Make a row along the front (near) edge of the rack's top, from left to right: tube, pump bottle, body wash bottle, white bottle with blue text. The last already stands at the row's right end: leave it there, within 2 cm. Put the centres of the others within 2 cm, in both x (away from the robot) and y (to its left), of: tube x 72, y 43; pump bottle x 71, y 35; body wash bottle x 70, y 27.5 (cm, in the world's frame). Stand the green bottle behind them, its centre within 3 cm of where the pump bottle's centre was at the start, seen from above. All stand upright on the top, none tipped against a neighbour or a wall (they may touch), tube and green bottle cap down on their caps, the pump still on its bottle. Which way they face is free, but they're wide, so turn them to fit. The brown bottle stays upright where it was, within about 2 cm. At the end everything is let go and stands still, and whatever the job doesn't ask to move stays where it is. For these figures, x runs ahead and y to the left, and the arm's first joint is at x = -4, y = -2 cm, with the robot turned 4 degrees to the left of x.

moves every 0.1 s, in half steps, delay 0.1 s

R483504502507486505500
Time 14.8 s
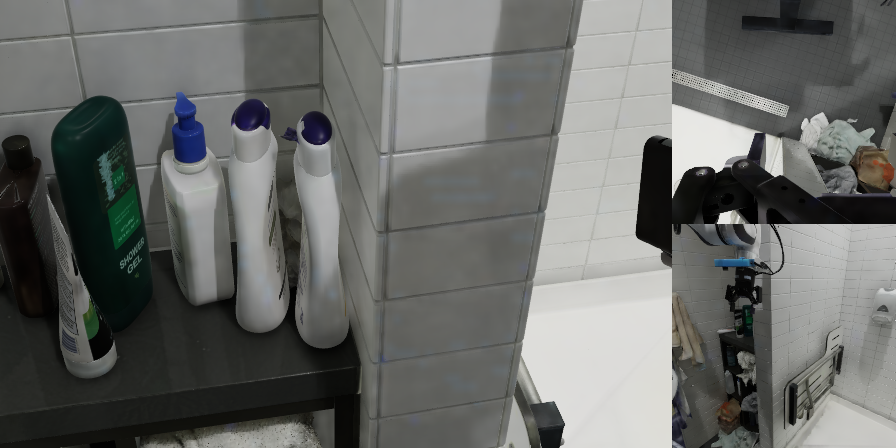C539 R560597356513596475411500454088e609519269

R464508504512470508500
R450510503518458511500
R446512502520452511500
R450512501522450510500
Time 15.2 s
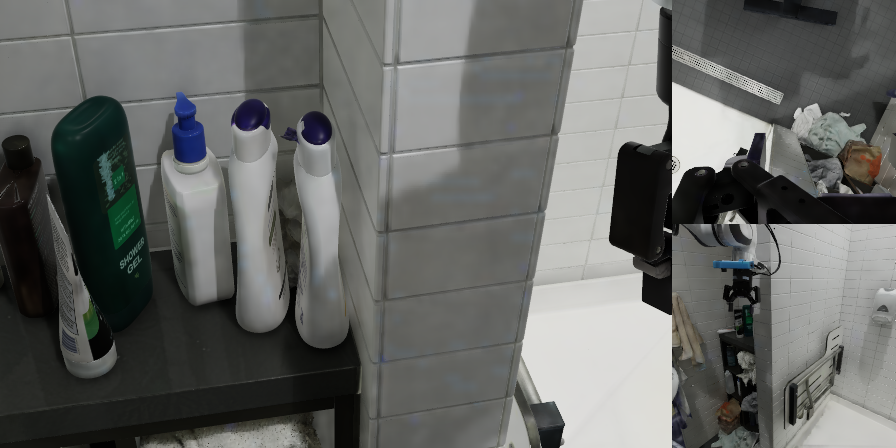C539 R554598357511598481418499443088e609519268

R455512499523448509500
R456512501525448508500
R456512501526448506500
R456510501525448505500
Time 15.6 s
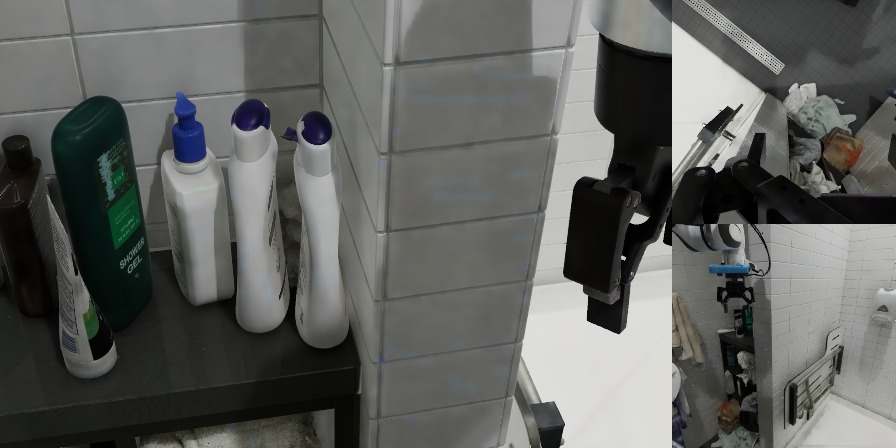C539 R545600358509599495435502424088e610519266

R457510500525448502500
R456510501525448502500
R456510501527446501500
R456510501527446498500
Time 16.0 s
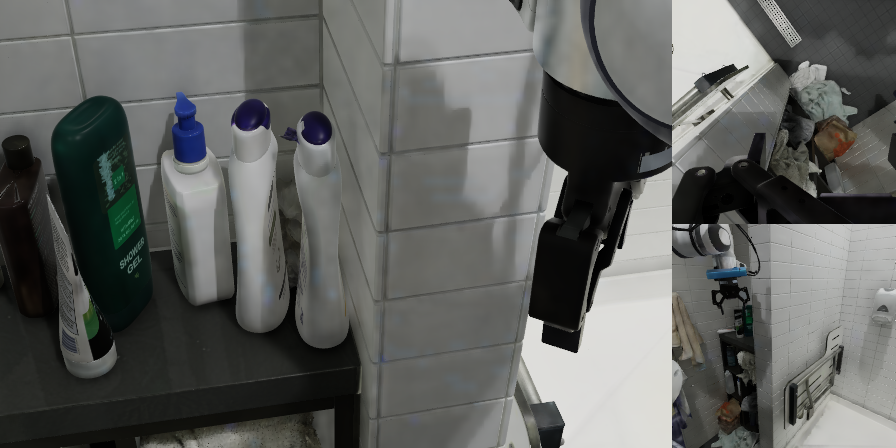C539 R536602359507599509456511411088e610519264

R456510501526448496500
R456510501526448493500
R454508502526448493500
R453508504528448492500
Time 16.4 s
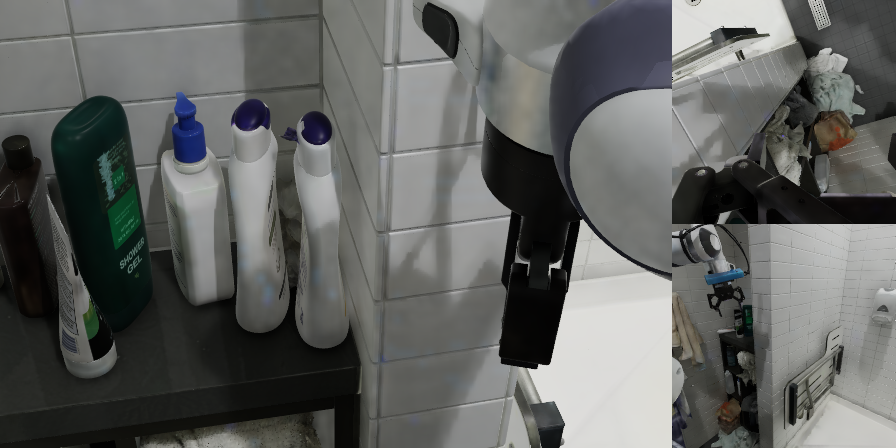C539 R527603360505597522481523405088e610519263

R451510505526450491500
R451510505526450488500
R450512506528450486500
R446514507527450485500
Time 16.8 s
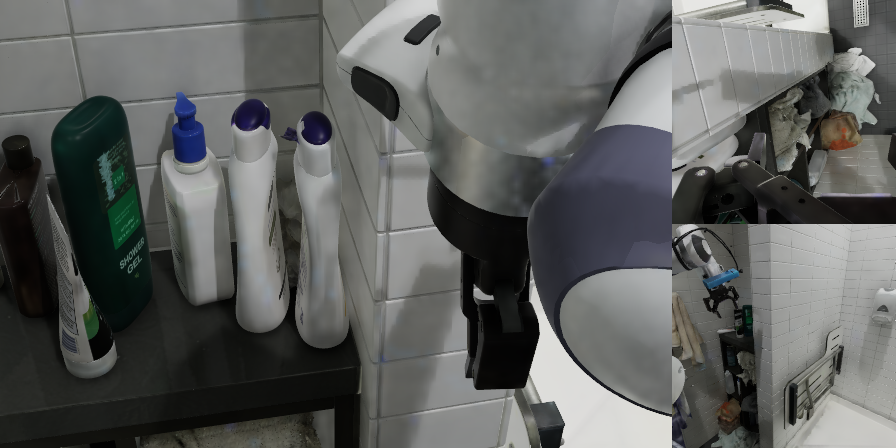C539 R519604361502593536506536407088e609519263

R446514507527452485500
R444514506527452482500
R443514507526454481500
R443512507527454479500
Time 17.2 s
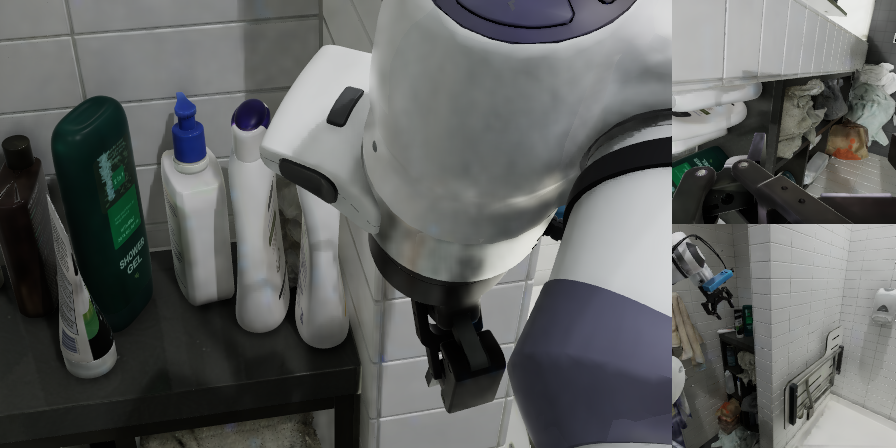C539 R510606362499586551533548419088e606519264

R443512507526454478500
R441512508527456476500
R440510510527458476500
R437508512527460474500
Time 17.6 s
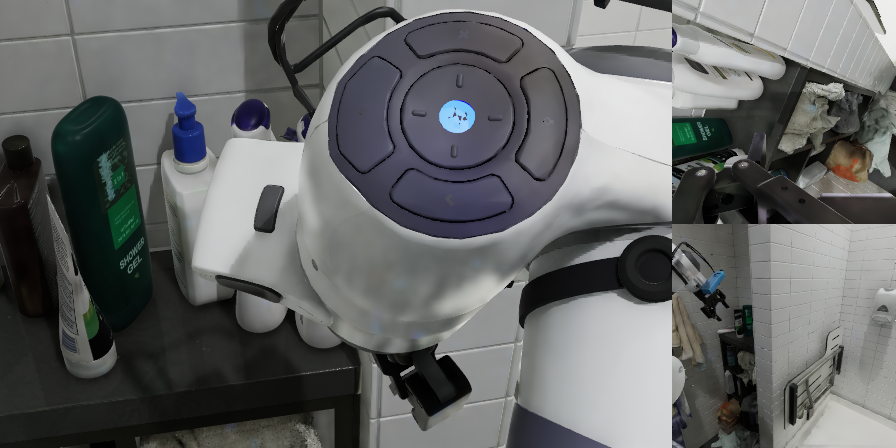C539 R503608362497579561553553434088e603519267

R434506515527460474500
R432504516527462474500
R432506516527464474500
R432506516529466472500
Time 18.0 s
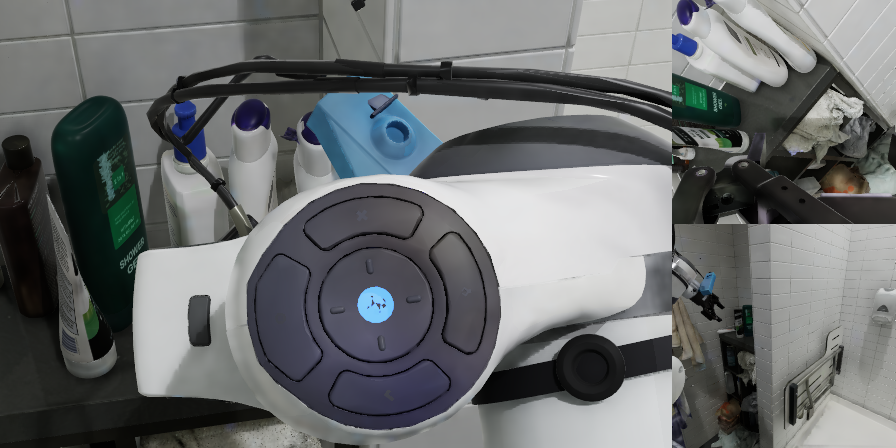C539 R494610363493570571573552455088e599520271

R433506518531468471500
R433504518531472468500
R434504515531474468500
R430504513532474467500
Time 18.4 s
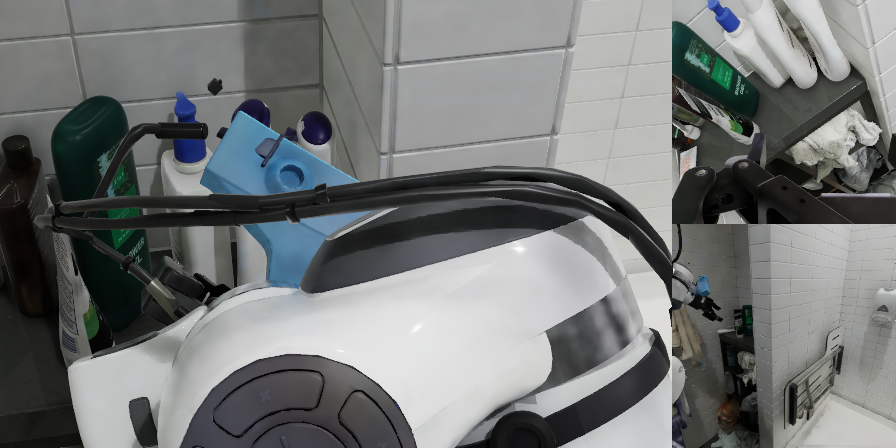C539 R486611364490560579586545477088e593521276

R430504513531474465500
R430506513531474463500
R430506513533476461500
R447502512523484472500
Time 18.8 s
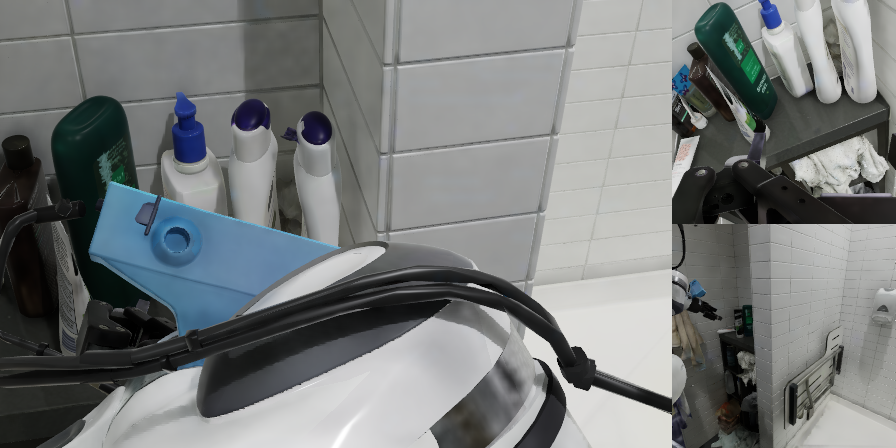C539 R477613365488548587595531496088e586524281

R451502511522486476500
R455498512522488476500
R457498511522488476500
R467498507516492481500
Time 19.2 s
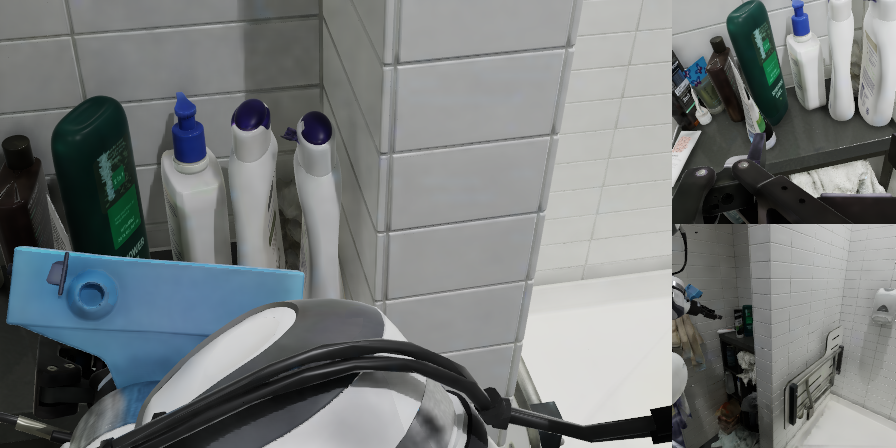C539 R470614366486539591598517508088e580527286

R468500506513494484500
R471496506514494485500
R471496506514494485500
R471496506514494485500
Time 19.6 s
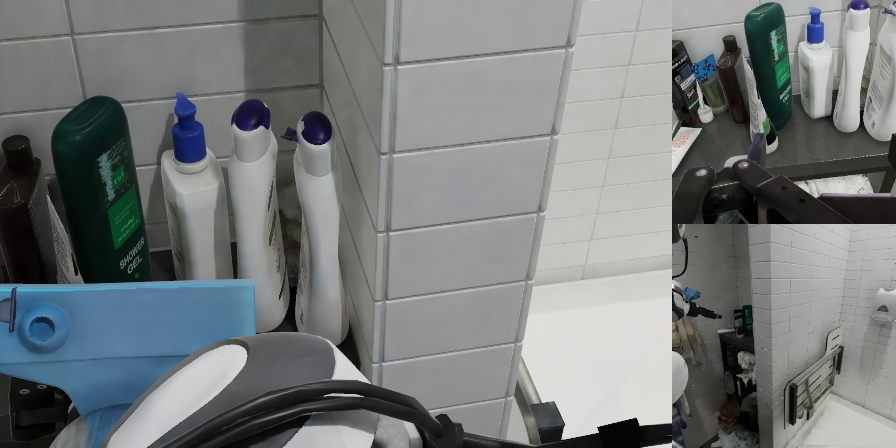C539 R467614366485535592599510512088e577529287

R471498506514494485500
R474498507512496487500
R480498507509498489500
R484496506508500493500
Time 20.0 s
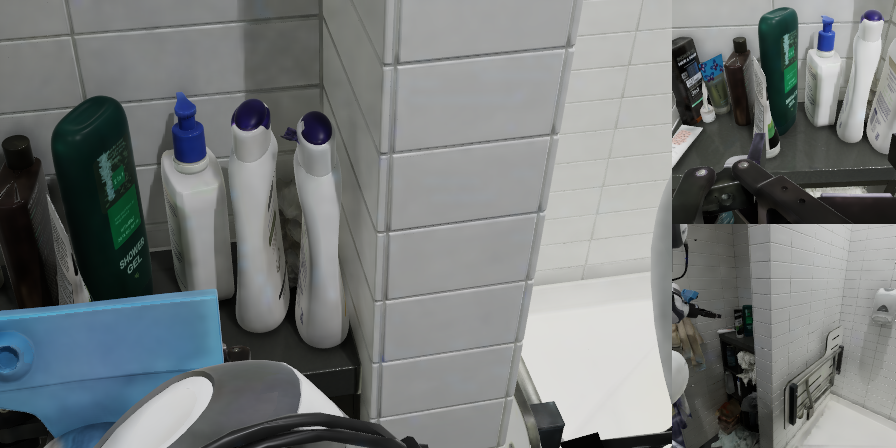C539 R464615366485531594599503515088e575531289

R490494506505500496500
R491492505
R494492505
R494492505
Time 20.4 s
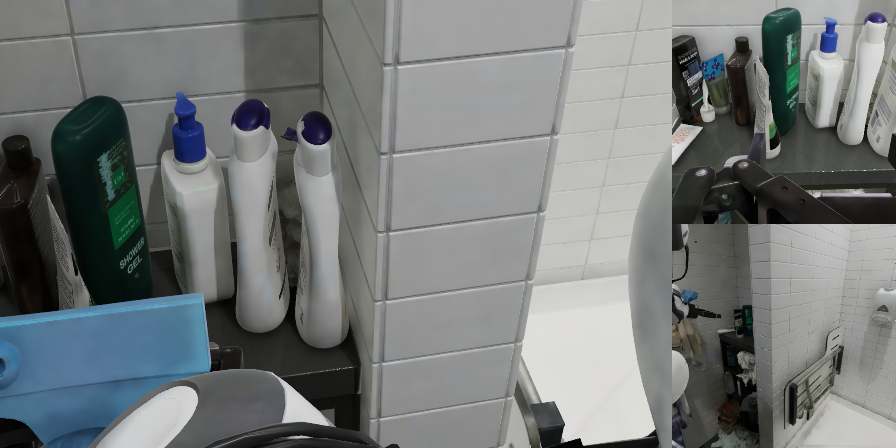C539 R463615367485531594599501515088e573532289

R495494504
R497498503
hold
hold
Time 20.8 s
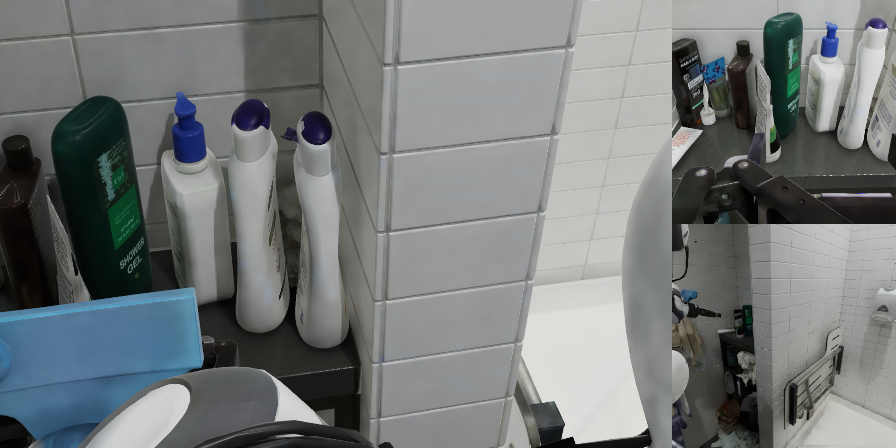C539 R463614367485530594599500515088e573532289

hold
hold
hold
hold
R509500529506506500462
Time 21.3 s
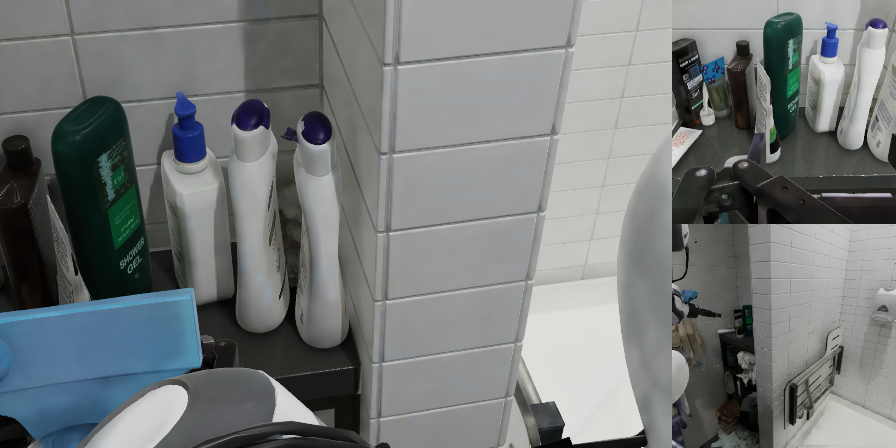C539 R463614367485529594599500515088e573532290

R520500557510514502462
R525504581513520502465
R518508567511516504474
R515510569510516505483
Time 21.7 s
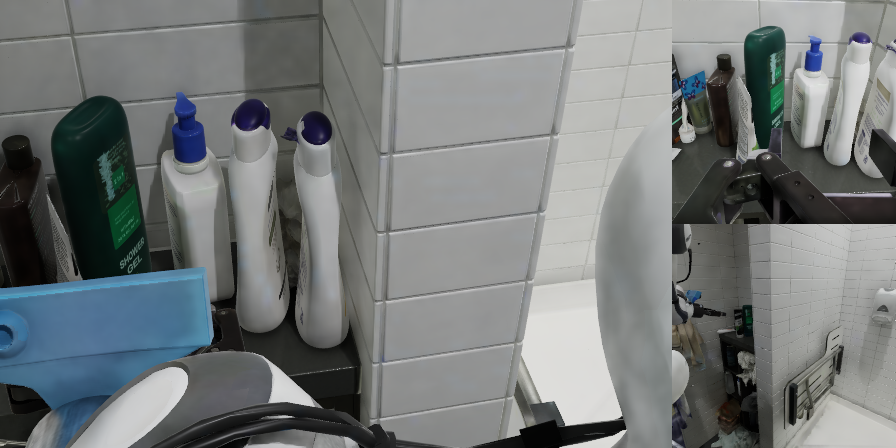C539 R466613375492524597600498509062e571534292

R517510572511518506492
R521506582514522507500
R515506566511518506500
R513508568511518506500
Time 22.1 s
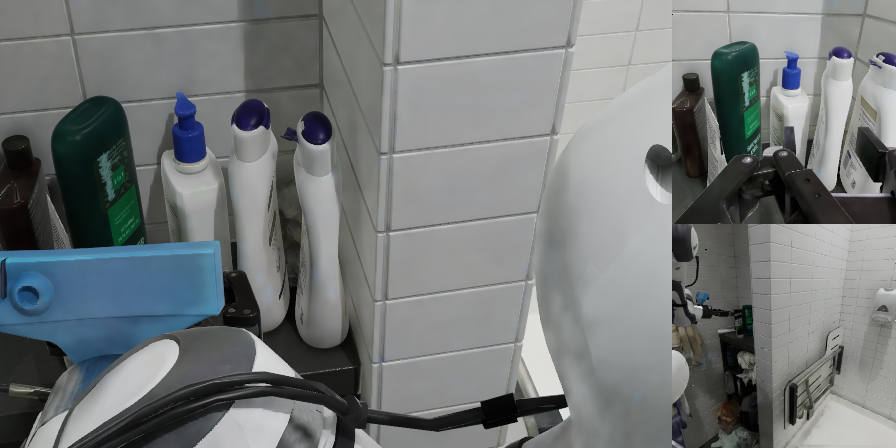C539 R470614387501518598600497500049e568538296

R516508571514518507500
R518508577515520505500
R515510566512516505500
R511510559510514505500
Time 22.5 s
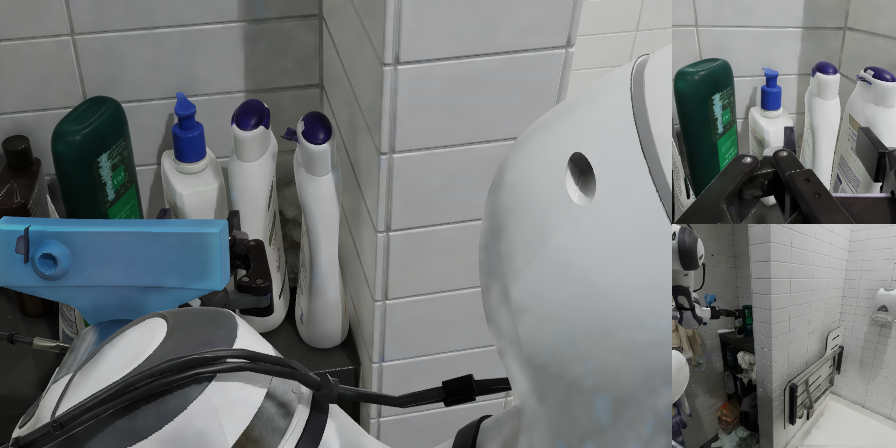C539 R474614397510511599599497490049e564542300

R508508549508512506500
R507504542508512506500
R506504534507510505500
R504504529507508505500
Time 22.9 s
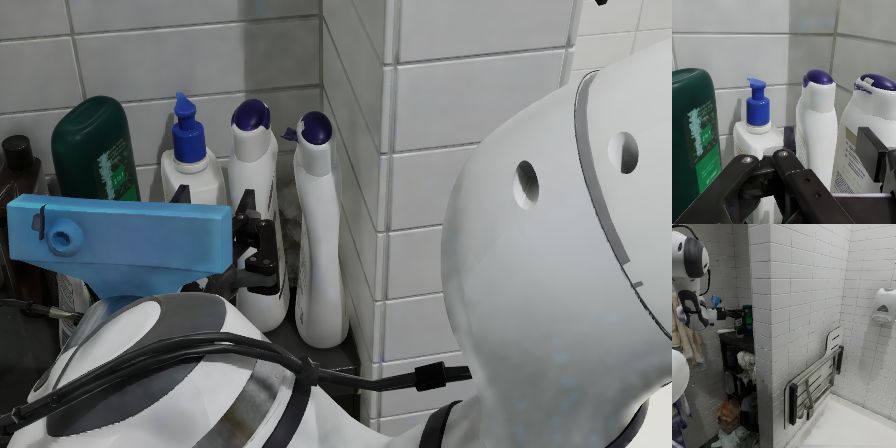C539 R476615405516507598599498484049e561547303

R502504524504506505500
R504504523504506505500
R505504522504506505500
R505504522504506505500
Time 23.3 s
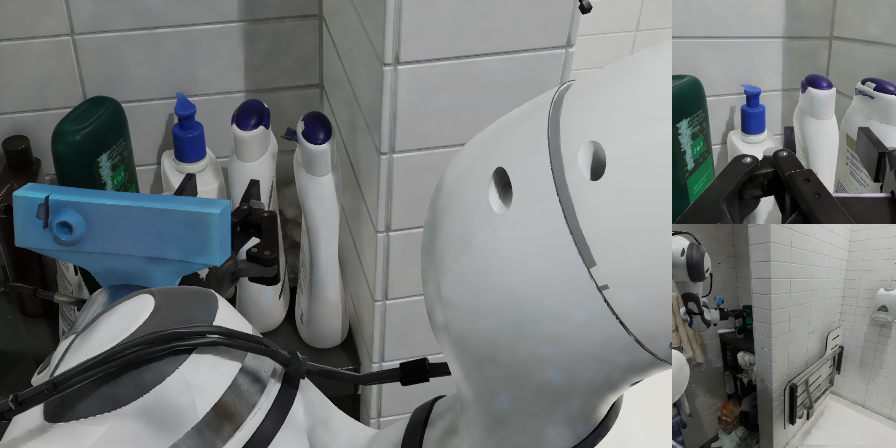C539 R477615409519505598598498481049e559550305

R504504517503504503500
R502504511
R501504507
R501502504
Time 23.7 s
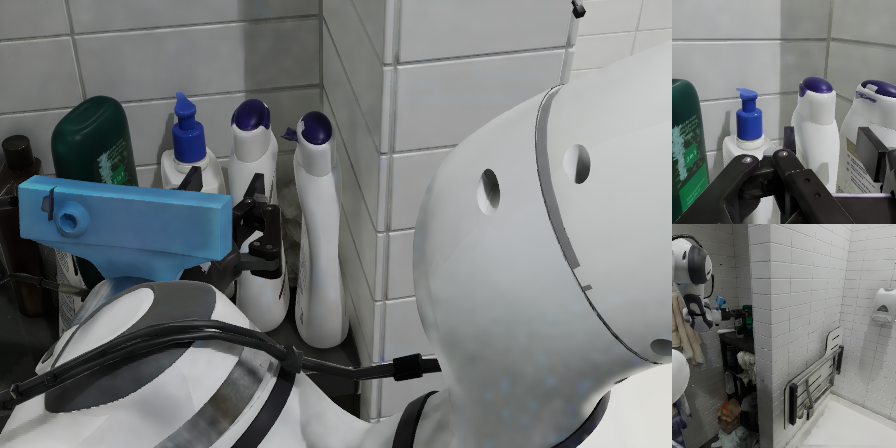C539 R477615411521504598598499479049e559551305

hold
hold
hold
hold
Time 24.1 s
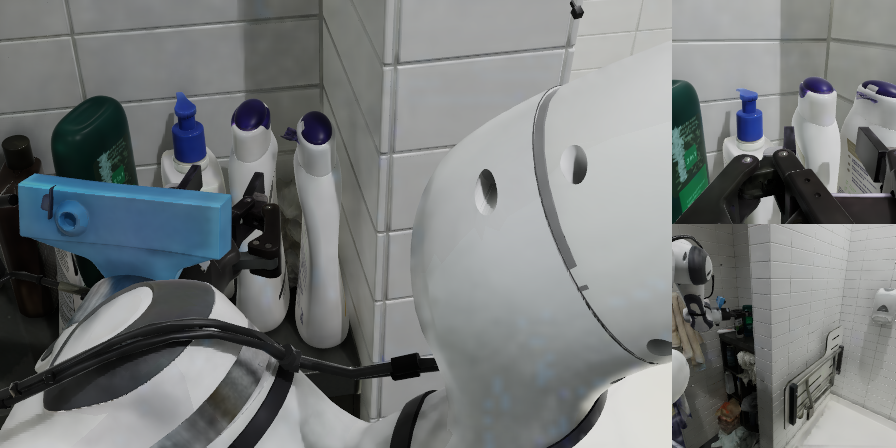C539 R477615411521504598598499479049e558551306

hold
hold
hold
hold
hold
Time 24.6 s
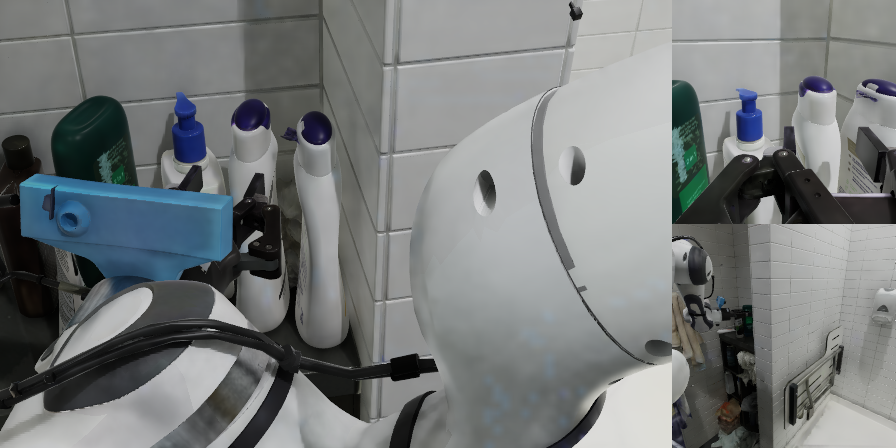C539 R477615411521504598598500479049e558551306

R505502522
R511502541
R513504552501500502500
R507506544
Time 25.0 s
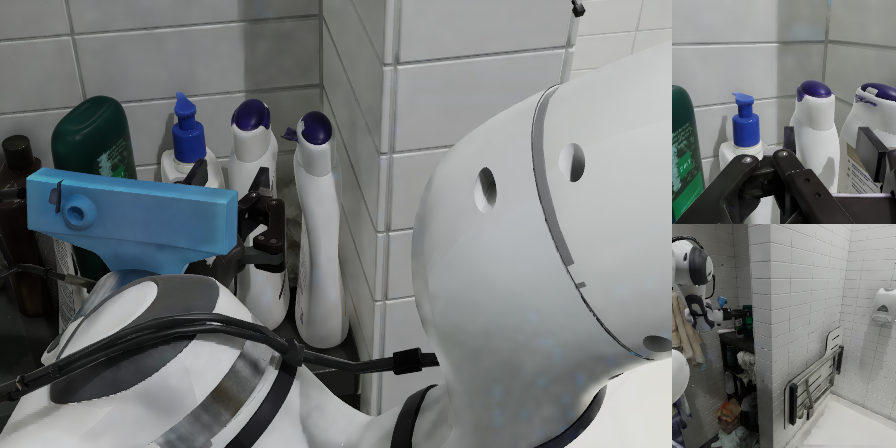C539 R479615414522503597597500478049e558552306

R501510538
R497510534
R496508530
R498506528
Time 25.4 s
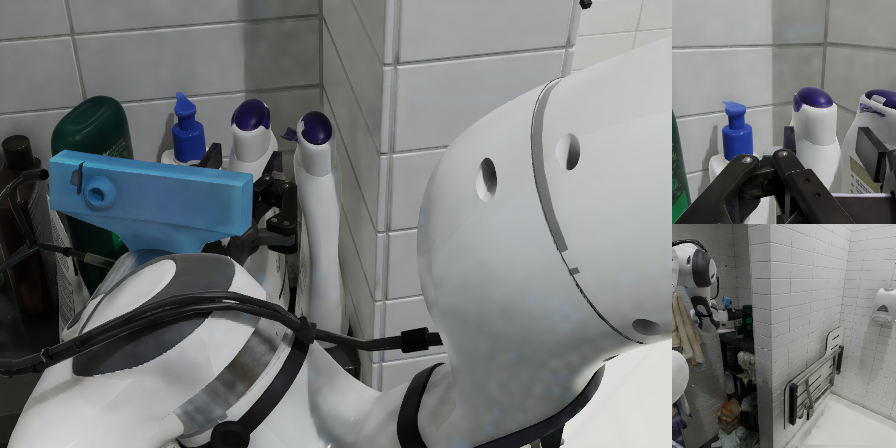C539 R481615419523501597597501477049e558554308

R497506527
R497506524
R497508524
R497508524
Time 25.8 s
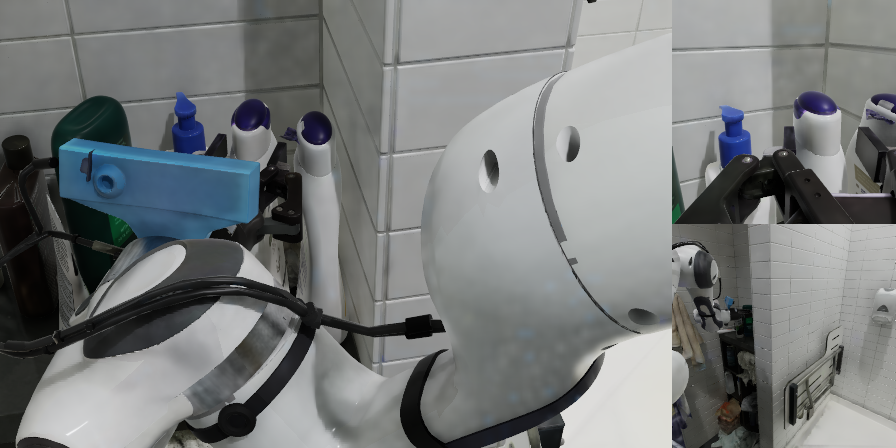C539 R482615423523501597597501477049e559554310

R494508518
R493506514
R492506509
R492506507496496498500
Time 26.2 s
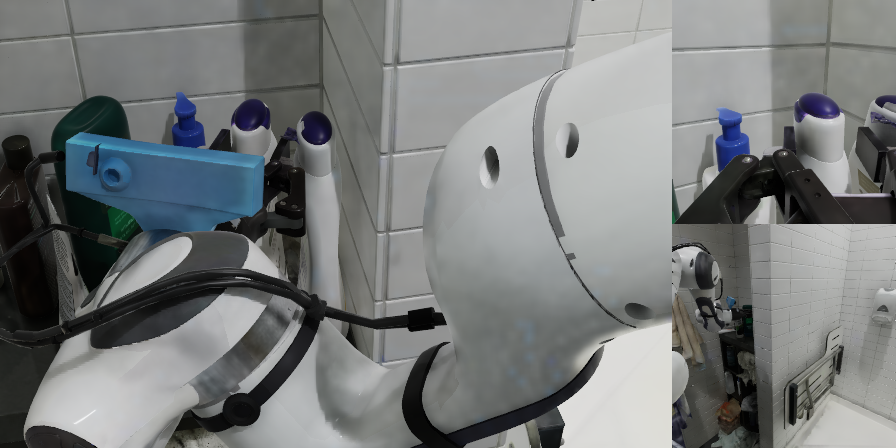C539 R482615425523501597597501477049e559555310

R492506507496496498500
R494504505
R497502503
hold
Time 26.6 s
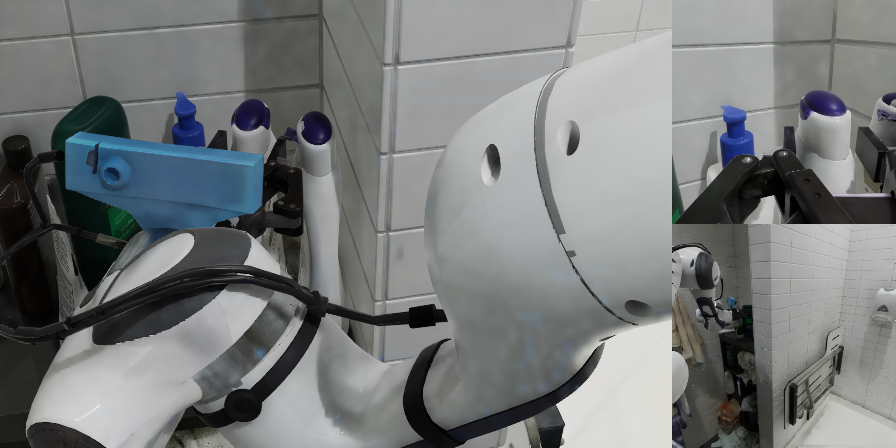C539 R481616425522503598598502478049e559555311

hold
R500498500499500498460
R500498500500500500460
R500498500500500500460
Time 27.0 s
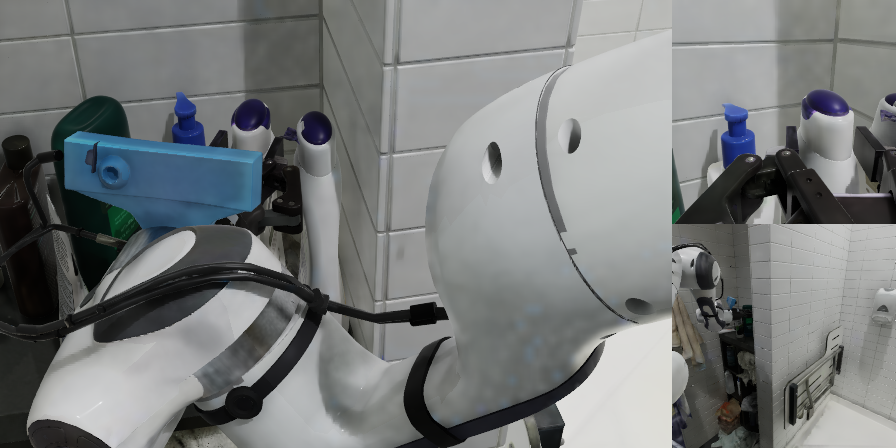C539 R481616425521503598598501479042e559555311

R502500499500500500463
R502498499500500500469
R502498499500500500469
R498490476500504500469
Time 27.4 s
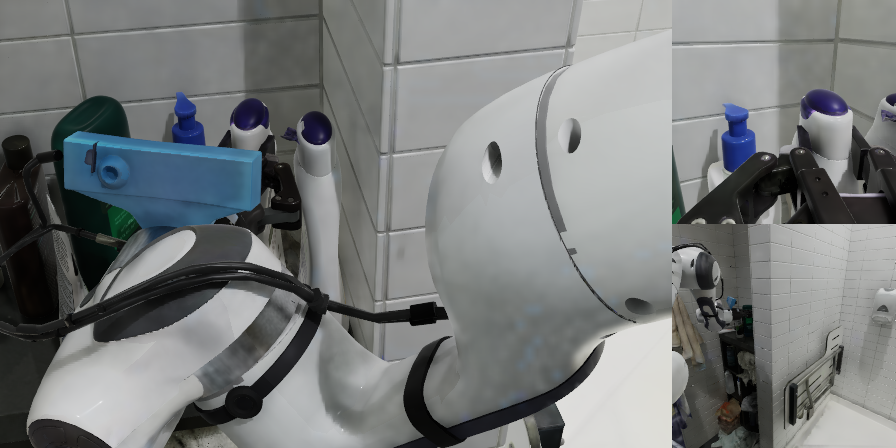C539 R481616425521503598598500479031e559555311

R494482460500508500490
R494478453500510500490
R493480443500502500490
R494480444500494500490
R502480451500488500490
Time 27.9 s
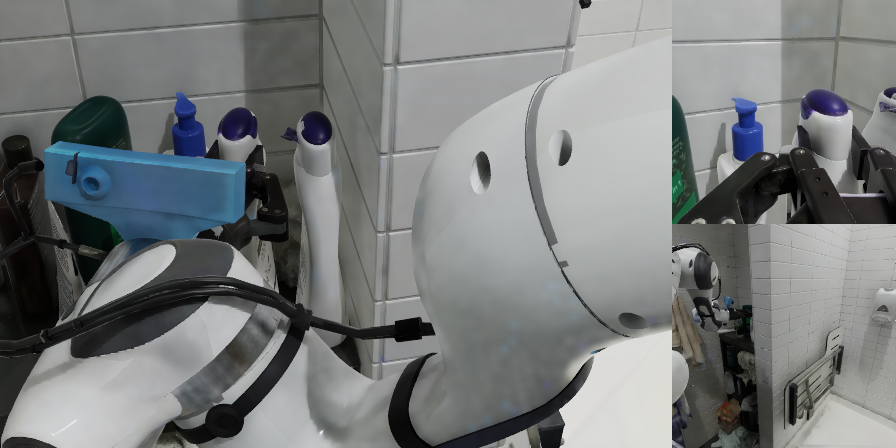C539 R478616420521504598598500479031e558554309

R508482454500486500490
R510482457501486502490
R512482465503490503490
R514488470503486503490
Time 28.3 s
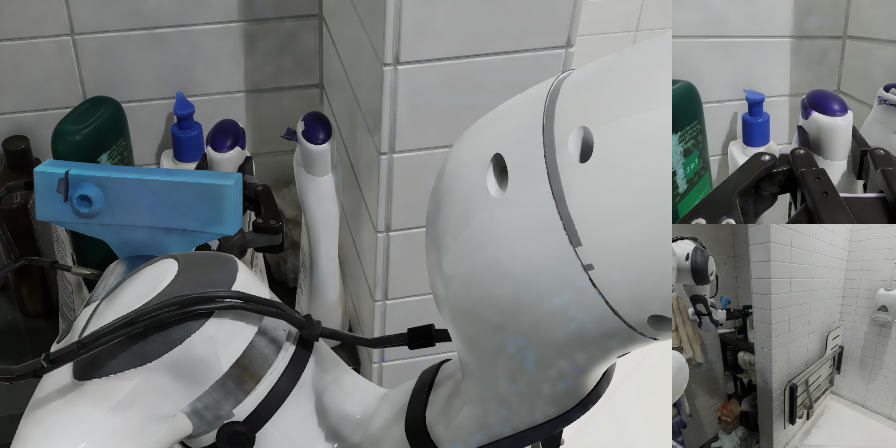C539 R477616417516505599599499484031e560552307

R512492474504480505490
R510496475504476505490
R514500477501478504490
R516500478501484504490
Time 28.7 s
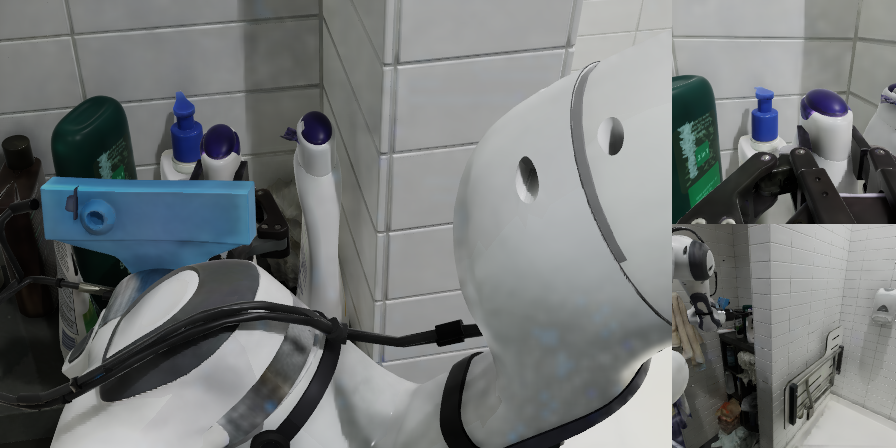C539 R476616415508504600600498492031e562549306

R519500479501490504490
R517500480500494503490
R517500483
R515500484
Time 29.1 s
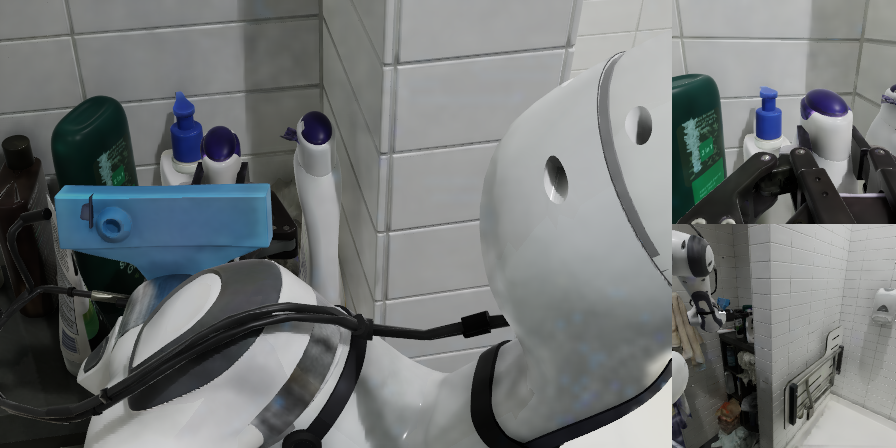C539 R476616414503503600600499497031e564546306

R517500486
R515500487
R511500491
R506500495
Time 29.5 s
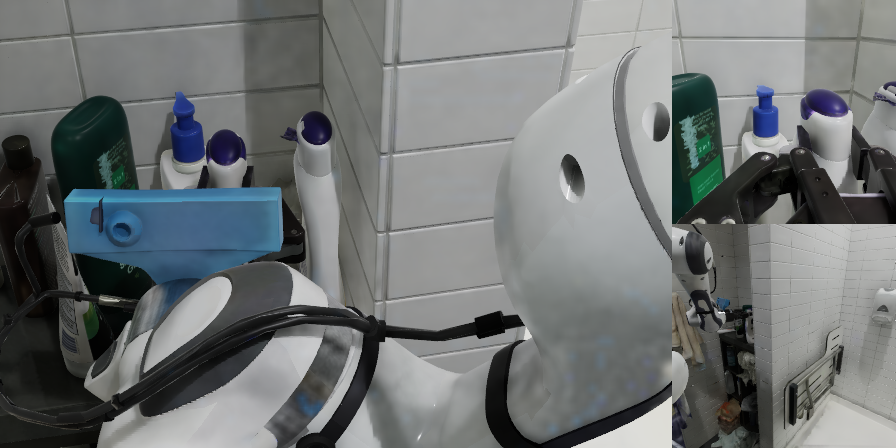C539 R477616413502503600600500498031e565545305

hold
hold
hold
hold
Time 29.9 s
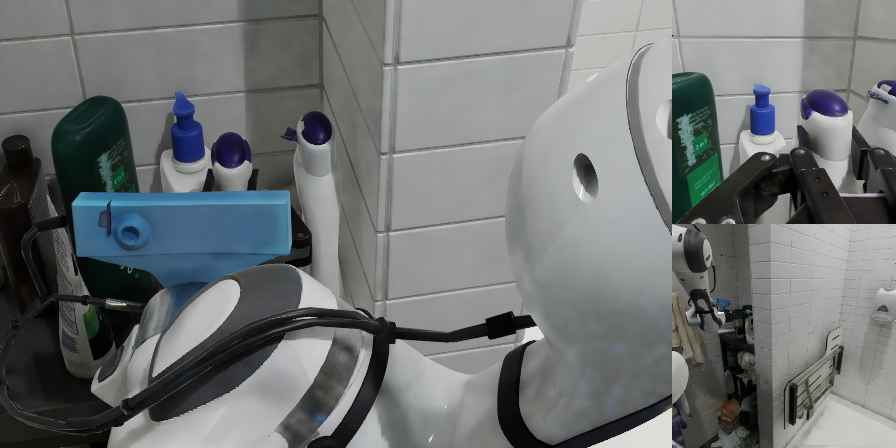C539 R478616412502504600600500498031e565544304

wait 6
R497500503501502502532
R497500503501502502532
R497500503501502502532
R496500501500502500524
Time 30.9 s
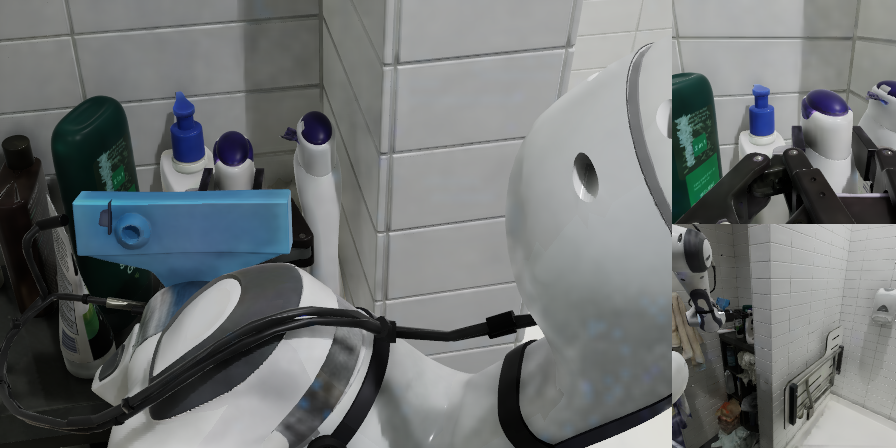C539 R478616412502504600600500498043e565544304

R496500501500502500516
R497502500500502500507
hold
hold
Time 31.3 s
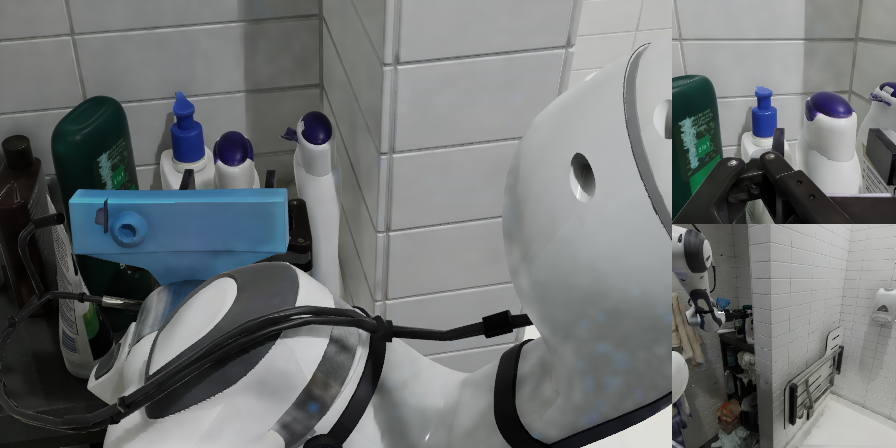C539 R478616412501503600600500498063e565544304

hold
hold
hold
hold
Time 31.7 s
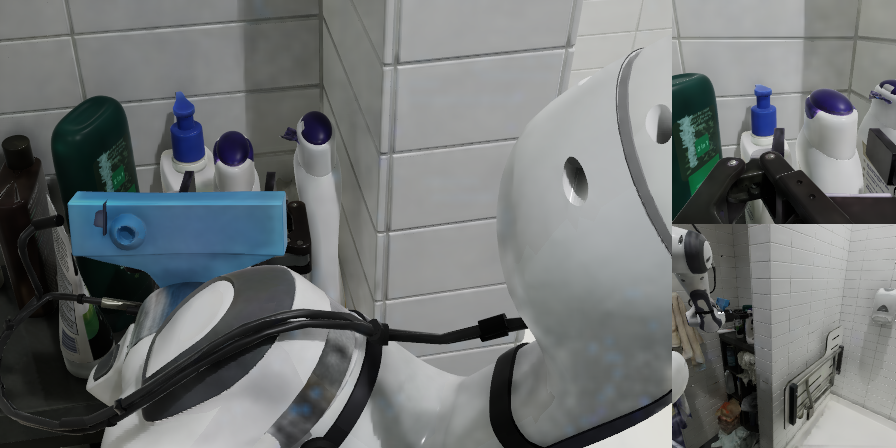C539 R478616412502503600600500498063e565544304

R500454500
R501408502
R494388511486496499500
R489384518470492499500
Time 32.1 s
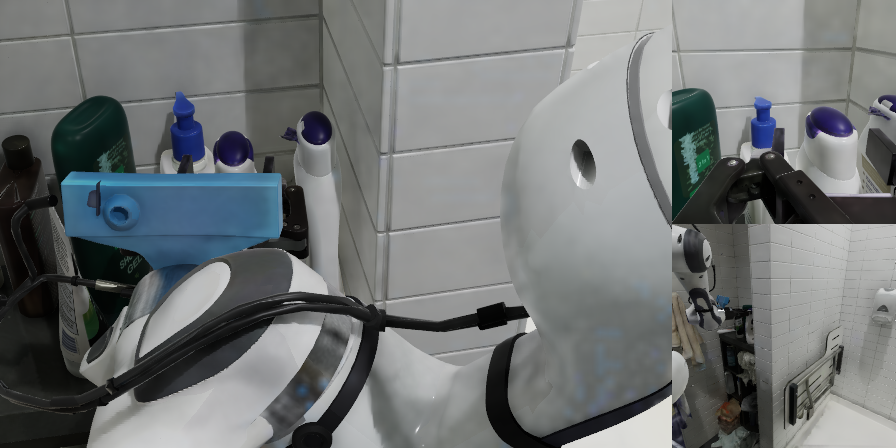C539 R477611413504503600600501496063e566543304

R484416527457488500500
R482444534453488501500
R479478537452486499500
R475500538451486498500
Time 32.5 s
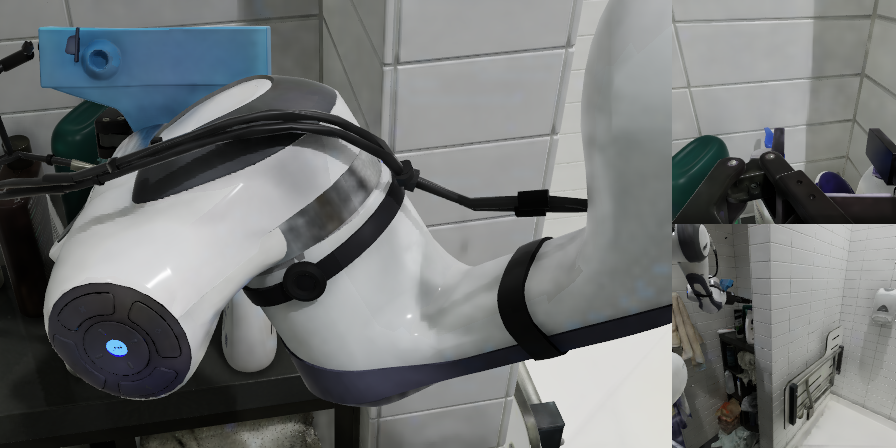C539 R475597417501523597600501498063e572538302

R469518537451486498500
R464528541451486498500
R462536541455486497500
R463536540462486499500
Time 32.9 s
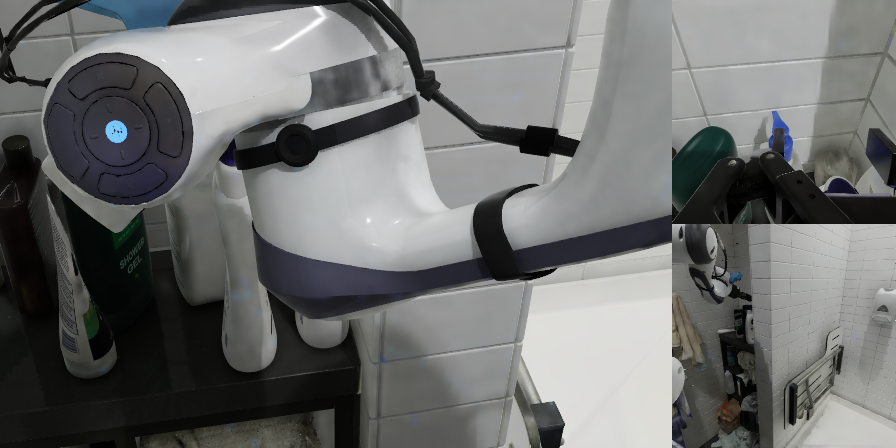C539 R473599422498547588600500502063e573540307

R465532536467488499500
R469524529477490501500
R474518525480490501500
R480514523483492502500
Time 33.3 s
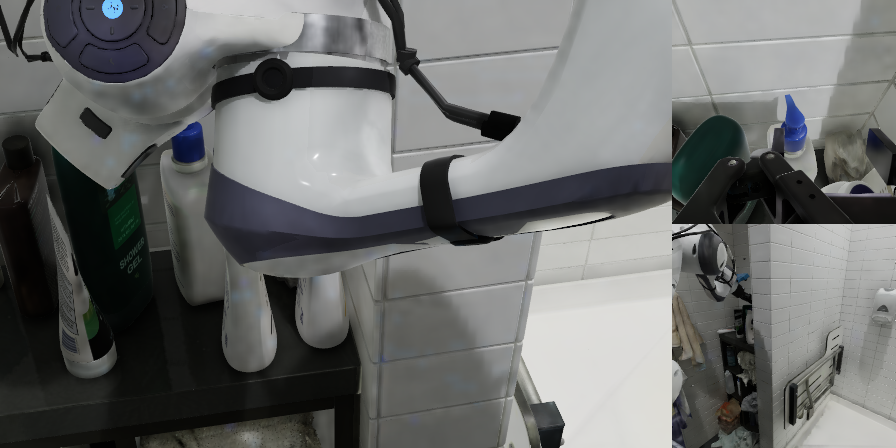C539 R470604426496561579600499505063e572545313

R483512520483492502500
R486510520484494500500
R489510520484494500500
R490508519486496499500
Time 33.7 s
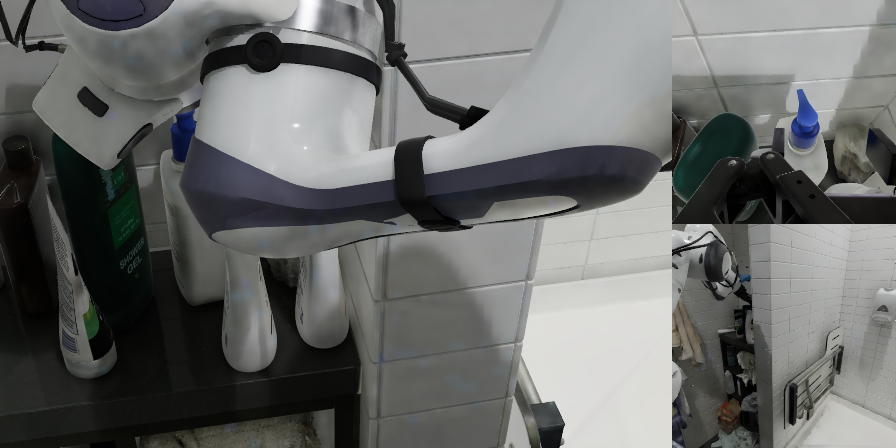C539 R467606428494567574600500508063e571549316

R493504517492496499500
R495500512494496500500
R499498508
R502496506
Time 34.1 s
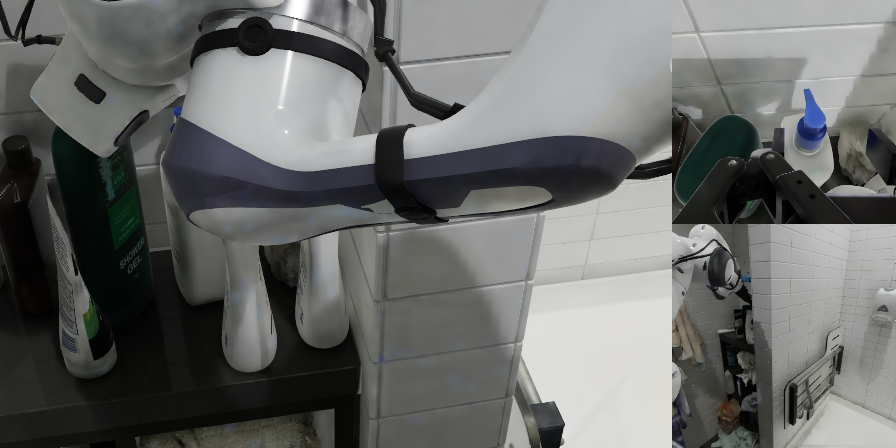C539 R466608429493570571600500509063e570551318

R502494506
R504494505
R504496505
R503498503
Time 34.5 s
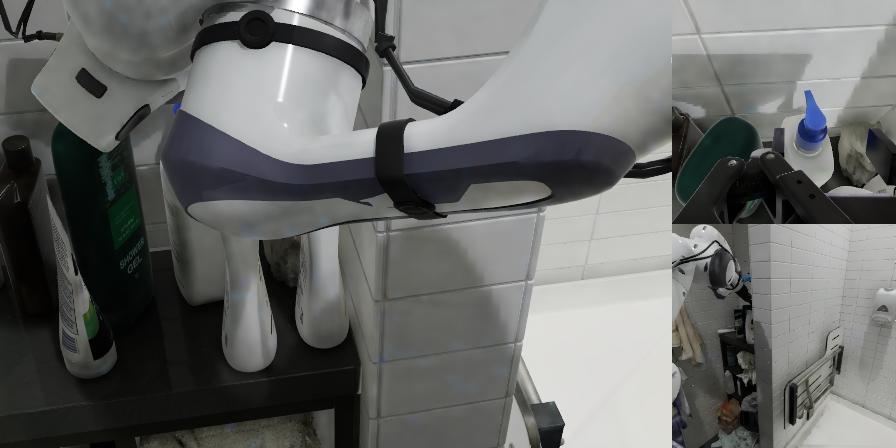C539 R466607430493570571600500510063e570552318

hold
hold
hold
hold
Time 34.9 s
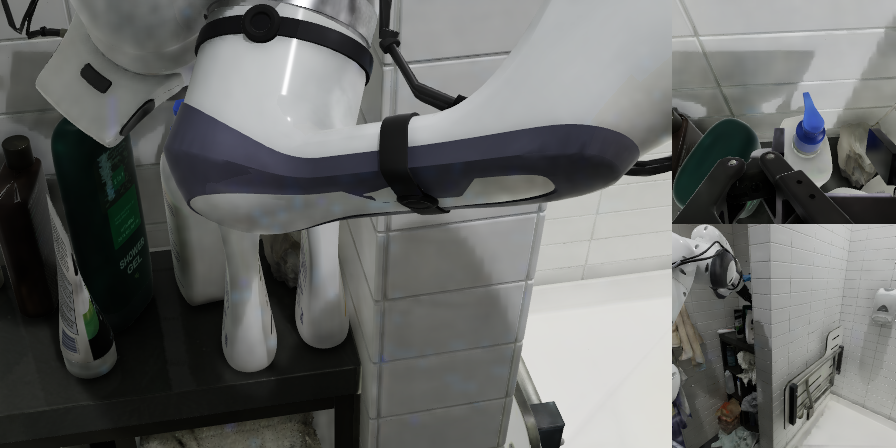C539 R466607430493571570599500510063e570552319

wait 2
R498510510500502500474
R497520518500502500474
R495528528500500500477
R492532531500500500486
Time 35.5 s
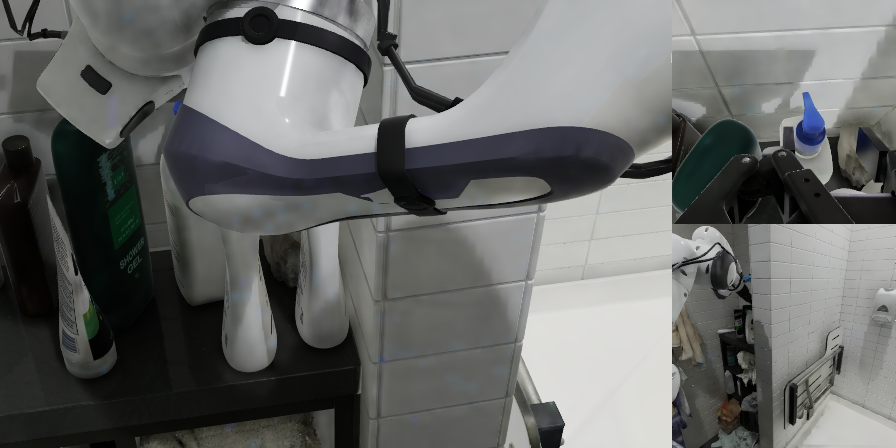C539 R466609431493571570600500510046e570553320

R492528531503500500495
R491522529
R491514526
R490510525
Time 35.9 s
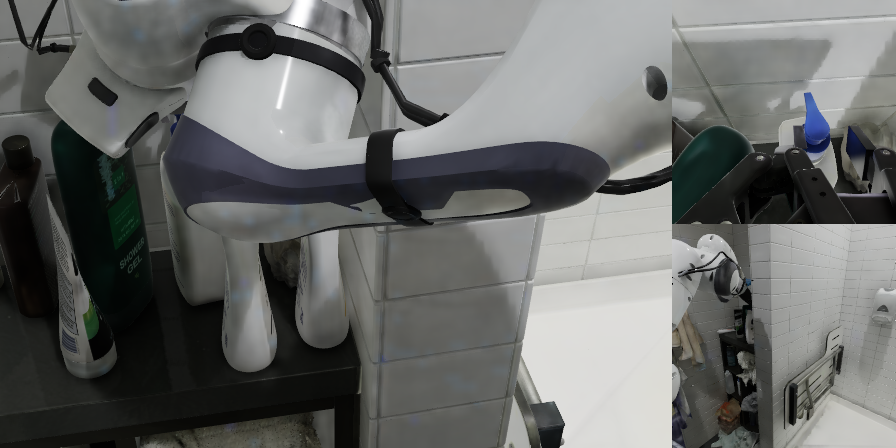C539 R466614434493572569600500509036e569557322

R490508522
R489508520506498500500
R489506520506498500500
R490502516506498500500
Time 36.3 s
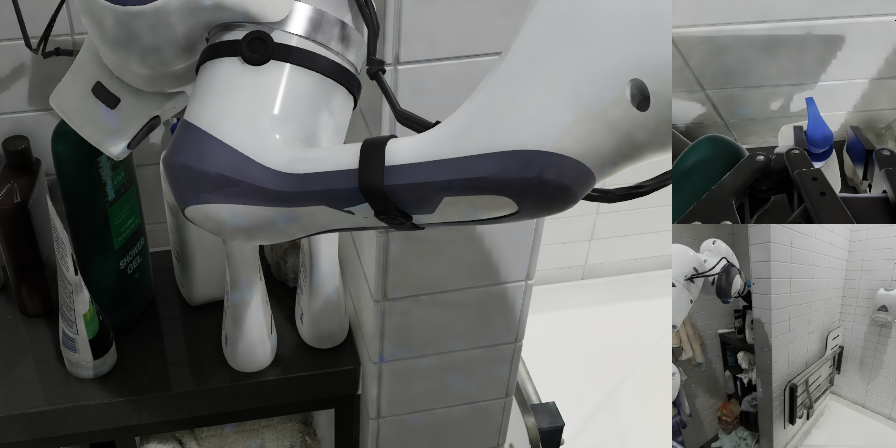C539 R466616436493573568600501509036e568560323

R490500513507498499500
R491496508507498499500
R491494508507498499500
R492494507507498499500
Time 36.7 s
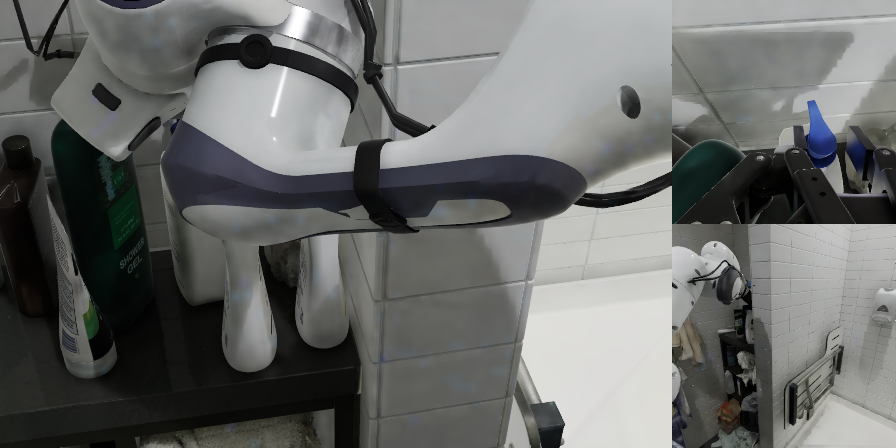C539 R466617437493573568600501509036e567561324

R494494508507498499500
R494496505
R495496504
R498498504
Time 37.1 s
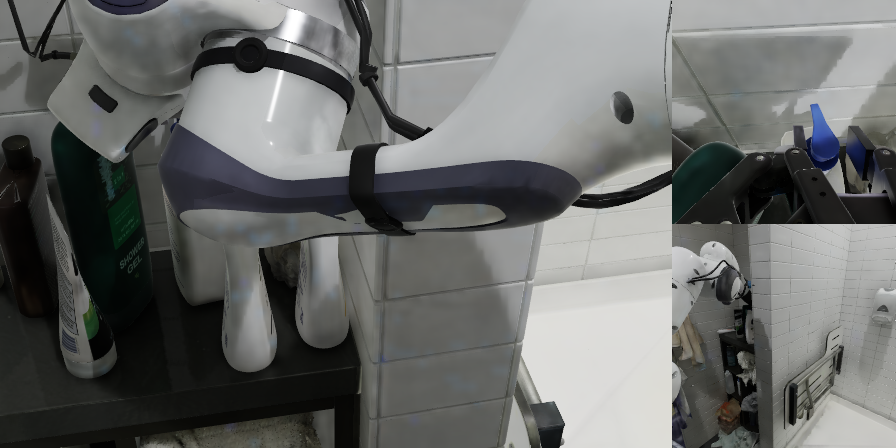C539 R465616438493571570600500510036e566562324

hold
hold
hold
R499500498498502501463
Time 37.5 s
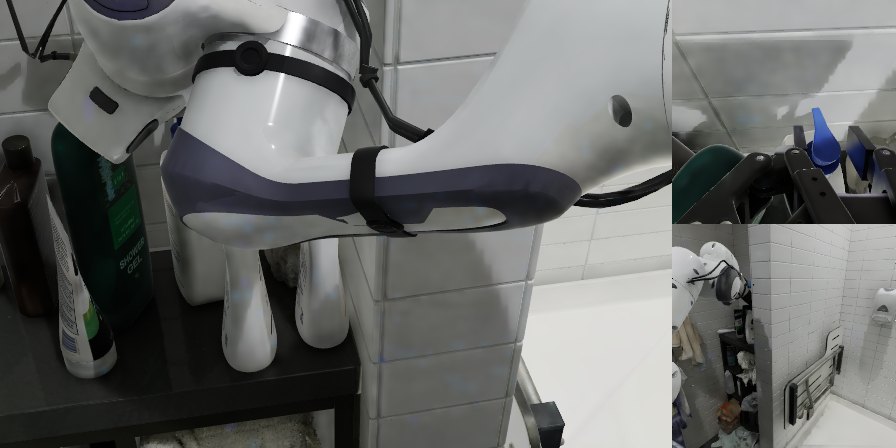C539 R465616438493570571599499511036e566562324

R499500498498502501463
R500500497498502501467
R500502497498502501476
R500502497498502501484
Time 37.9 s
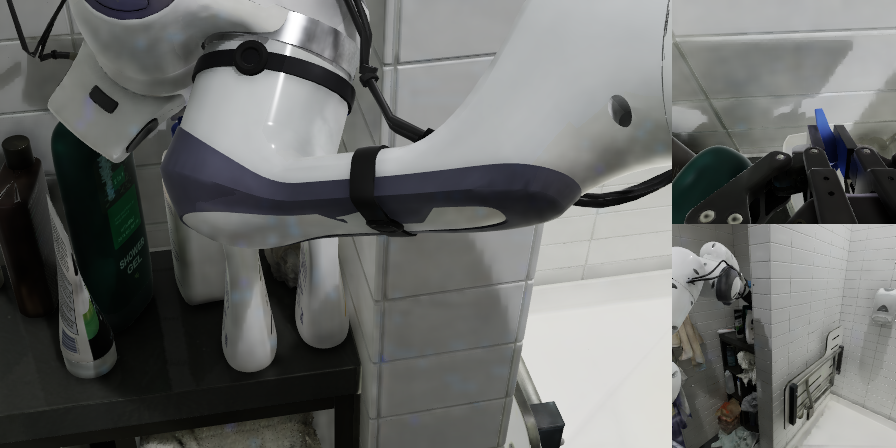C539 R465616438493570571599500510015e566562324

R500502497498500501486
R500502497498500501486
R497486479498508501486
R496472461498514501490
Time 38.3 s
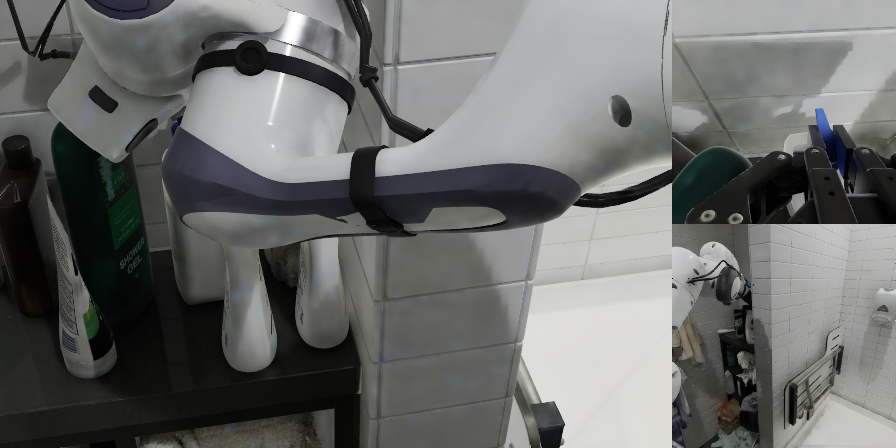C539 R465616438493570571600500510014e566562323

R494472434497522500490
R492472414499528498490
R494472405500530497490
R500472408500530497490
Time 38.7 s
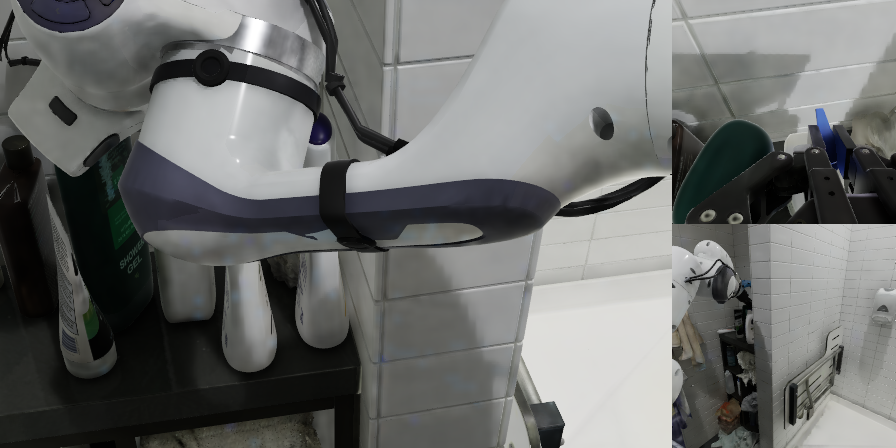C539 R462616430499572570600501499014e563561320

R509472434503522497490
R512474450503506497490
R514476461503494497490
R517476464505490496490
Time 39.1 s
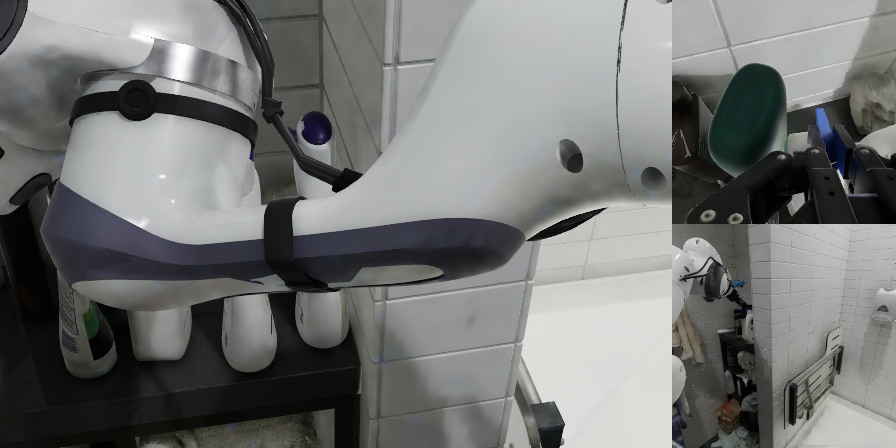C539 R459616419505572569600501491014e560559316

R514478464503488497490
R515478469503488497490
R519478476503490497490
R520482483504490499490
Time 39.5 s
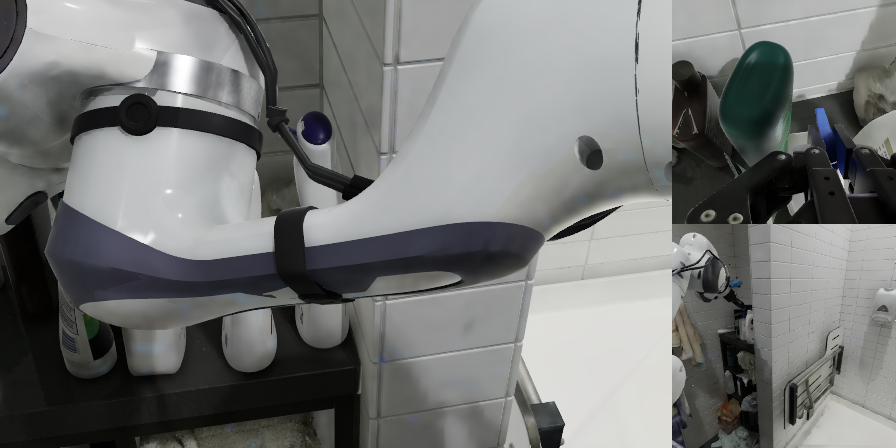C539 R457616415503572569600501495014e561556314

R519488486504490499490
R517492486504490499490
R517498486503490497490
R515500484503490497490
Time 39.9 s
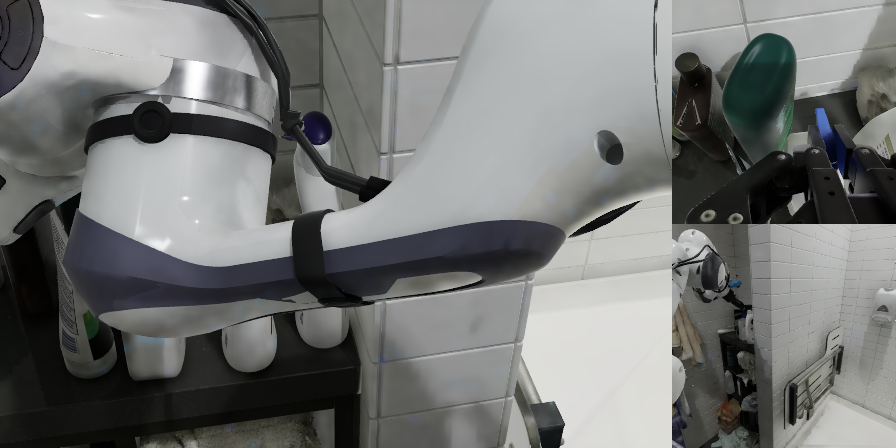C539 R457616414500572570600501499014e563554314

R517500486502492499490
R518500487502494499490
R518500490
R518500490
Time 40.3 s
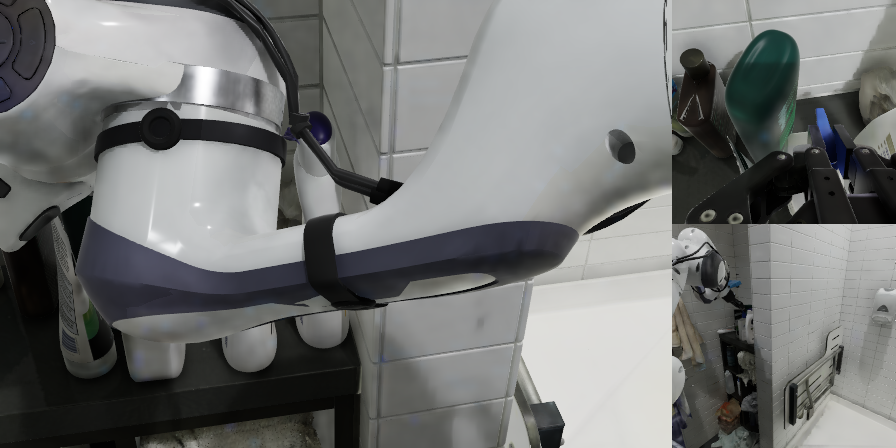C539 R457616413498571570600501502014e564552313

R518500490
R518500490
R518500490
R515500490
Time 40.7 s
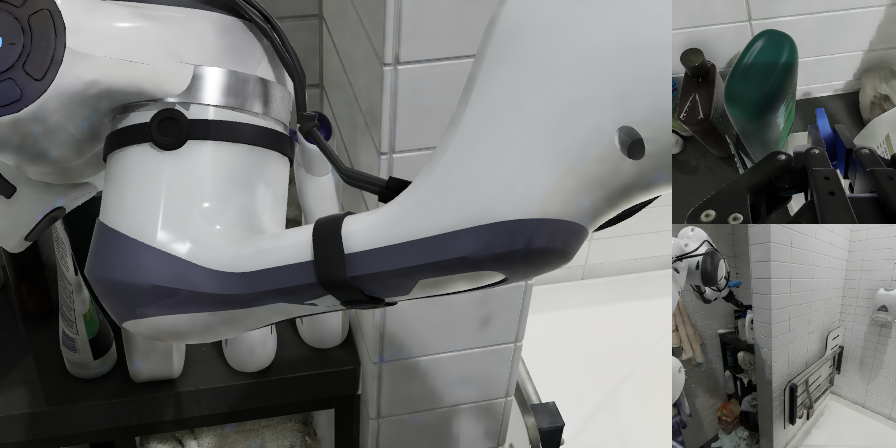C539 R458616413497571570600501502014e565551313

R510500494
R506500498
hold
hold
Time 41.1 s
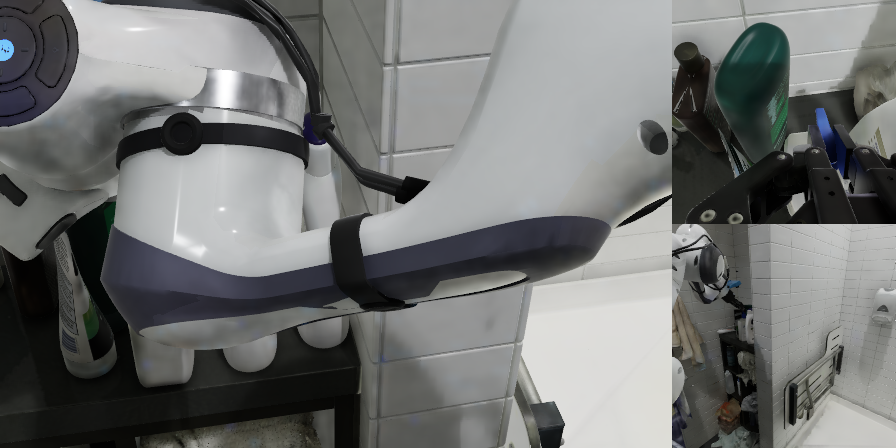C539 R459616411498571570600500503014e566549312

hold
R498500504
R498500504
R498500504
R498500504
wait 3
R497500503500500500532
R497500503500500500532
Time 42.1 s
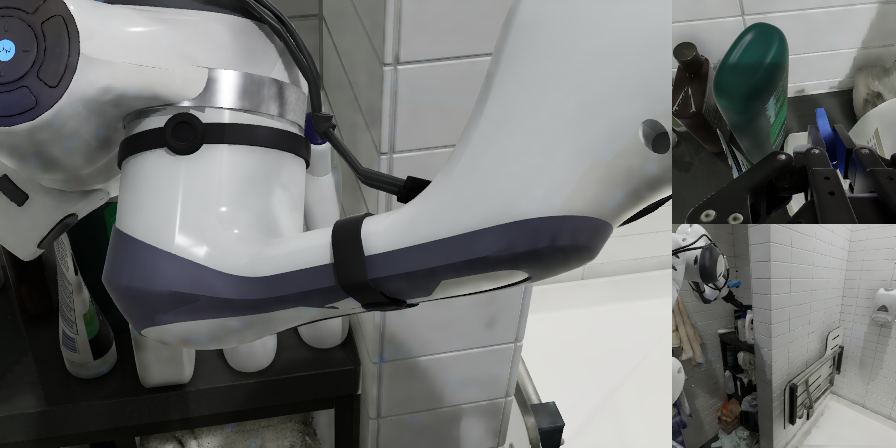C539 R460616411498571570600500503015e566549312

R497500503500500500532
R496500501500500500523
R496502498500500500514
R496502498500500500506
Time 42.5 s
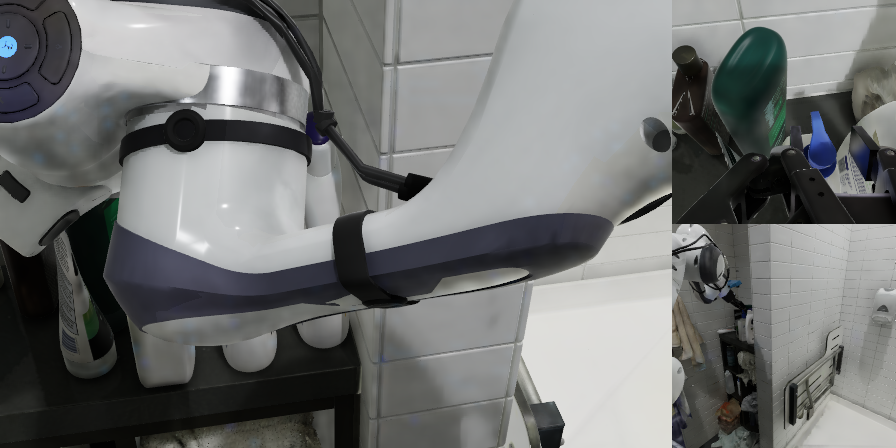C539 R460615412498571571600500503044e566549312

R496504498
R496504498
R496504498
R496504498
R496502498
hold
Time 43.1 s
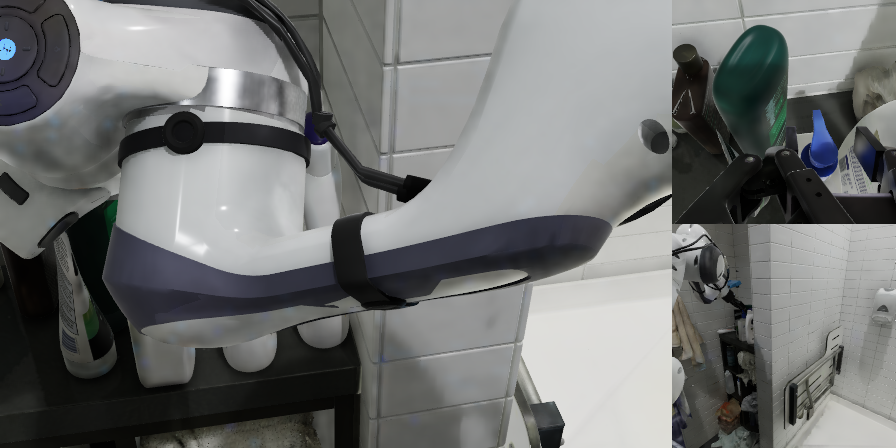C539 R460616412498571571600500503047e566549312

hold
hold
hold
hold
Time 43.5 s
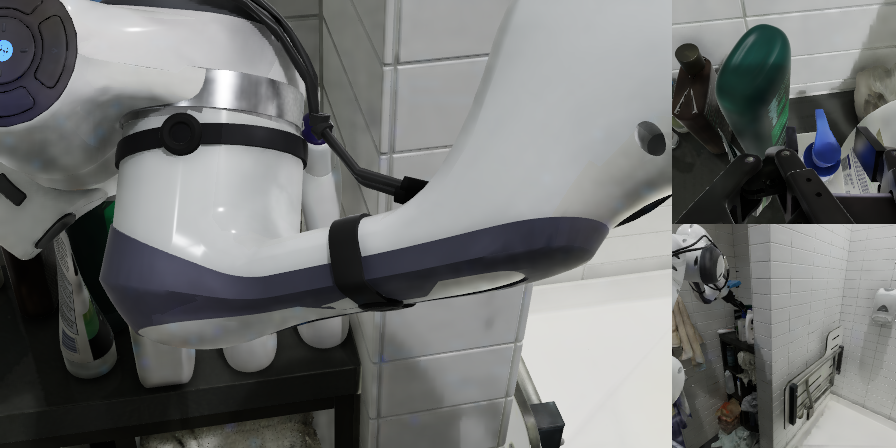C539 R459616412498571571600500503047e566549312

hold
R497472503500498500500
R493442504
R478438508504490499500
R470448508506486498500
R468466506505484496500
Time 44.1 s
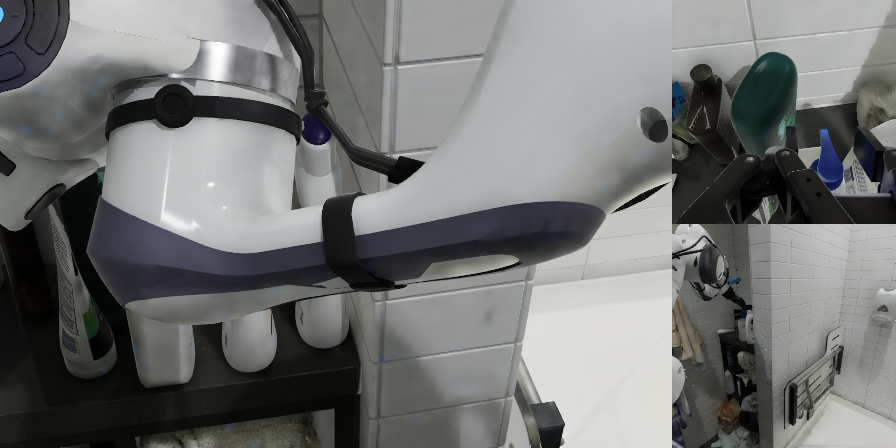C539 R457609413496569572600502505047e565550312

R473480505503486497500
R472490508503486497500
R472496511504486499500
R472498511503486500500
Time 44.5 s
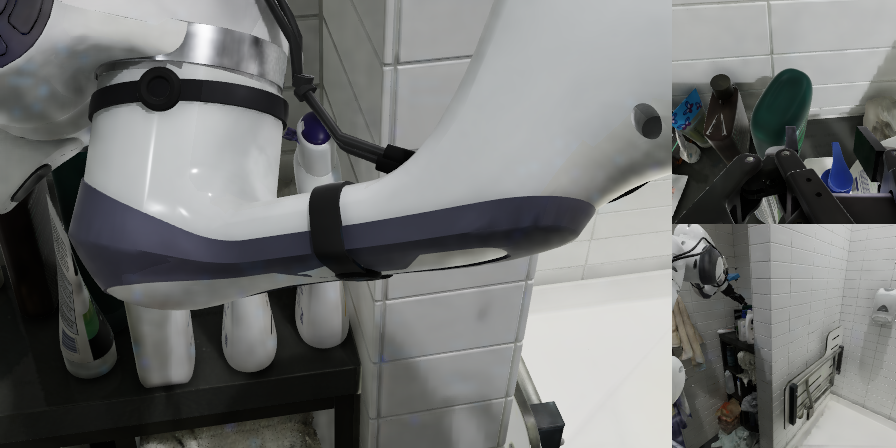C539 R454605414493567574600500509047e565550312

R472498511503486500500
R472496511503486500500
R474494509503486500500
R477494507503488500500
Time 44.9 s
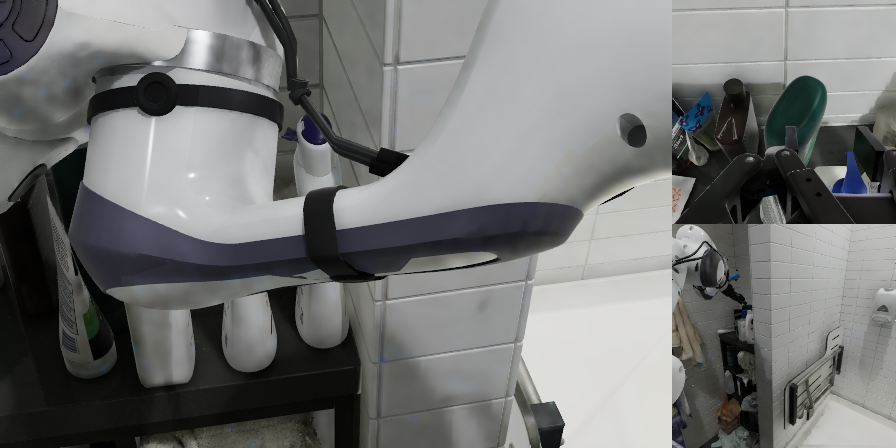C539 R451605415489565575599501513047e564552313

R483496504503490500500
R487498503502492499500
R491500502502494499500
R491498502
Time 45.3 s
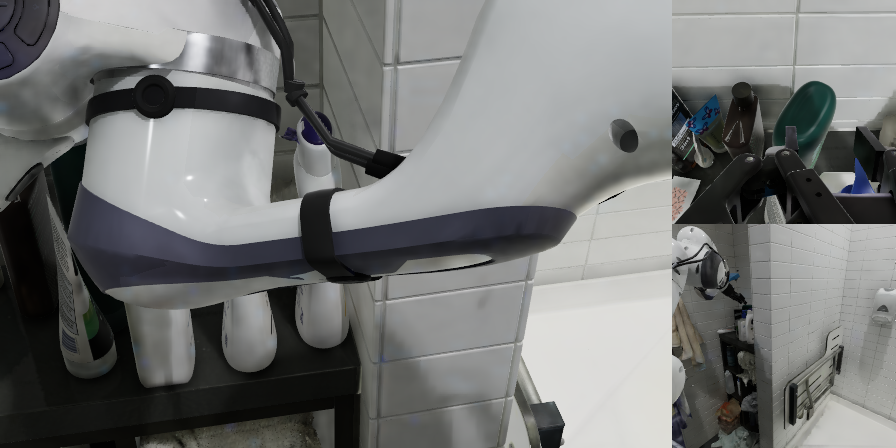C539 R449604416488564575599501516047e563553313

R494498502
R494498502
R496500501
hold
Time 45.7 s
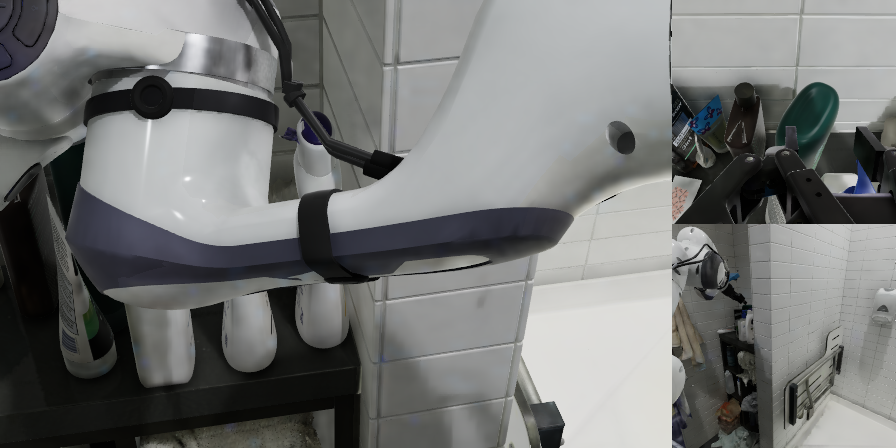C539 R448604416487564576599500517047e563553313

hold
hold
hold
hold
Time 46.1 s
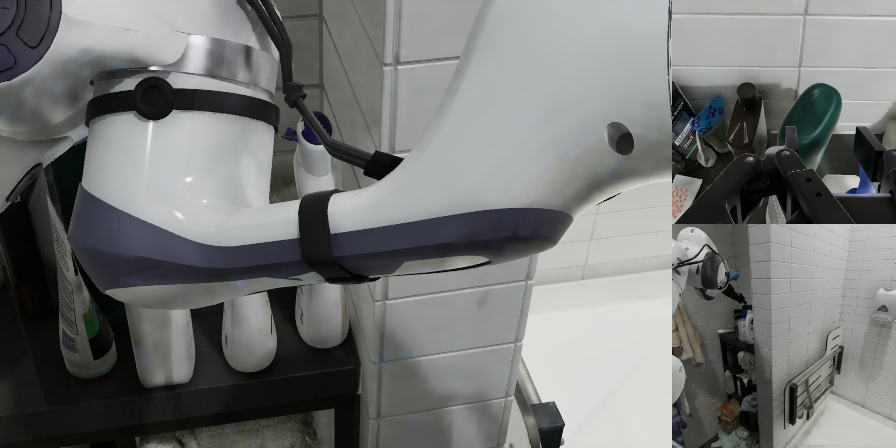C539 R448604416486564576598500518047e563553313

hold
R495508510498502501539
R490518519497504500539
R489528533497504500536
R487536537497502500528
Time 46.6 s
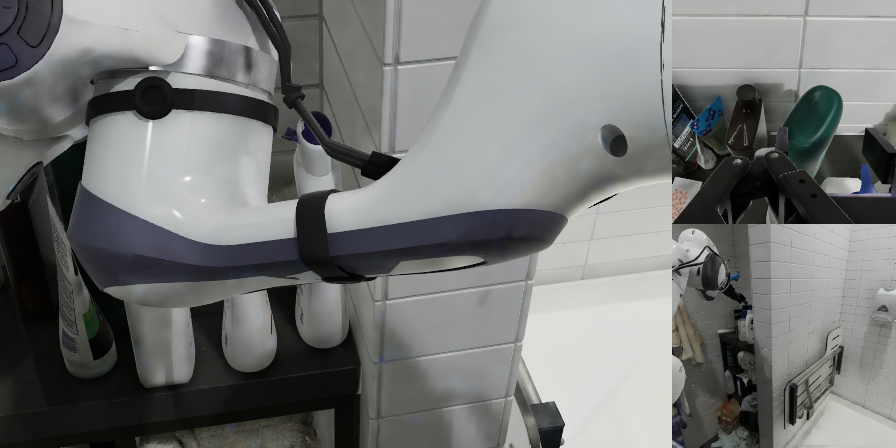C539 R448605418486564576598500518063e562555314

R487536537499502498519
R488530532500502500511
R487522525
R487514519
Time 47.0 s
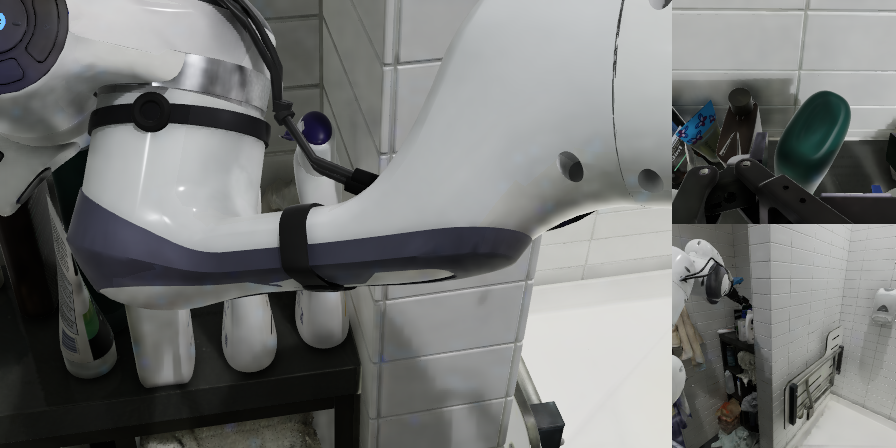C539 R447611423487565575599500517086e560561317

R489510518
R490510516
R490510516
R490512516
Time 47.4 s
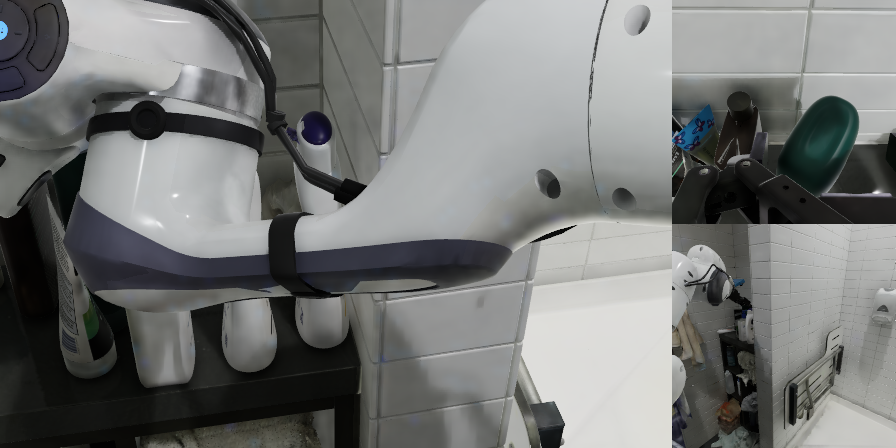C539 R446613426487564575599500517086e558565318

R492508512
R494504508
R494502502
R496500501
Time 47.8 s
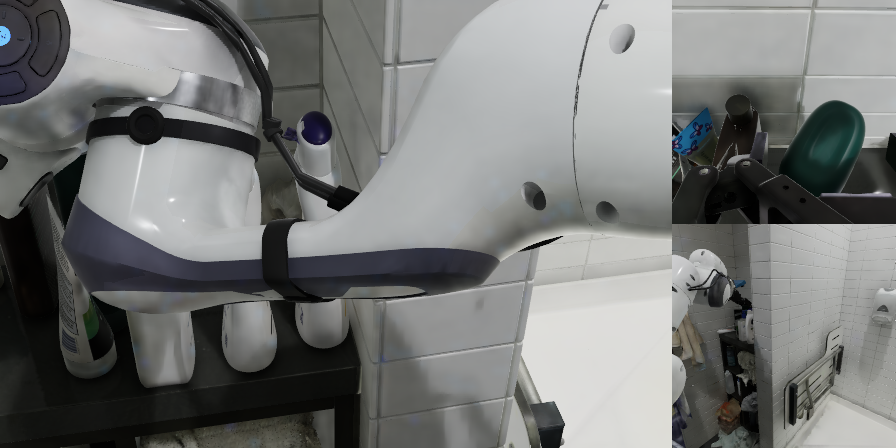C539 R446614427487564576599500517086e557567319

hold
hold
hold
hold
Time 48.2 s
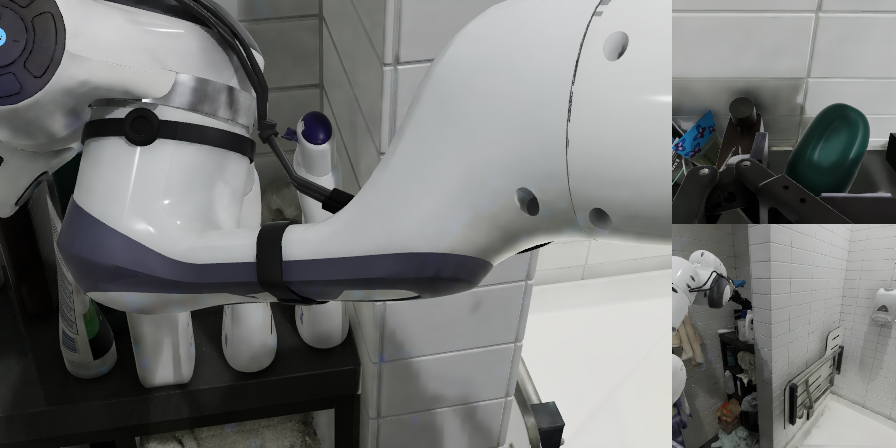C539 R445614428487564576599500517086e556568319

hold
hold
hold
hold
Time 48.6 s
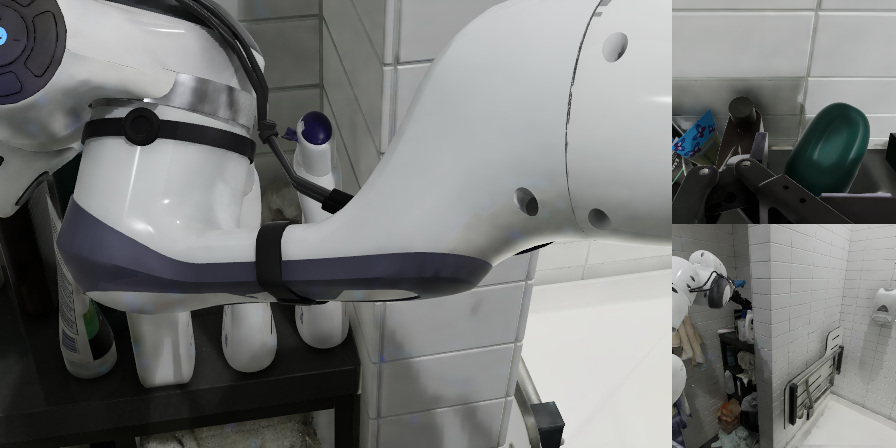C539 R445614428487564576599500517086e556568319

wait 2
R503498497499502498460
R503498497499502498460
R502498499499502498460
R502498499500500500460
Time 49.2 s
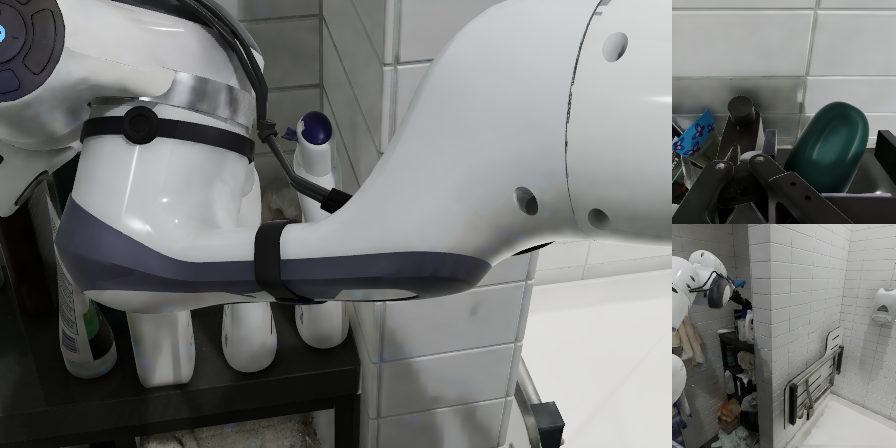C539 R445614427487565575599500516069e556568319

R500500500500500500460
R500502500500500500460
R500502500500500500460
R500502500500500500460
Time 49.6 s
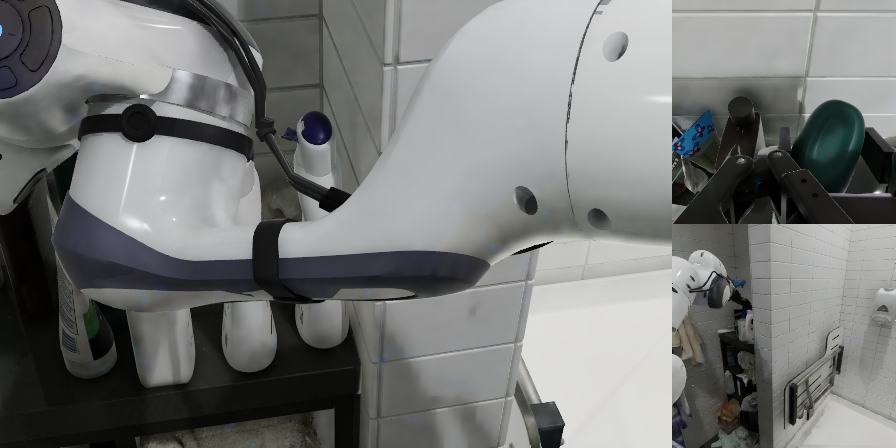C539 R445614427488565575599500516055e556568319

R500502500500500500460
R502502499500500500460
hold
R505488506500498500490
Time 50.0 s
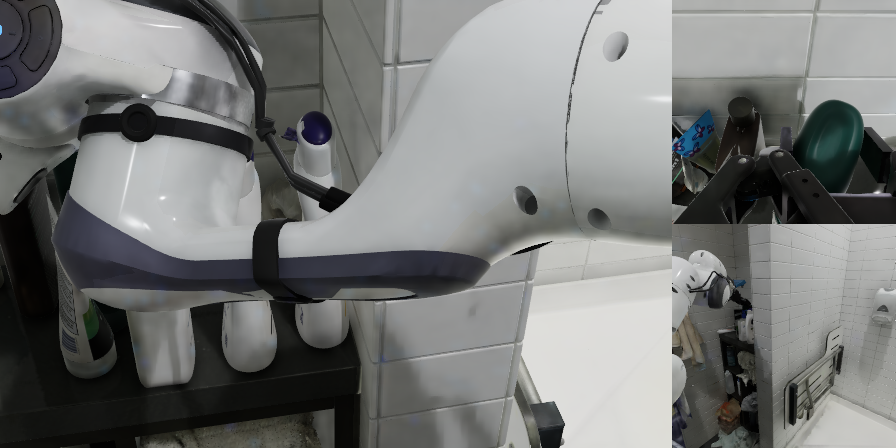C539 R445614427488565575599500516053e556568319

R510472515500494500490
R523472530500492500490
R534472545498492501490
R550474546500500503490
R561476540501508504490
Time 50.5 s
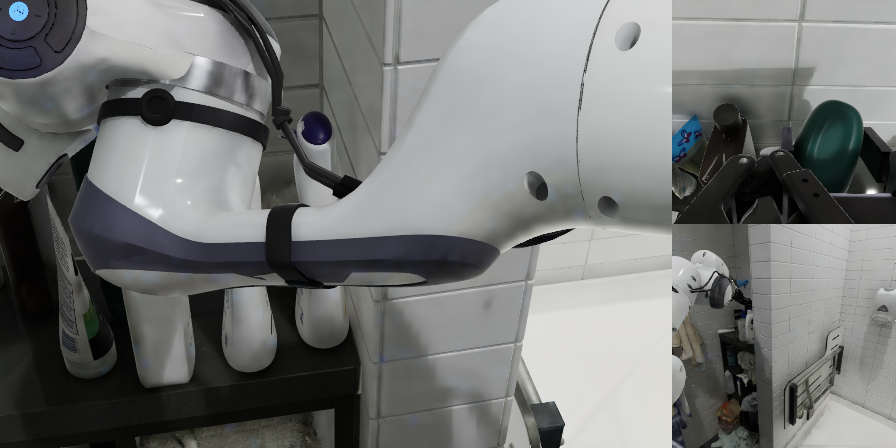C539 R449613432488565575599499517053e558568320

R545476522501508504490
R543478510501512504490
R542480503501514504490
R547482502503516503490
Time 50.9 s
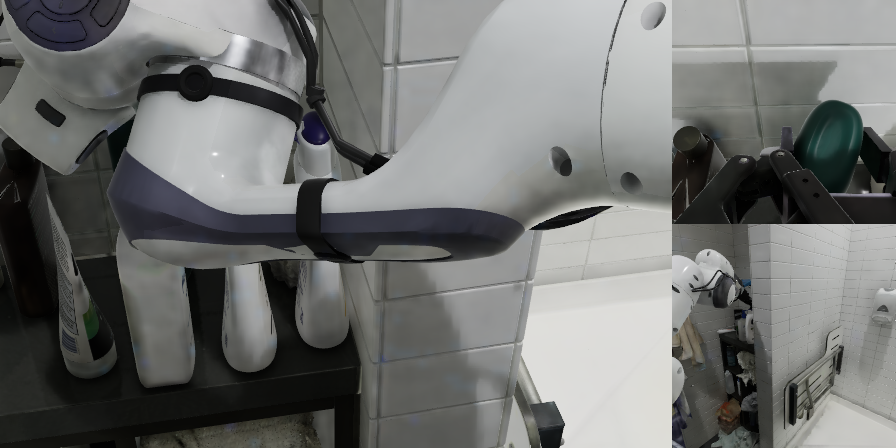C539 R455613437491565575599499513052e560567322

R545482501503516503490
R543484500503514503490
R537488500501512502490
R534492500501510502490
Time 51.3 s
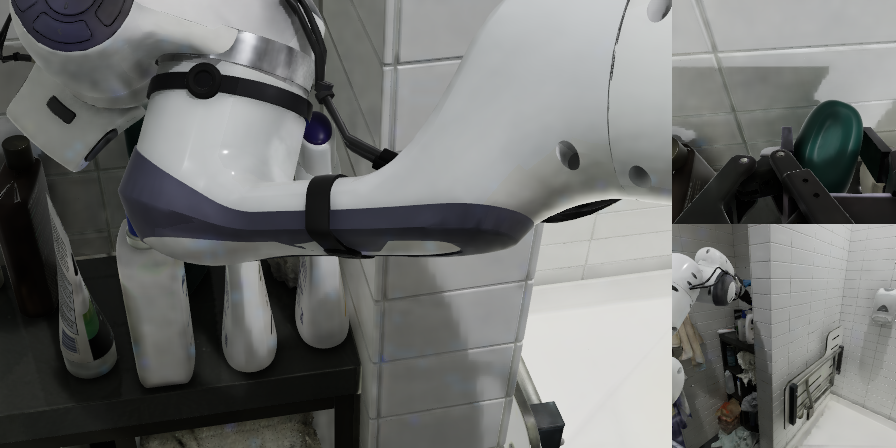C539 R460614439495565576600499507052e561566322

R533494498501510502490
R533498498501510502490
R534502497501510502490
R531502497501508502490
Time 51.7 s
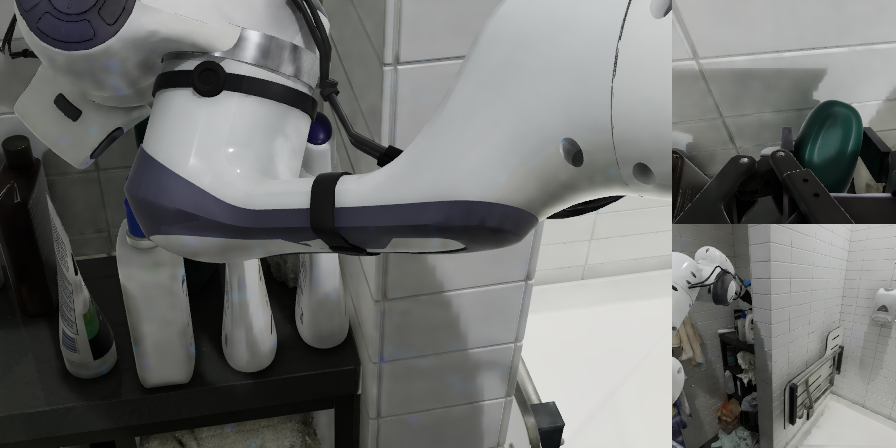C539 R462614439497565576600500504052e561566322

R527502495500506500490
R524502495
R522502495
R520502493
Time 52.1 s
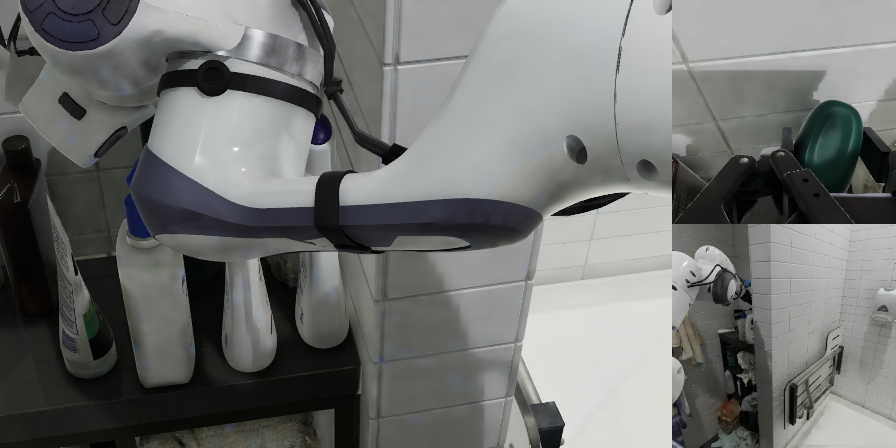C539 R463614440498565576600500503052e562565322

R520502493
R518502493
R512502492
R505502493
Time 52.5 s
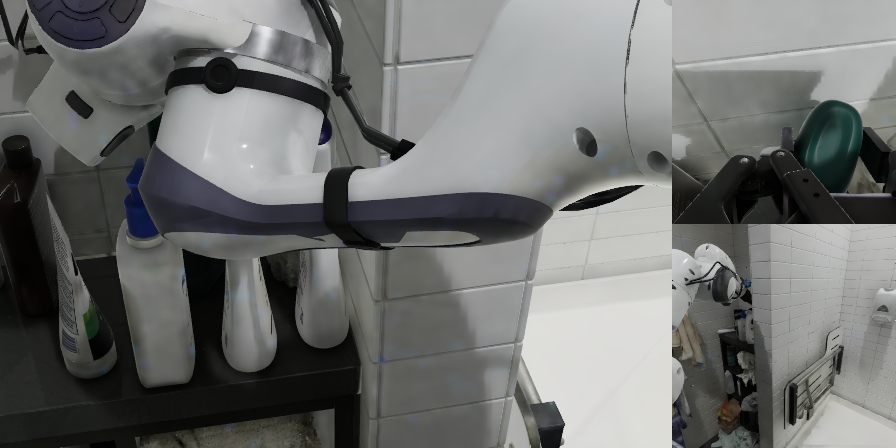C539 R465614440499565576600500501052e562563321

R500502494
hold
hold
R497502503
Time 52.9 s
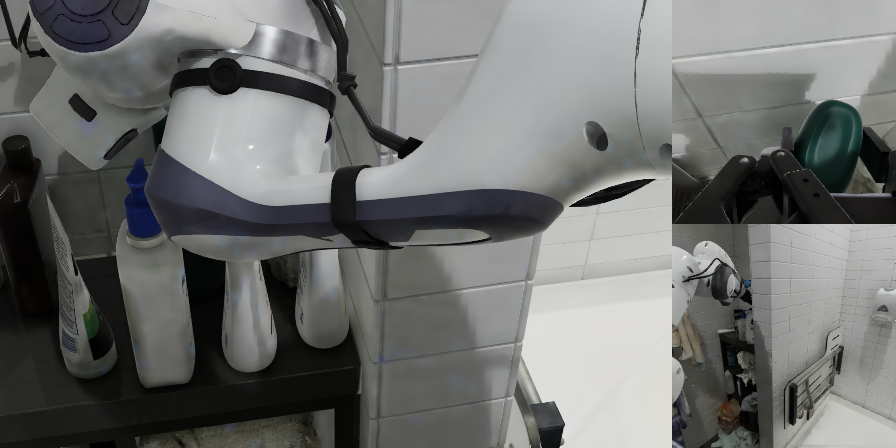C539 R466614439500565576600500500052e563562321

R495502504
R495502504
R495502504
R495502504
R495502504
R495502504
R495502504501500502528
R497502503501500502528
R496502501501500502528
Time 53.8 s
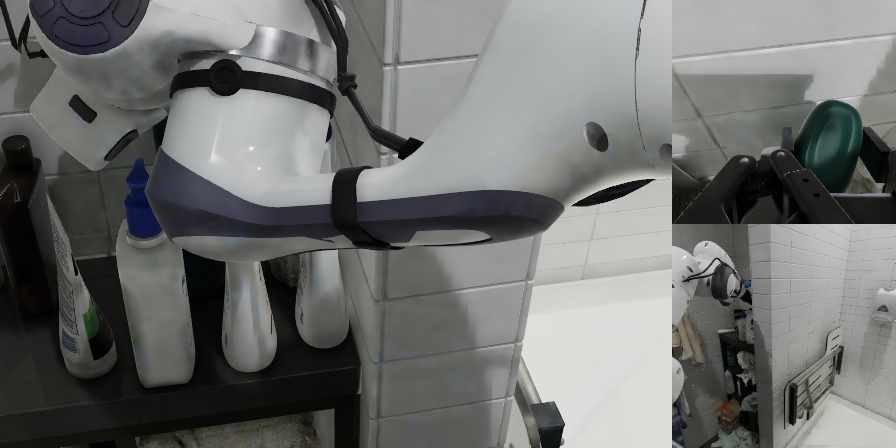C539 R466614439500565576600499501056e563562321

R496500501500500503520
R496496501500500503512
R496494501
R496494501
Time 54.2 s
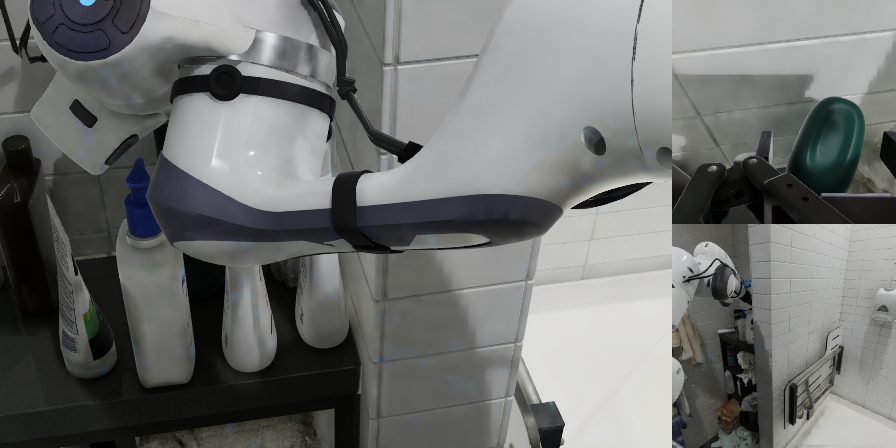C539 R466614439500565576600499501080e563562321

R497494503
R498496501
hold
hold
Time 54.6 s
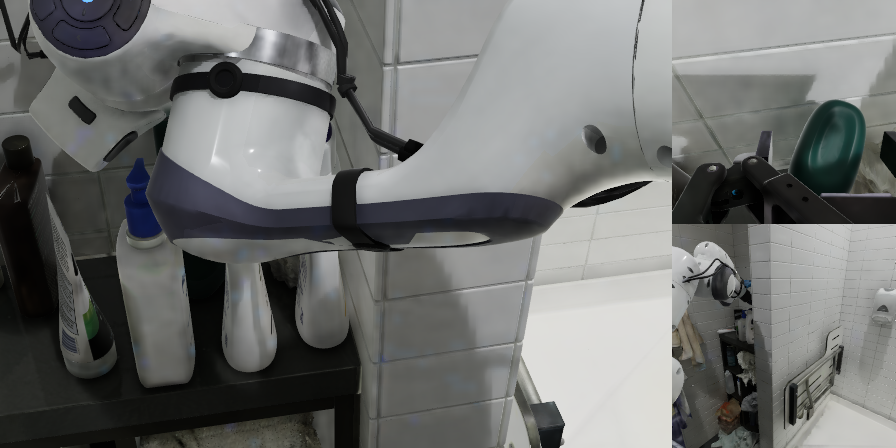C539 R465614439500565576600500501080e563562321

hold
R500472466
R499446432
R503434408502500499500
R514434390503500497500
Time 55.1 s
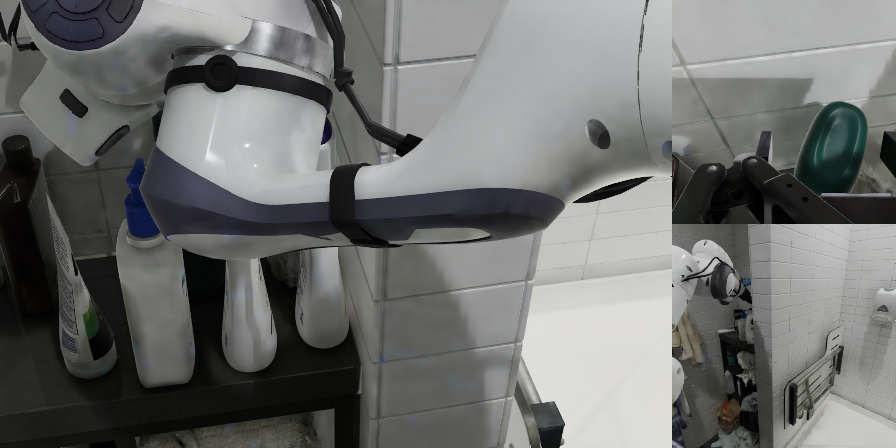C539 R463610436498564577600502501080e564560319

R527446390505500496500
R538462388508500493500
R547472389513498494500
R546480391518498493500
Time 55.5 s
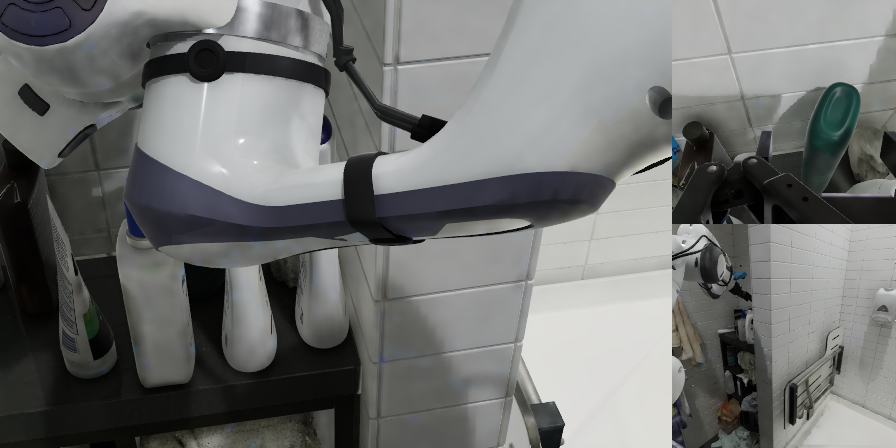C539 R461601423495562579600503503080e567549312

R545488387519496494500
R545492387520494496500
R545494387520492496500
R547504389521492497500
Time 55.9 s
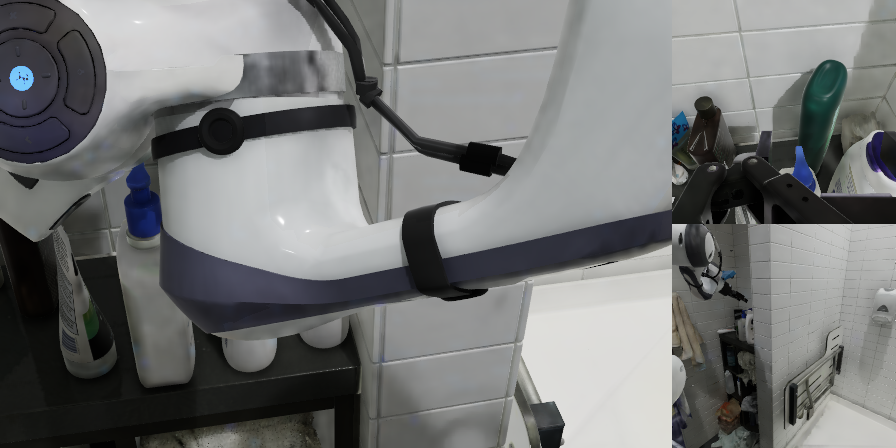C539 R462599409494555584600502506080e571539304

R548510393520492499500
R545514403520494499500
R543512424514496498500
R540508436514496498500
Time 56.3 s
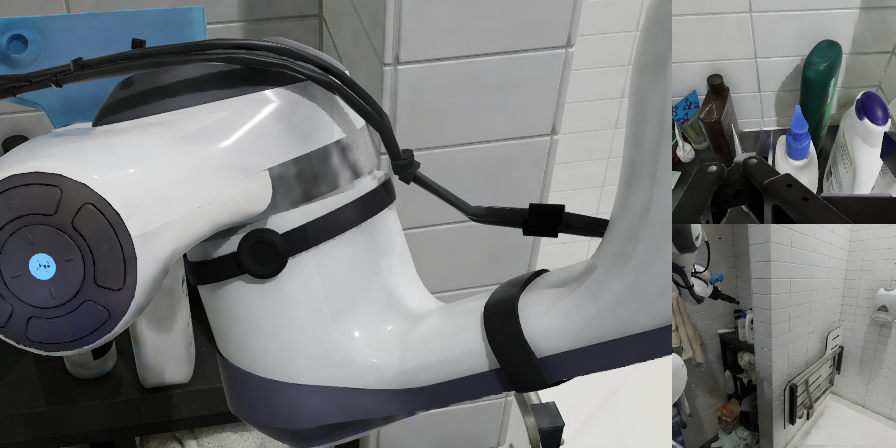C539 R464601394490547588599502510080e575533296

R539504448514498498500
R536502453513498500500
R533500458511500498500
R531496465511500498500
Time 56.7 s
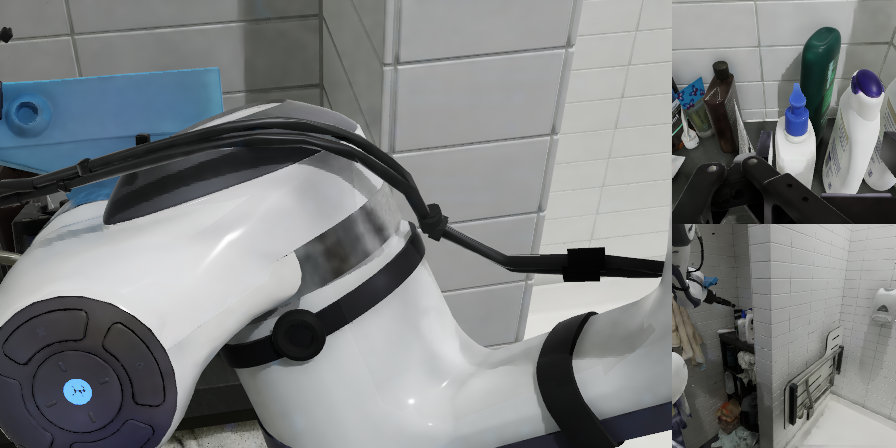C539 R466604387488544589599502513080e577531292

R529492470511500498500
R526492472511500498500
R527492474510500496500
R526492472510500496500
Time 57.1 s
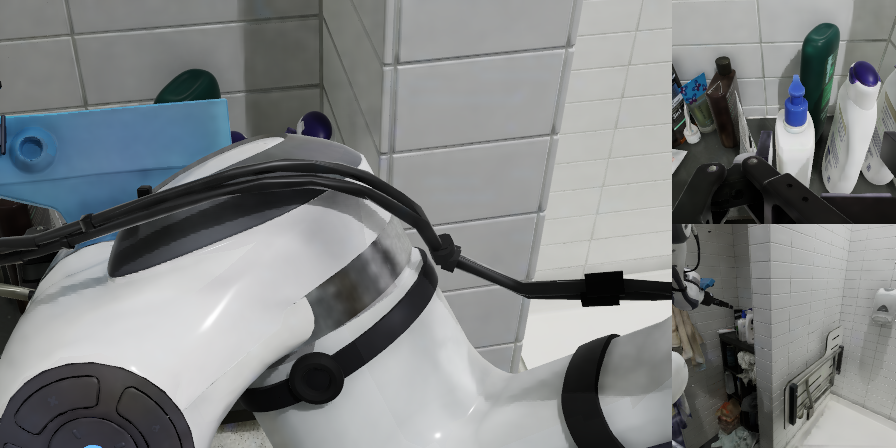C539 R466605384487542590599502514080e578530290

R524492476509502498500
R524490482509502498500
R524488488509502498500
R522486492509502498500
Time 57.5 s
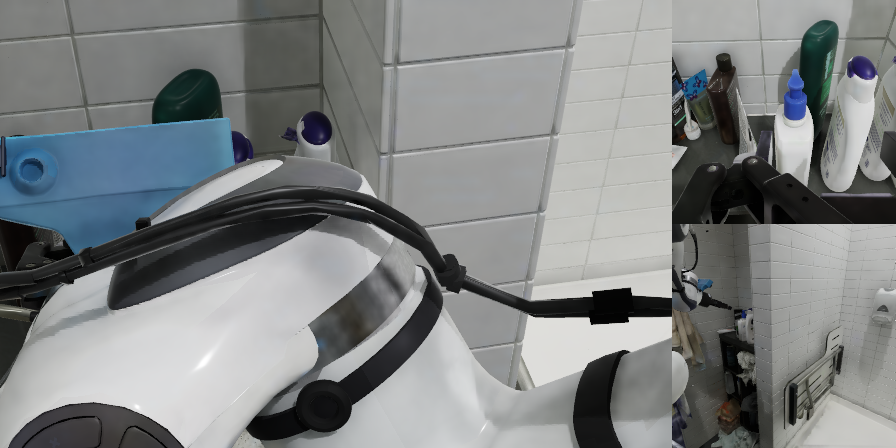C539 R467605381487541590599501514080e578529289

R522486492507502499500
R519486491507500499500
R516488491
R513492494
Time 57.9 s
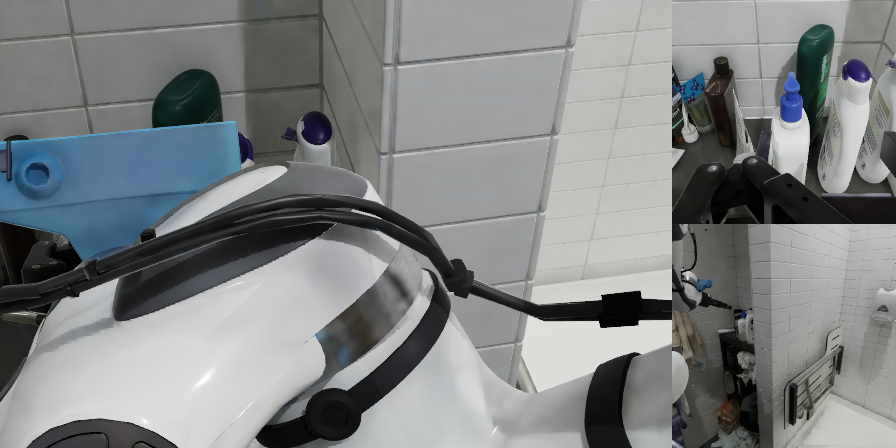C539 R468605381487539591599501514080e579529289

R507496496
hold
hold
R497502503
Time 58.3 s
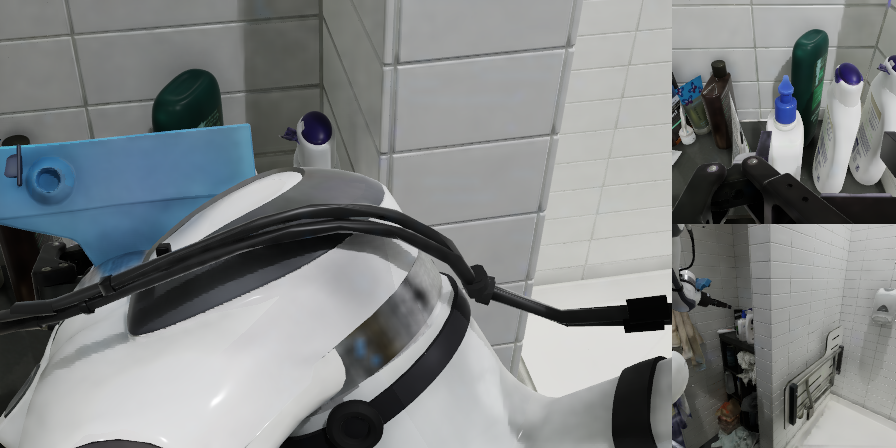C539 R470603380487537592599500514080e580528287

R497502503
R497502503
R497502503
R496502501
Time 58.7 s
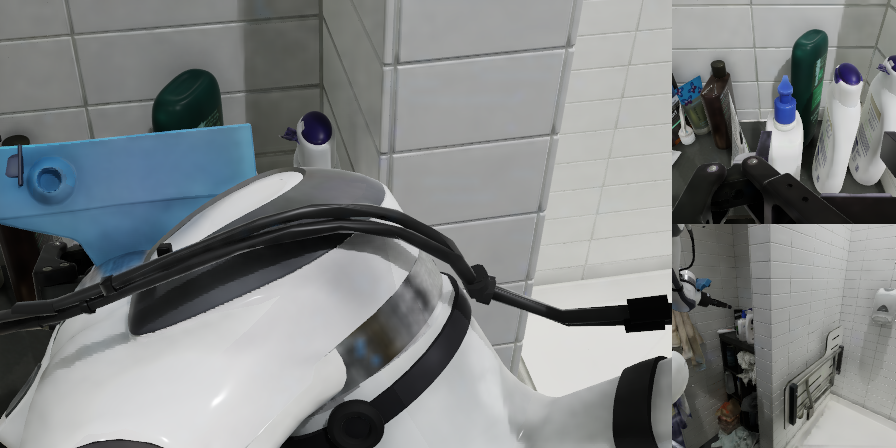C539 R470603380487537592599500514080e580528287

R496502501
R496502501
R496502501
R496502501
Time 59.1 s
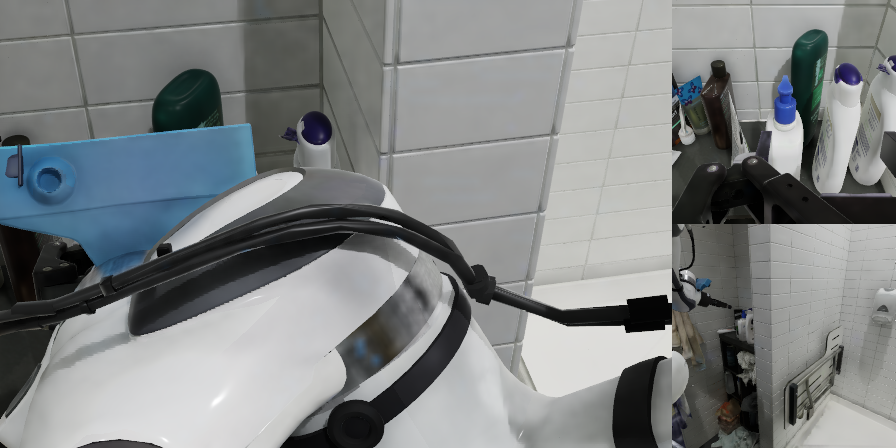C539 R470603380487537592599500514080e580528287

R496502501
R496502501
R497502503
R497502503
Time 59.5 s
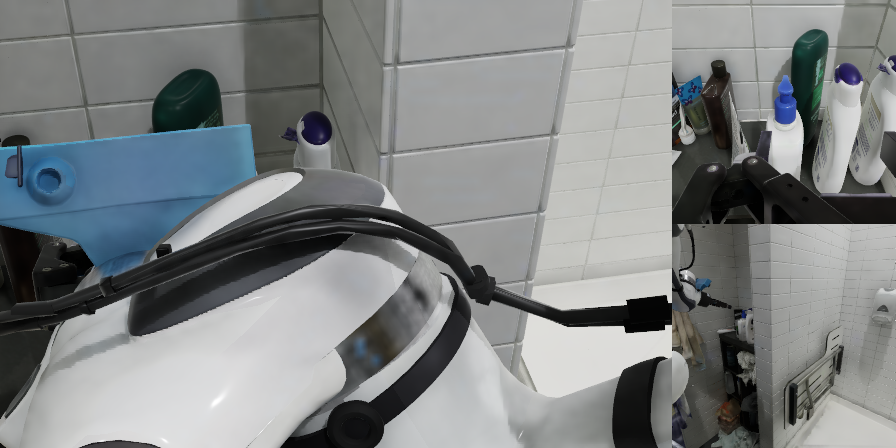C539 R470604380487537592599500514080e580528287

R497502503
R496500501
R496500501
R496500501
done
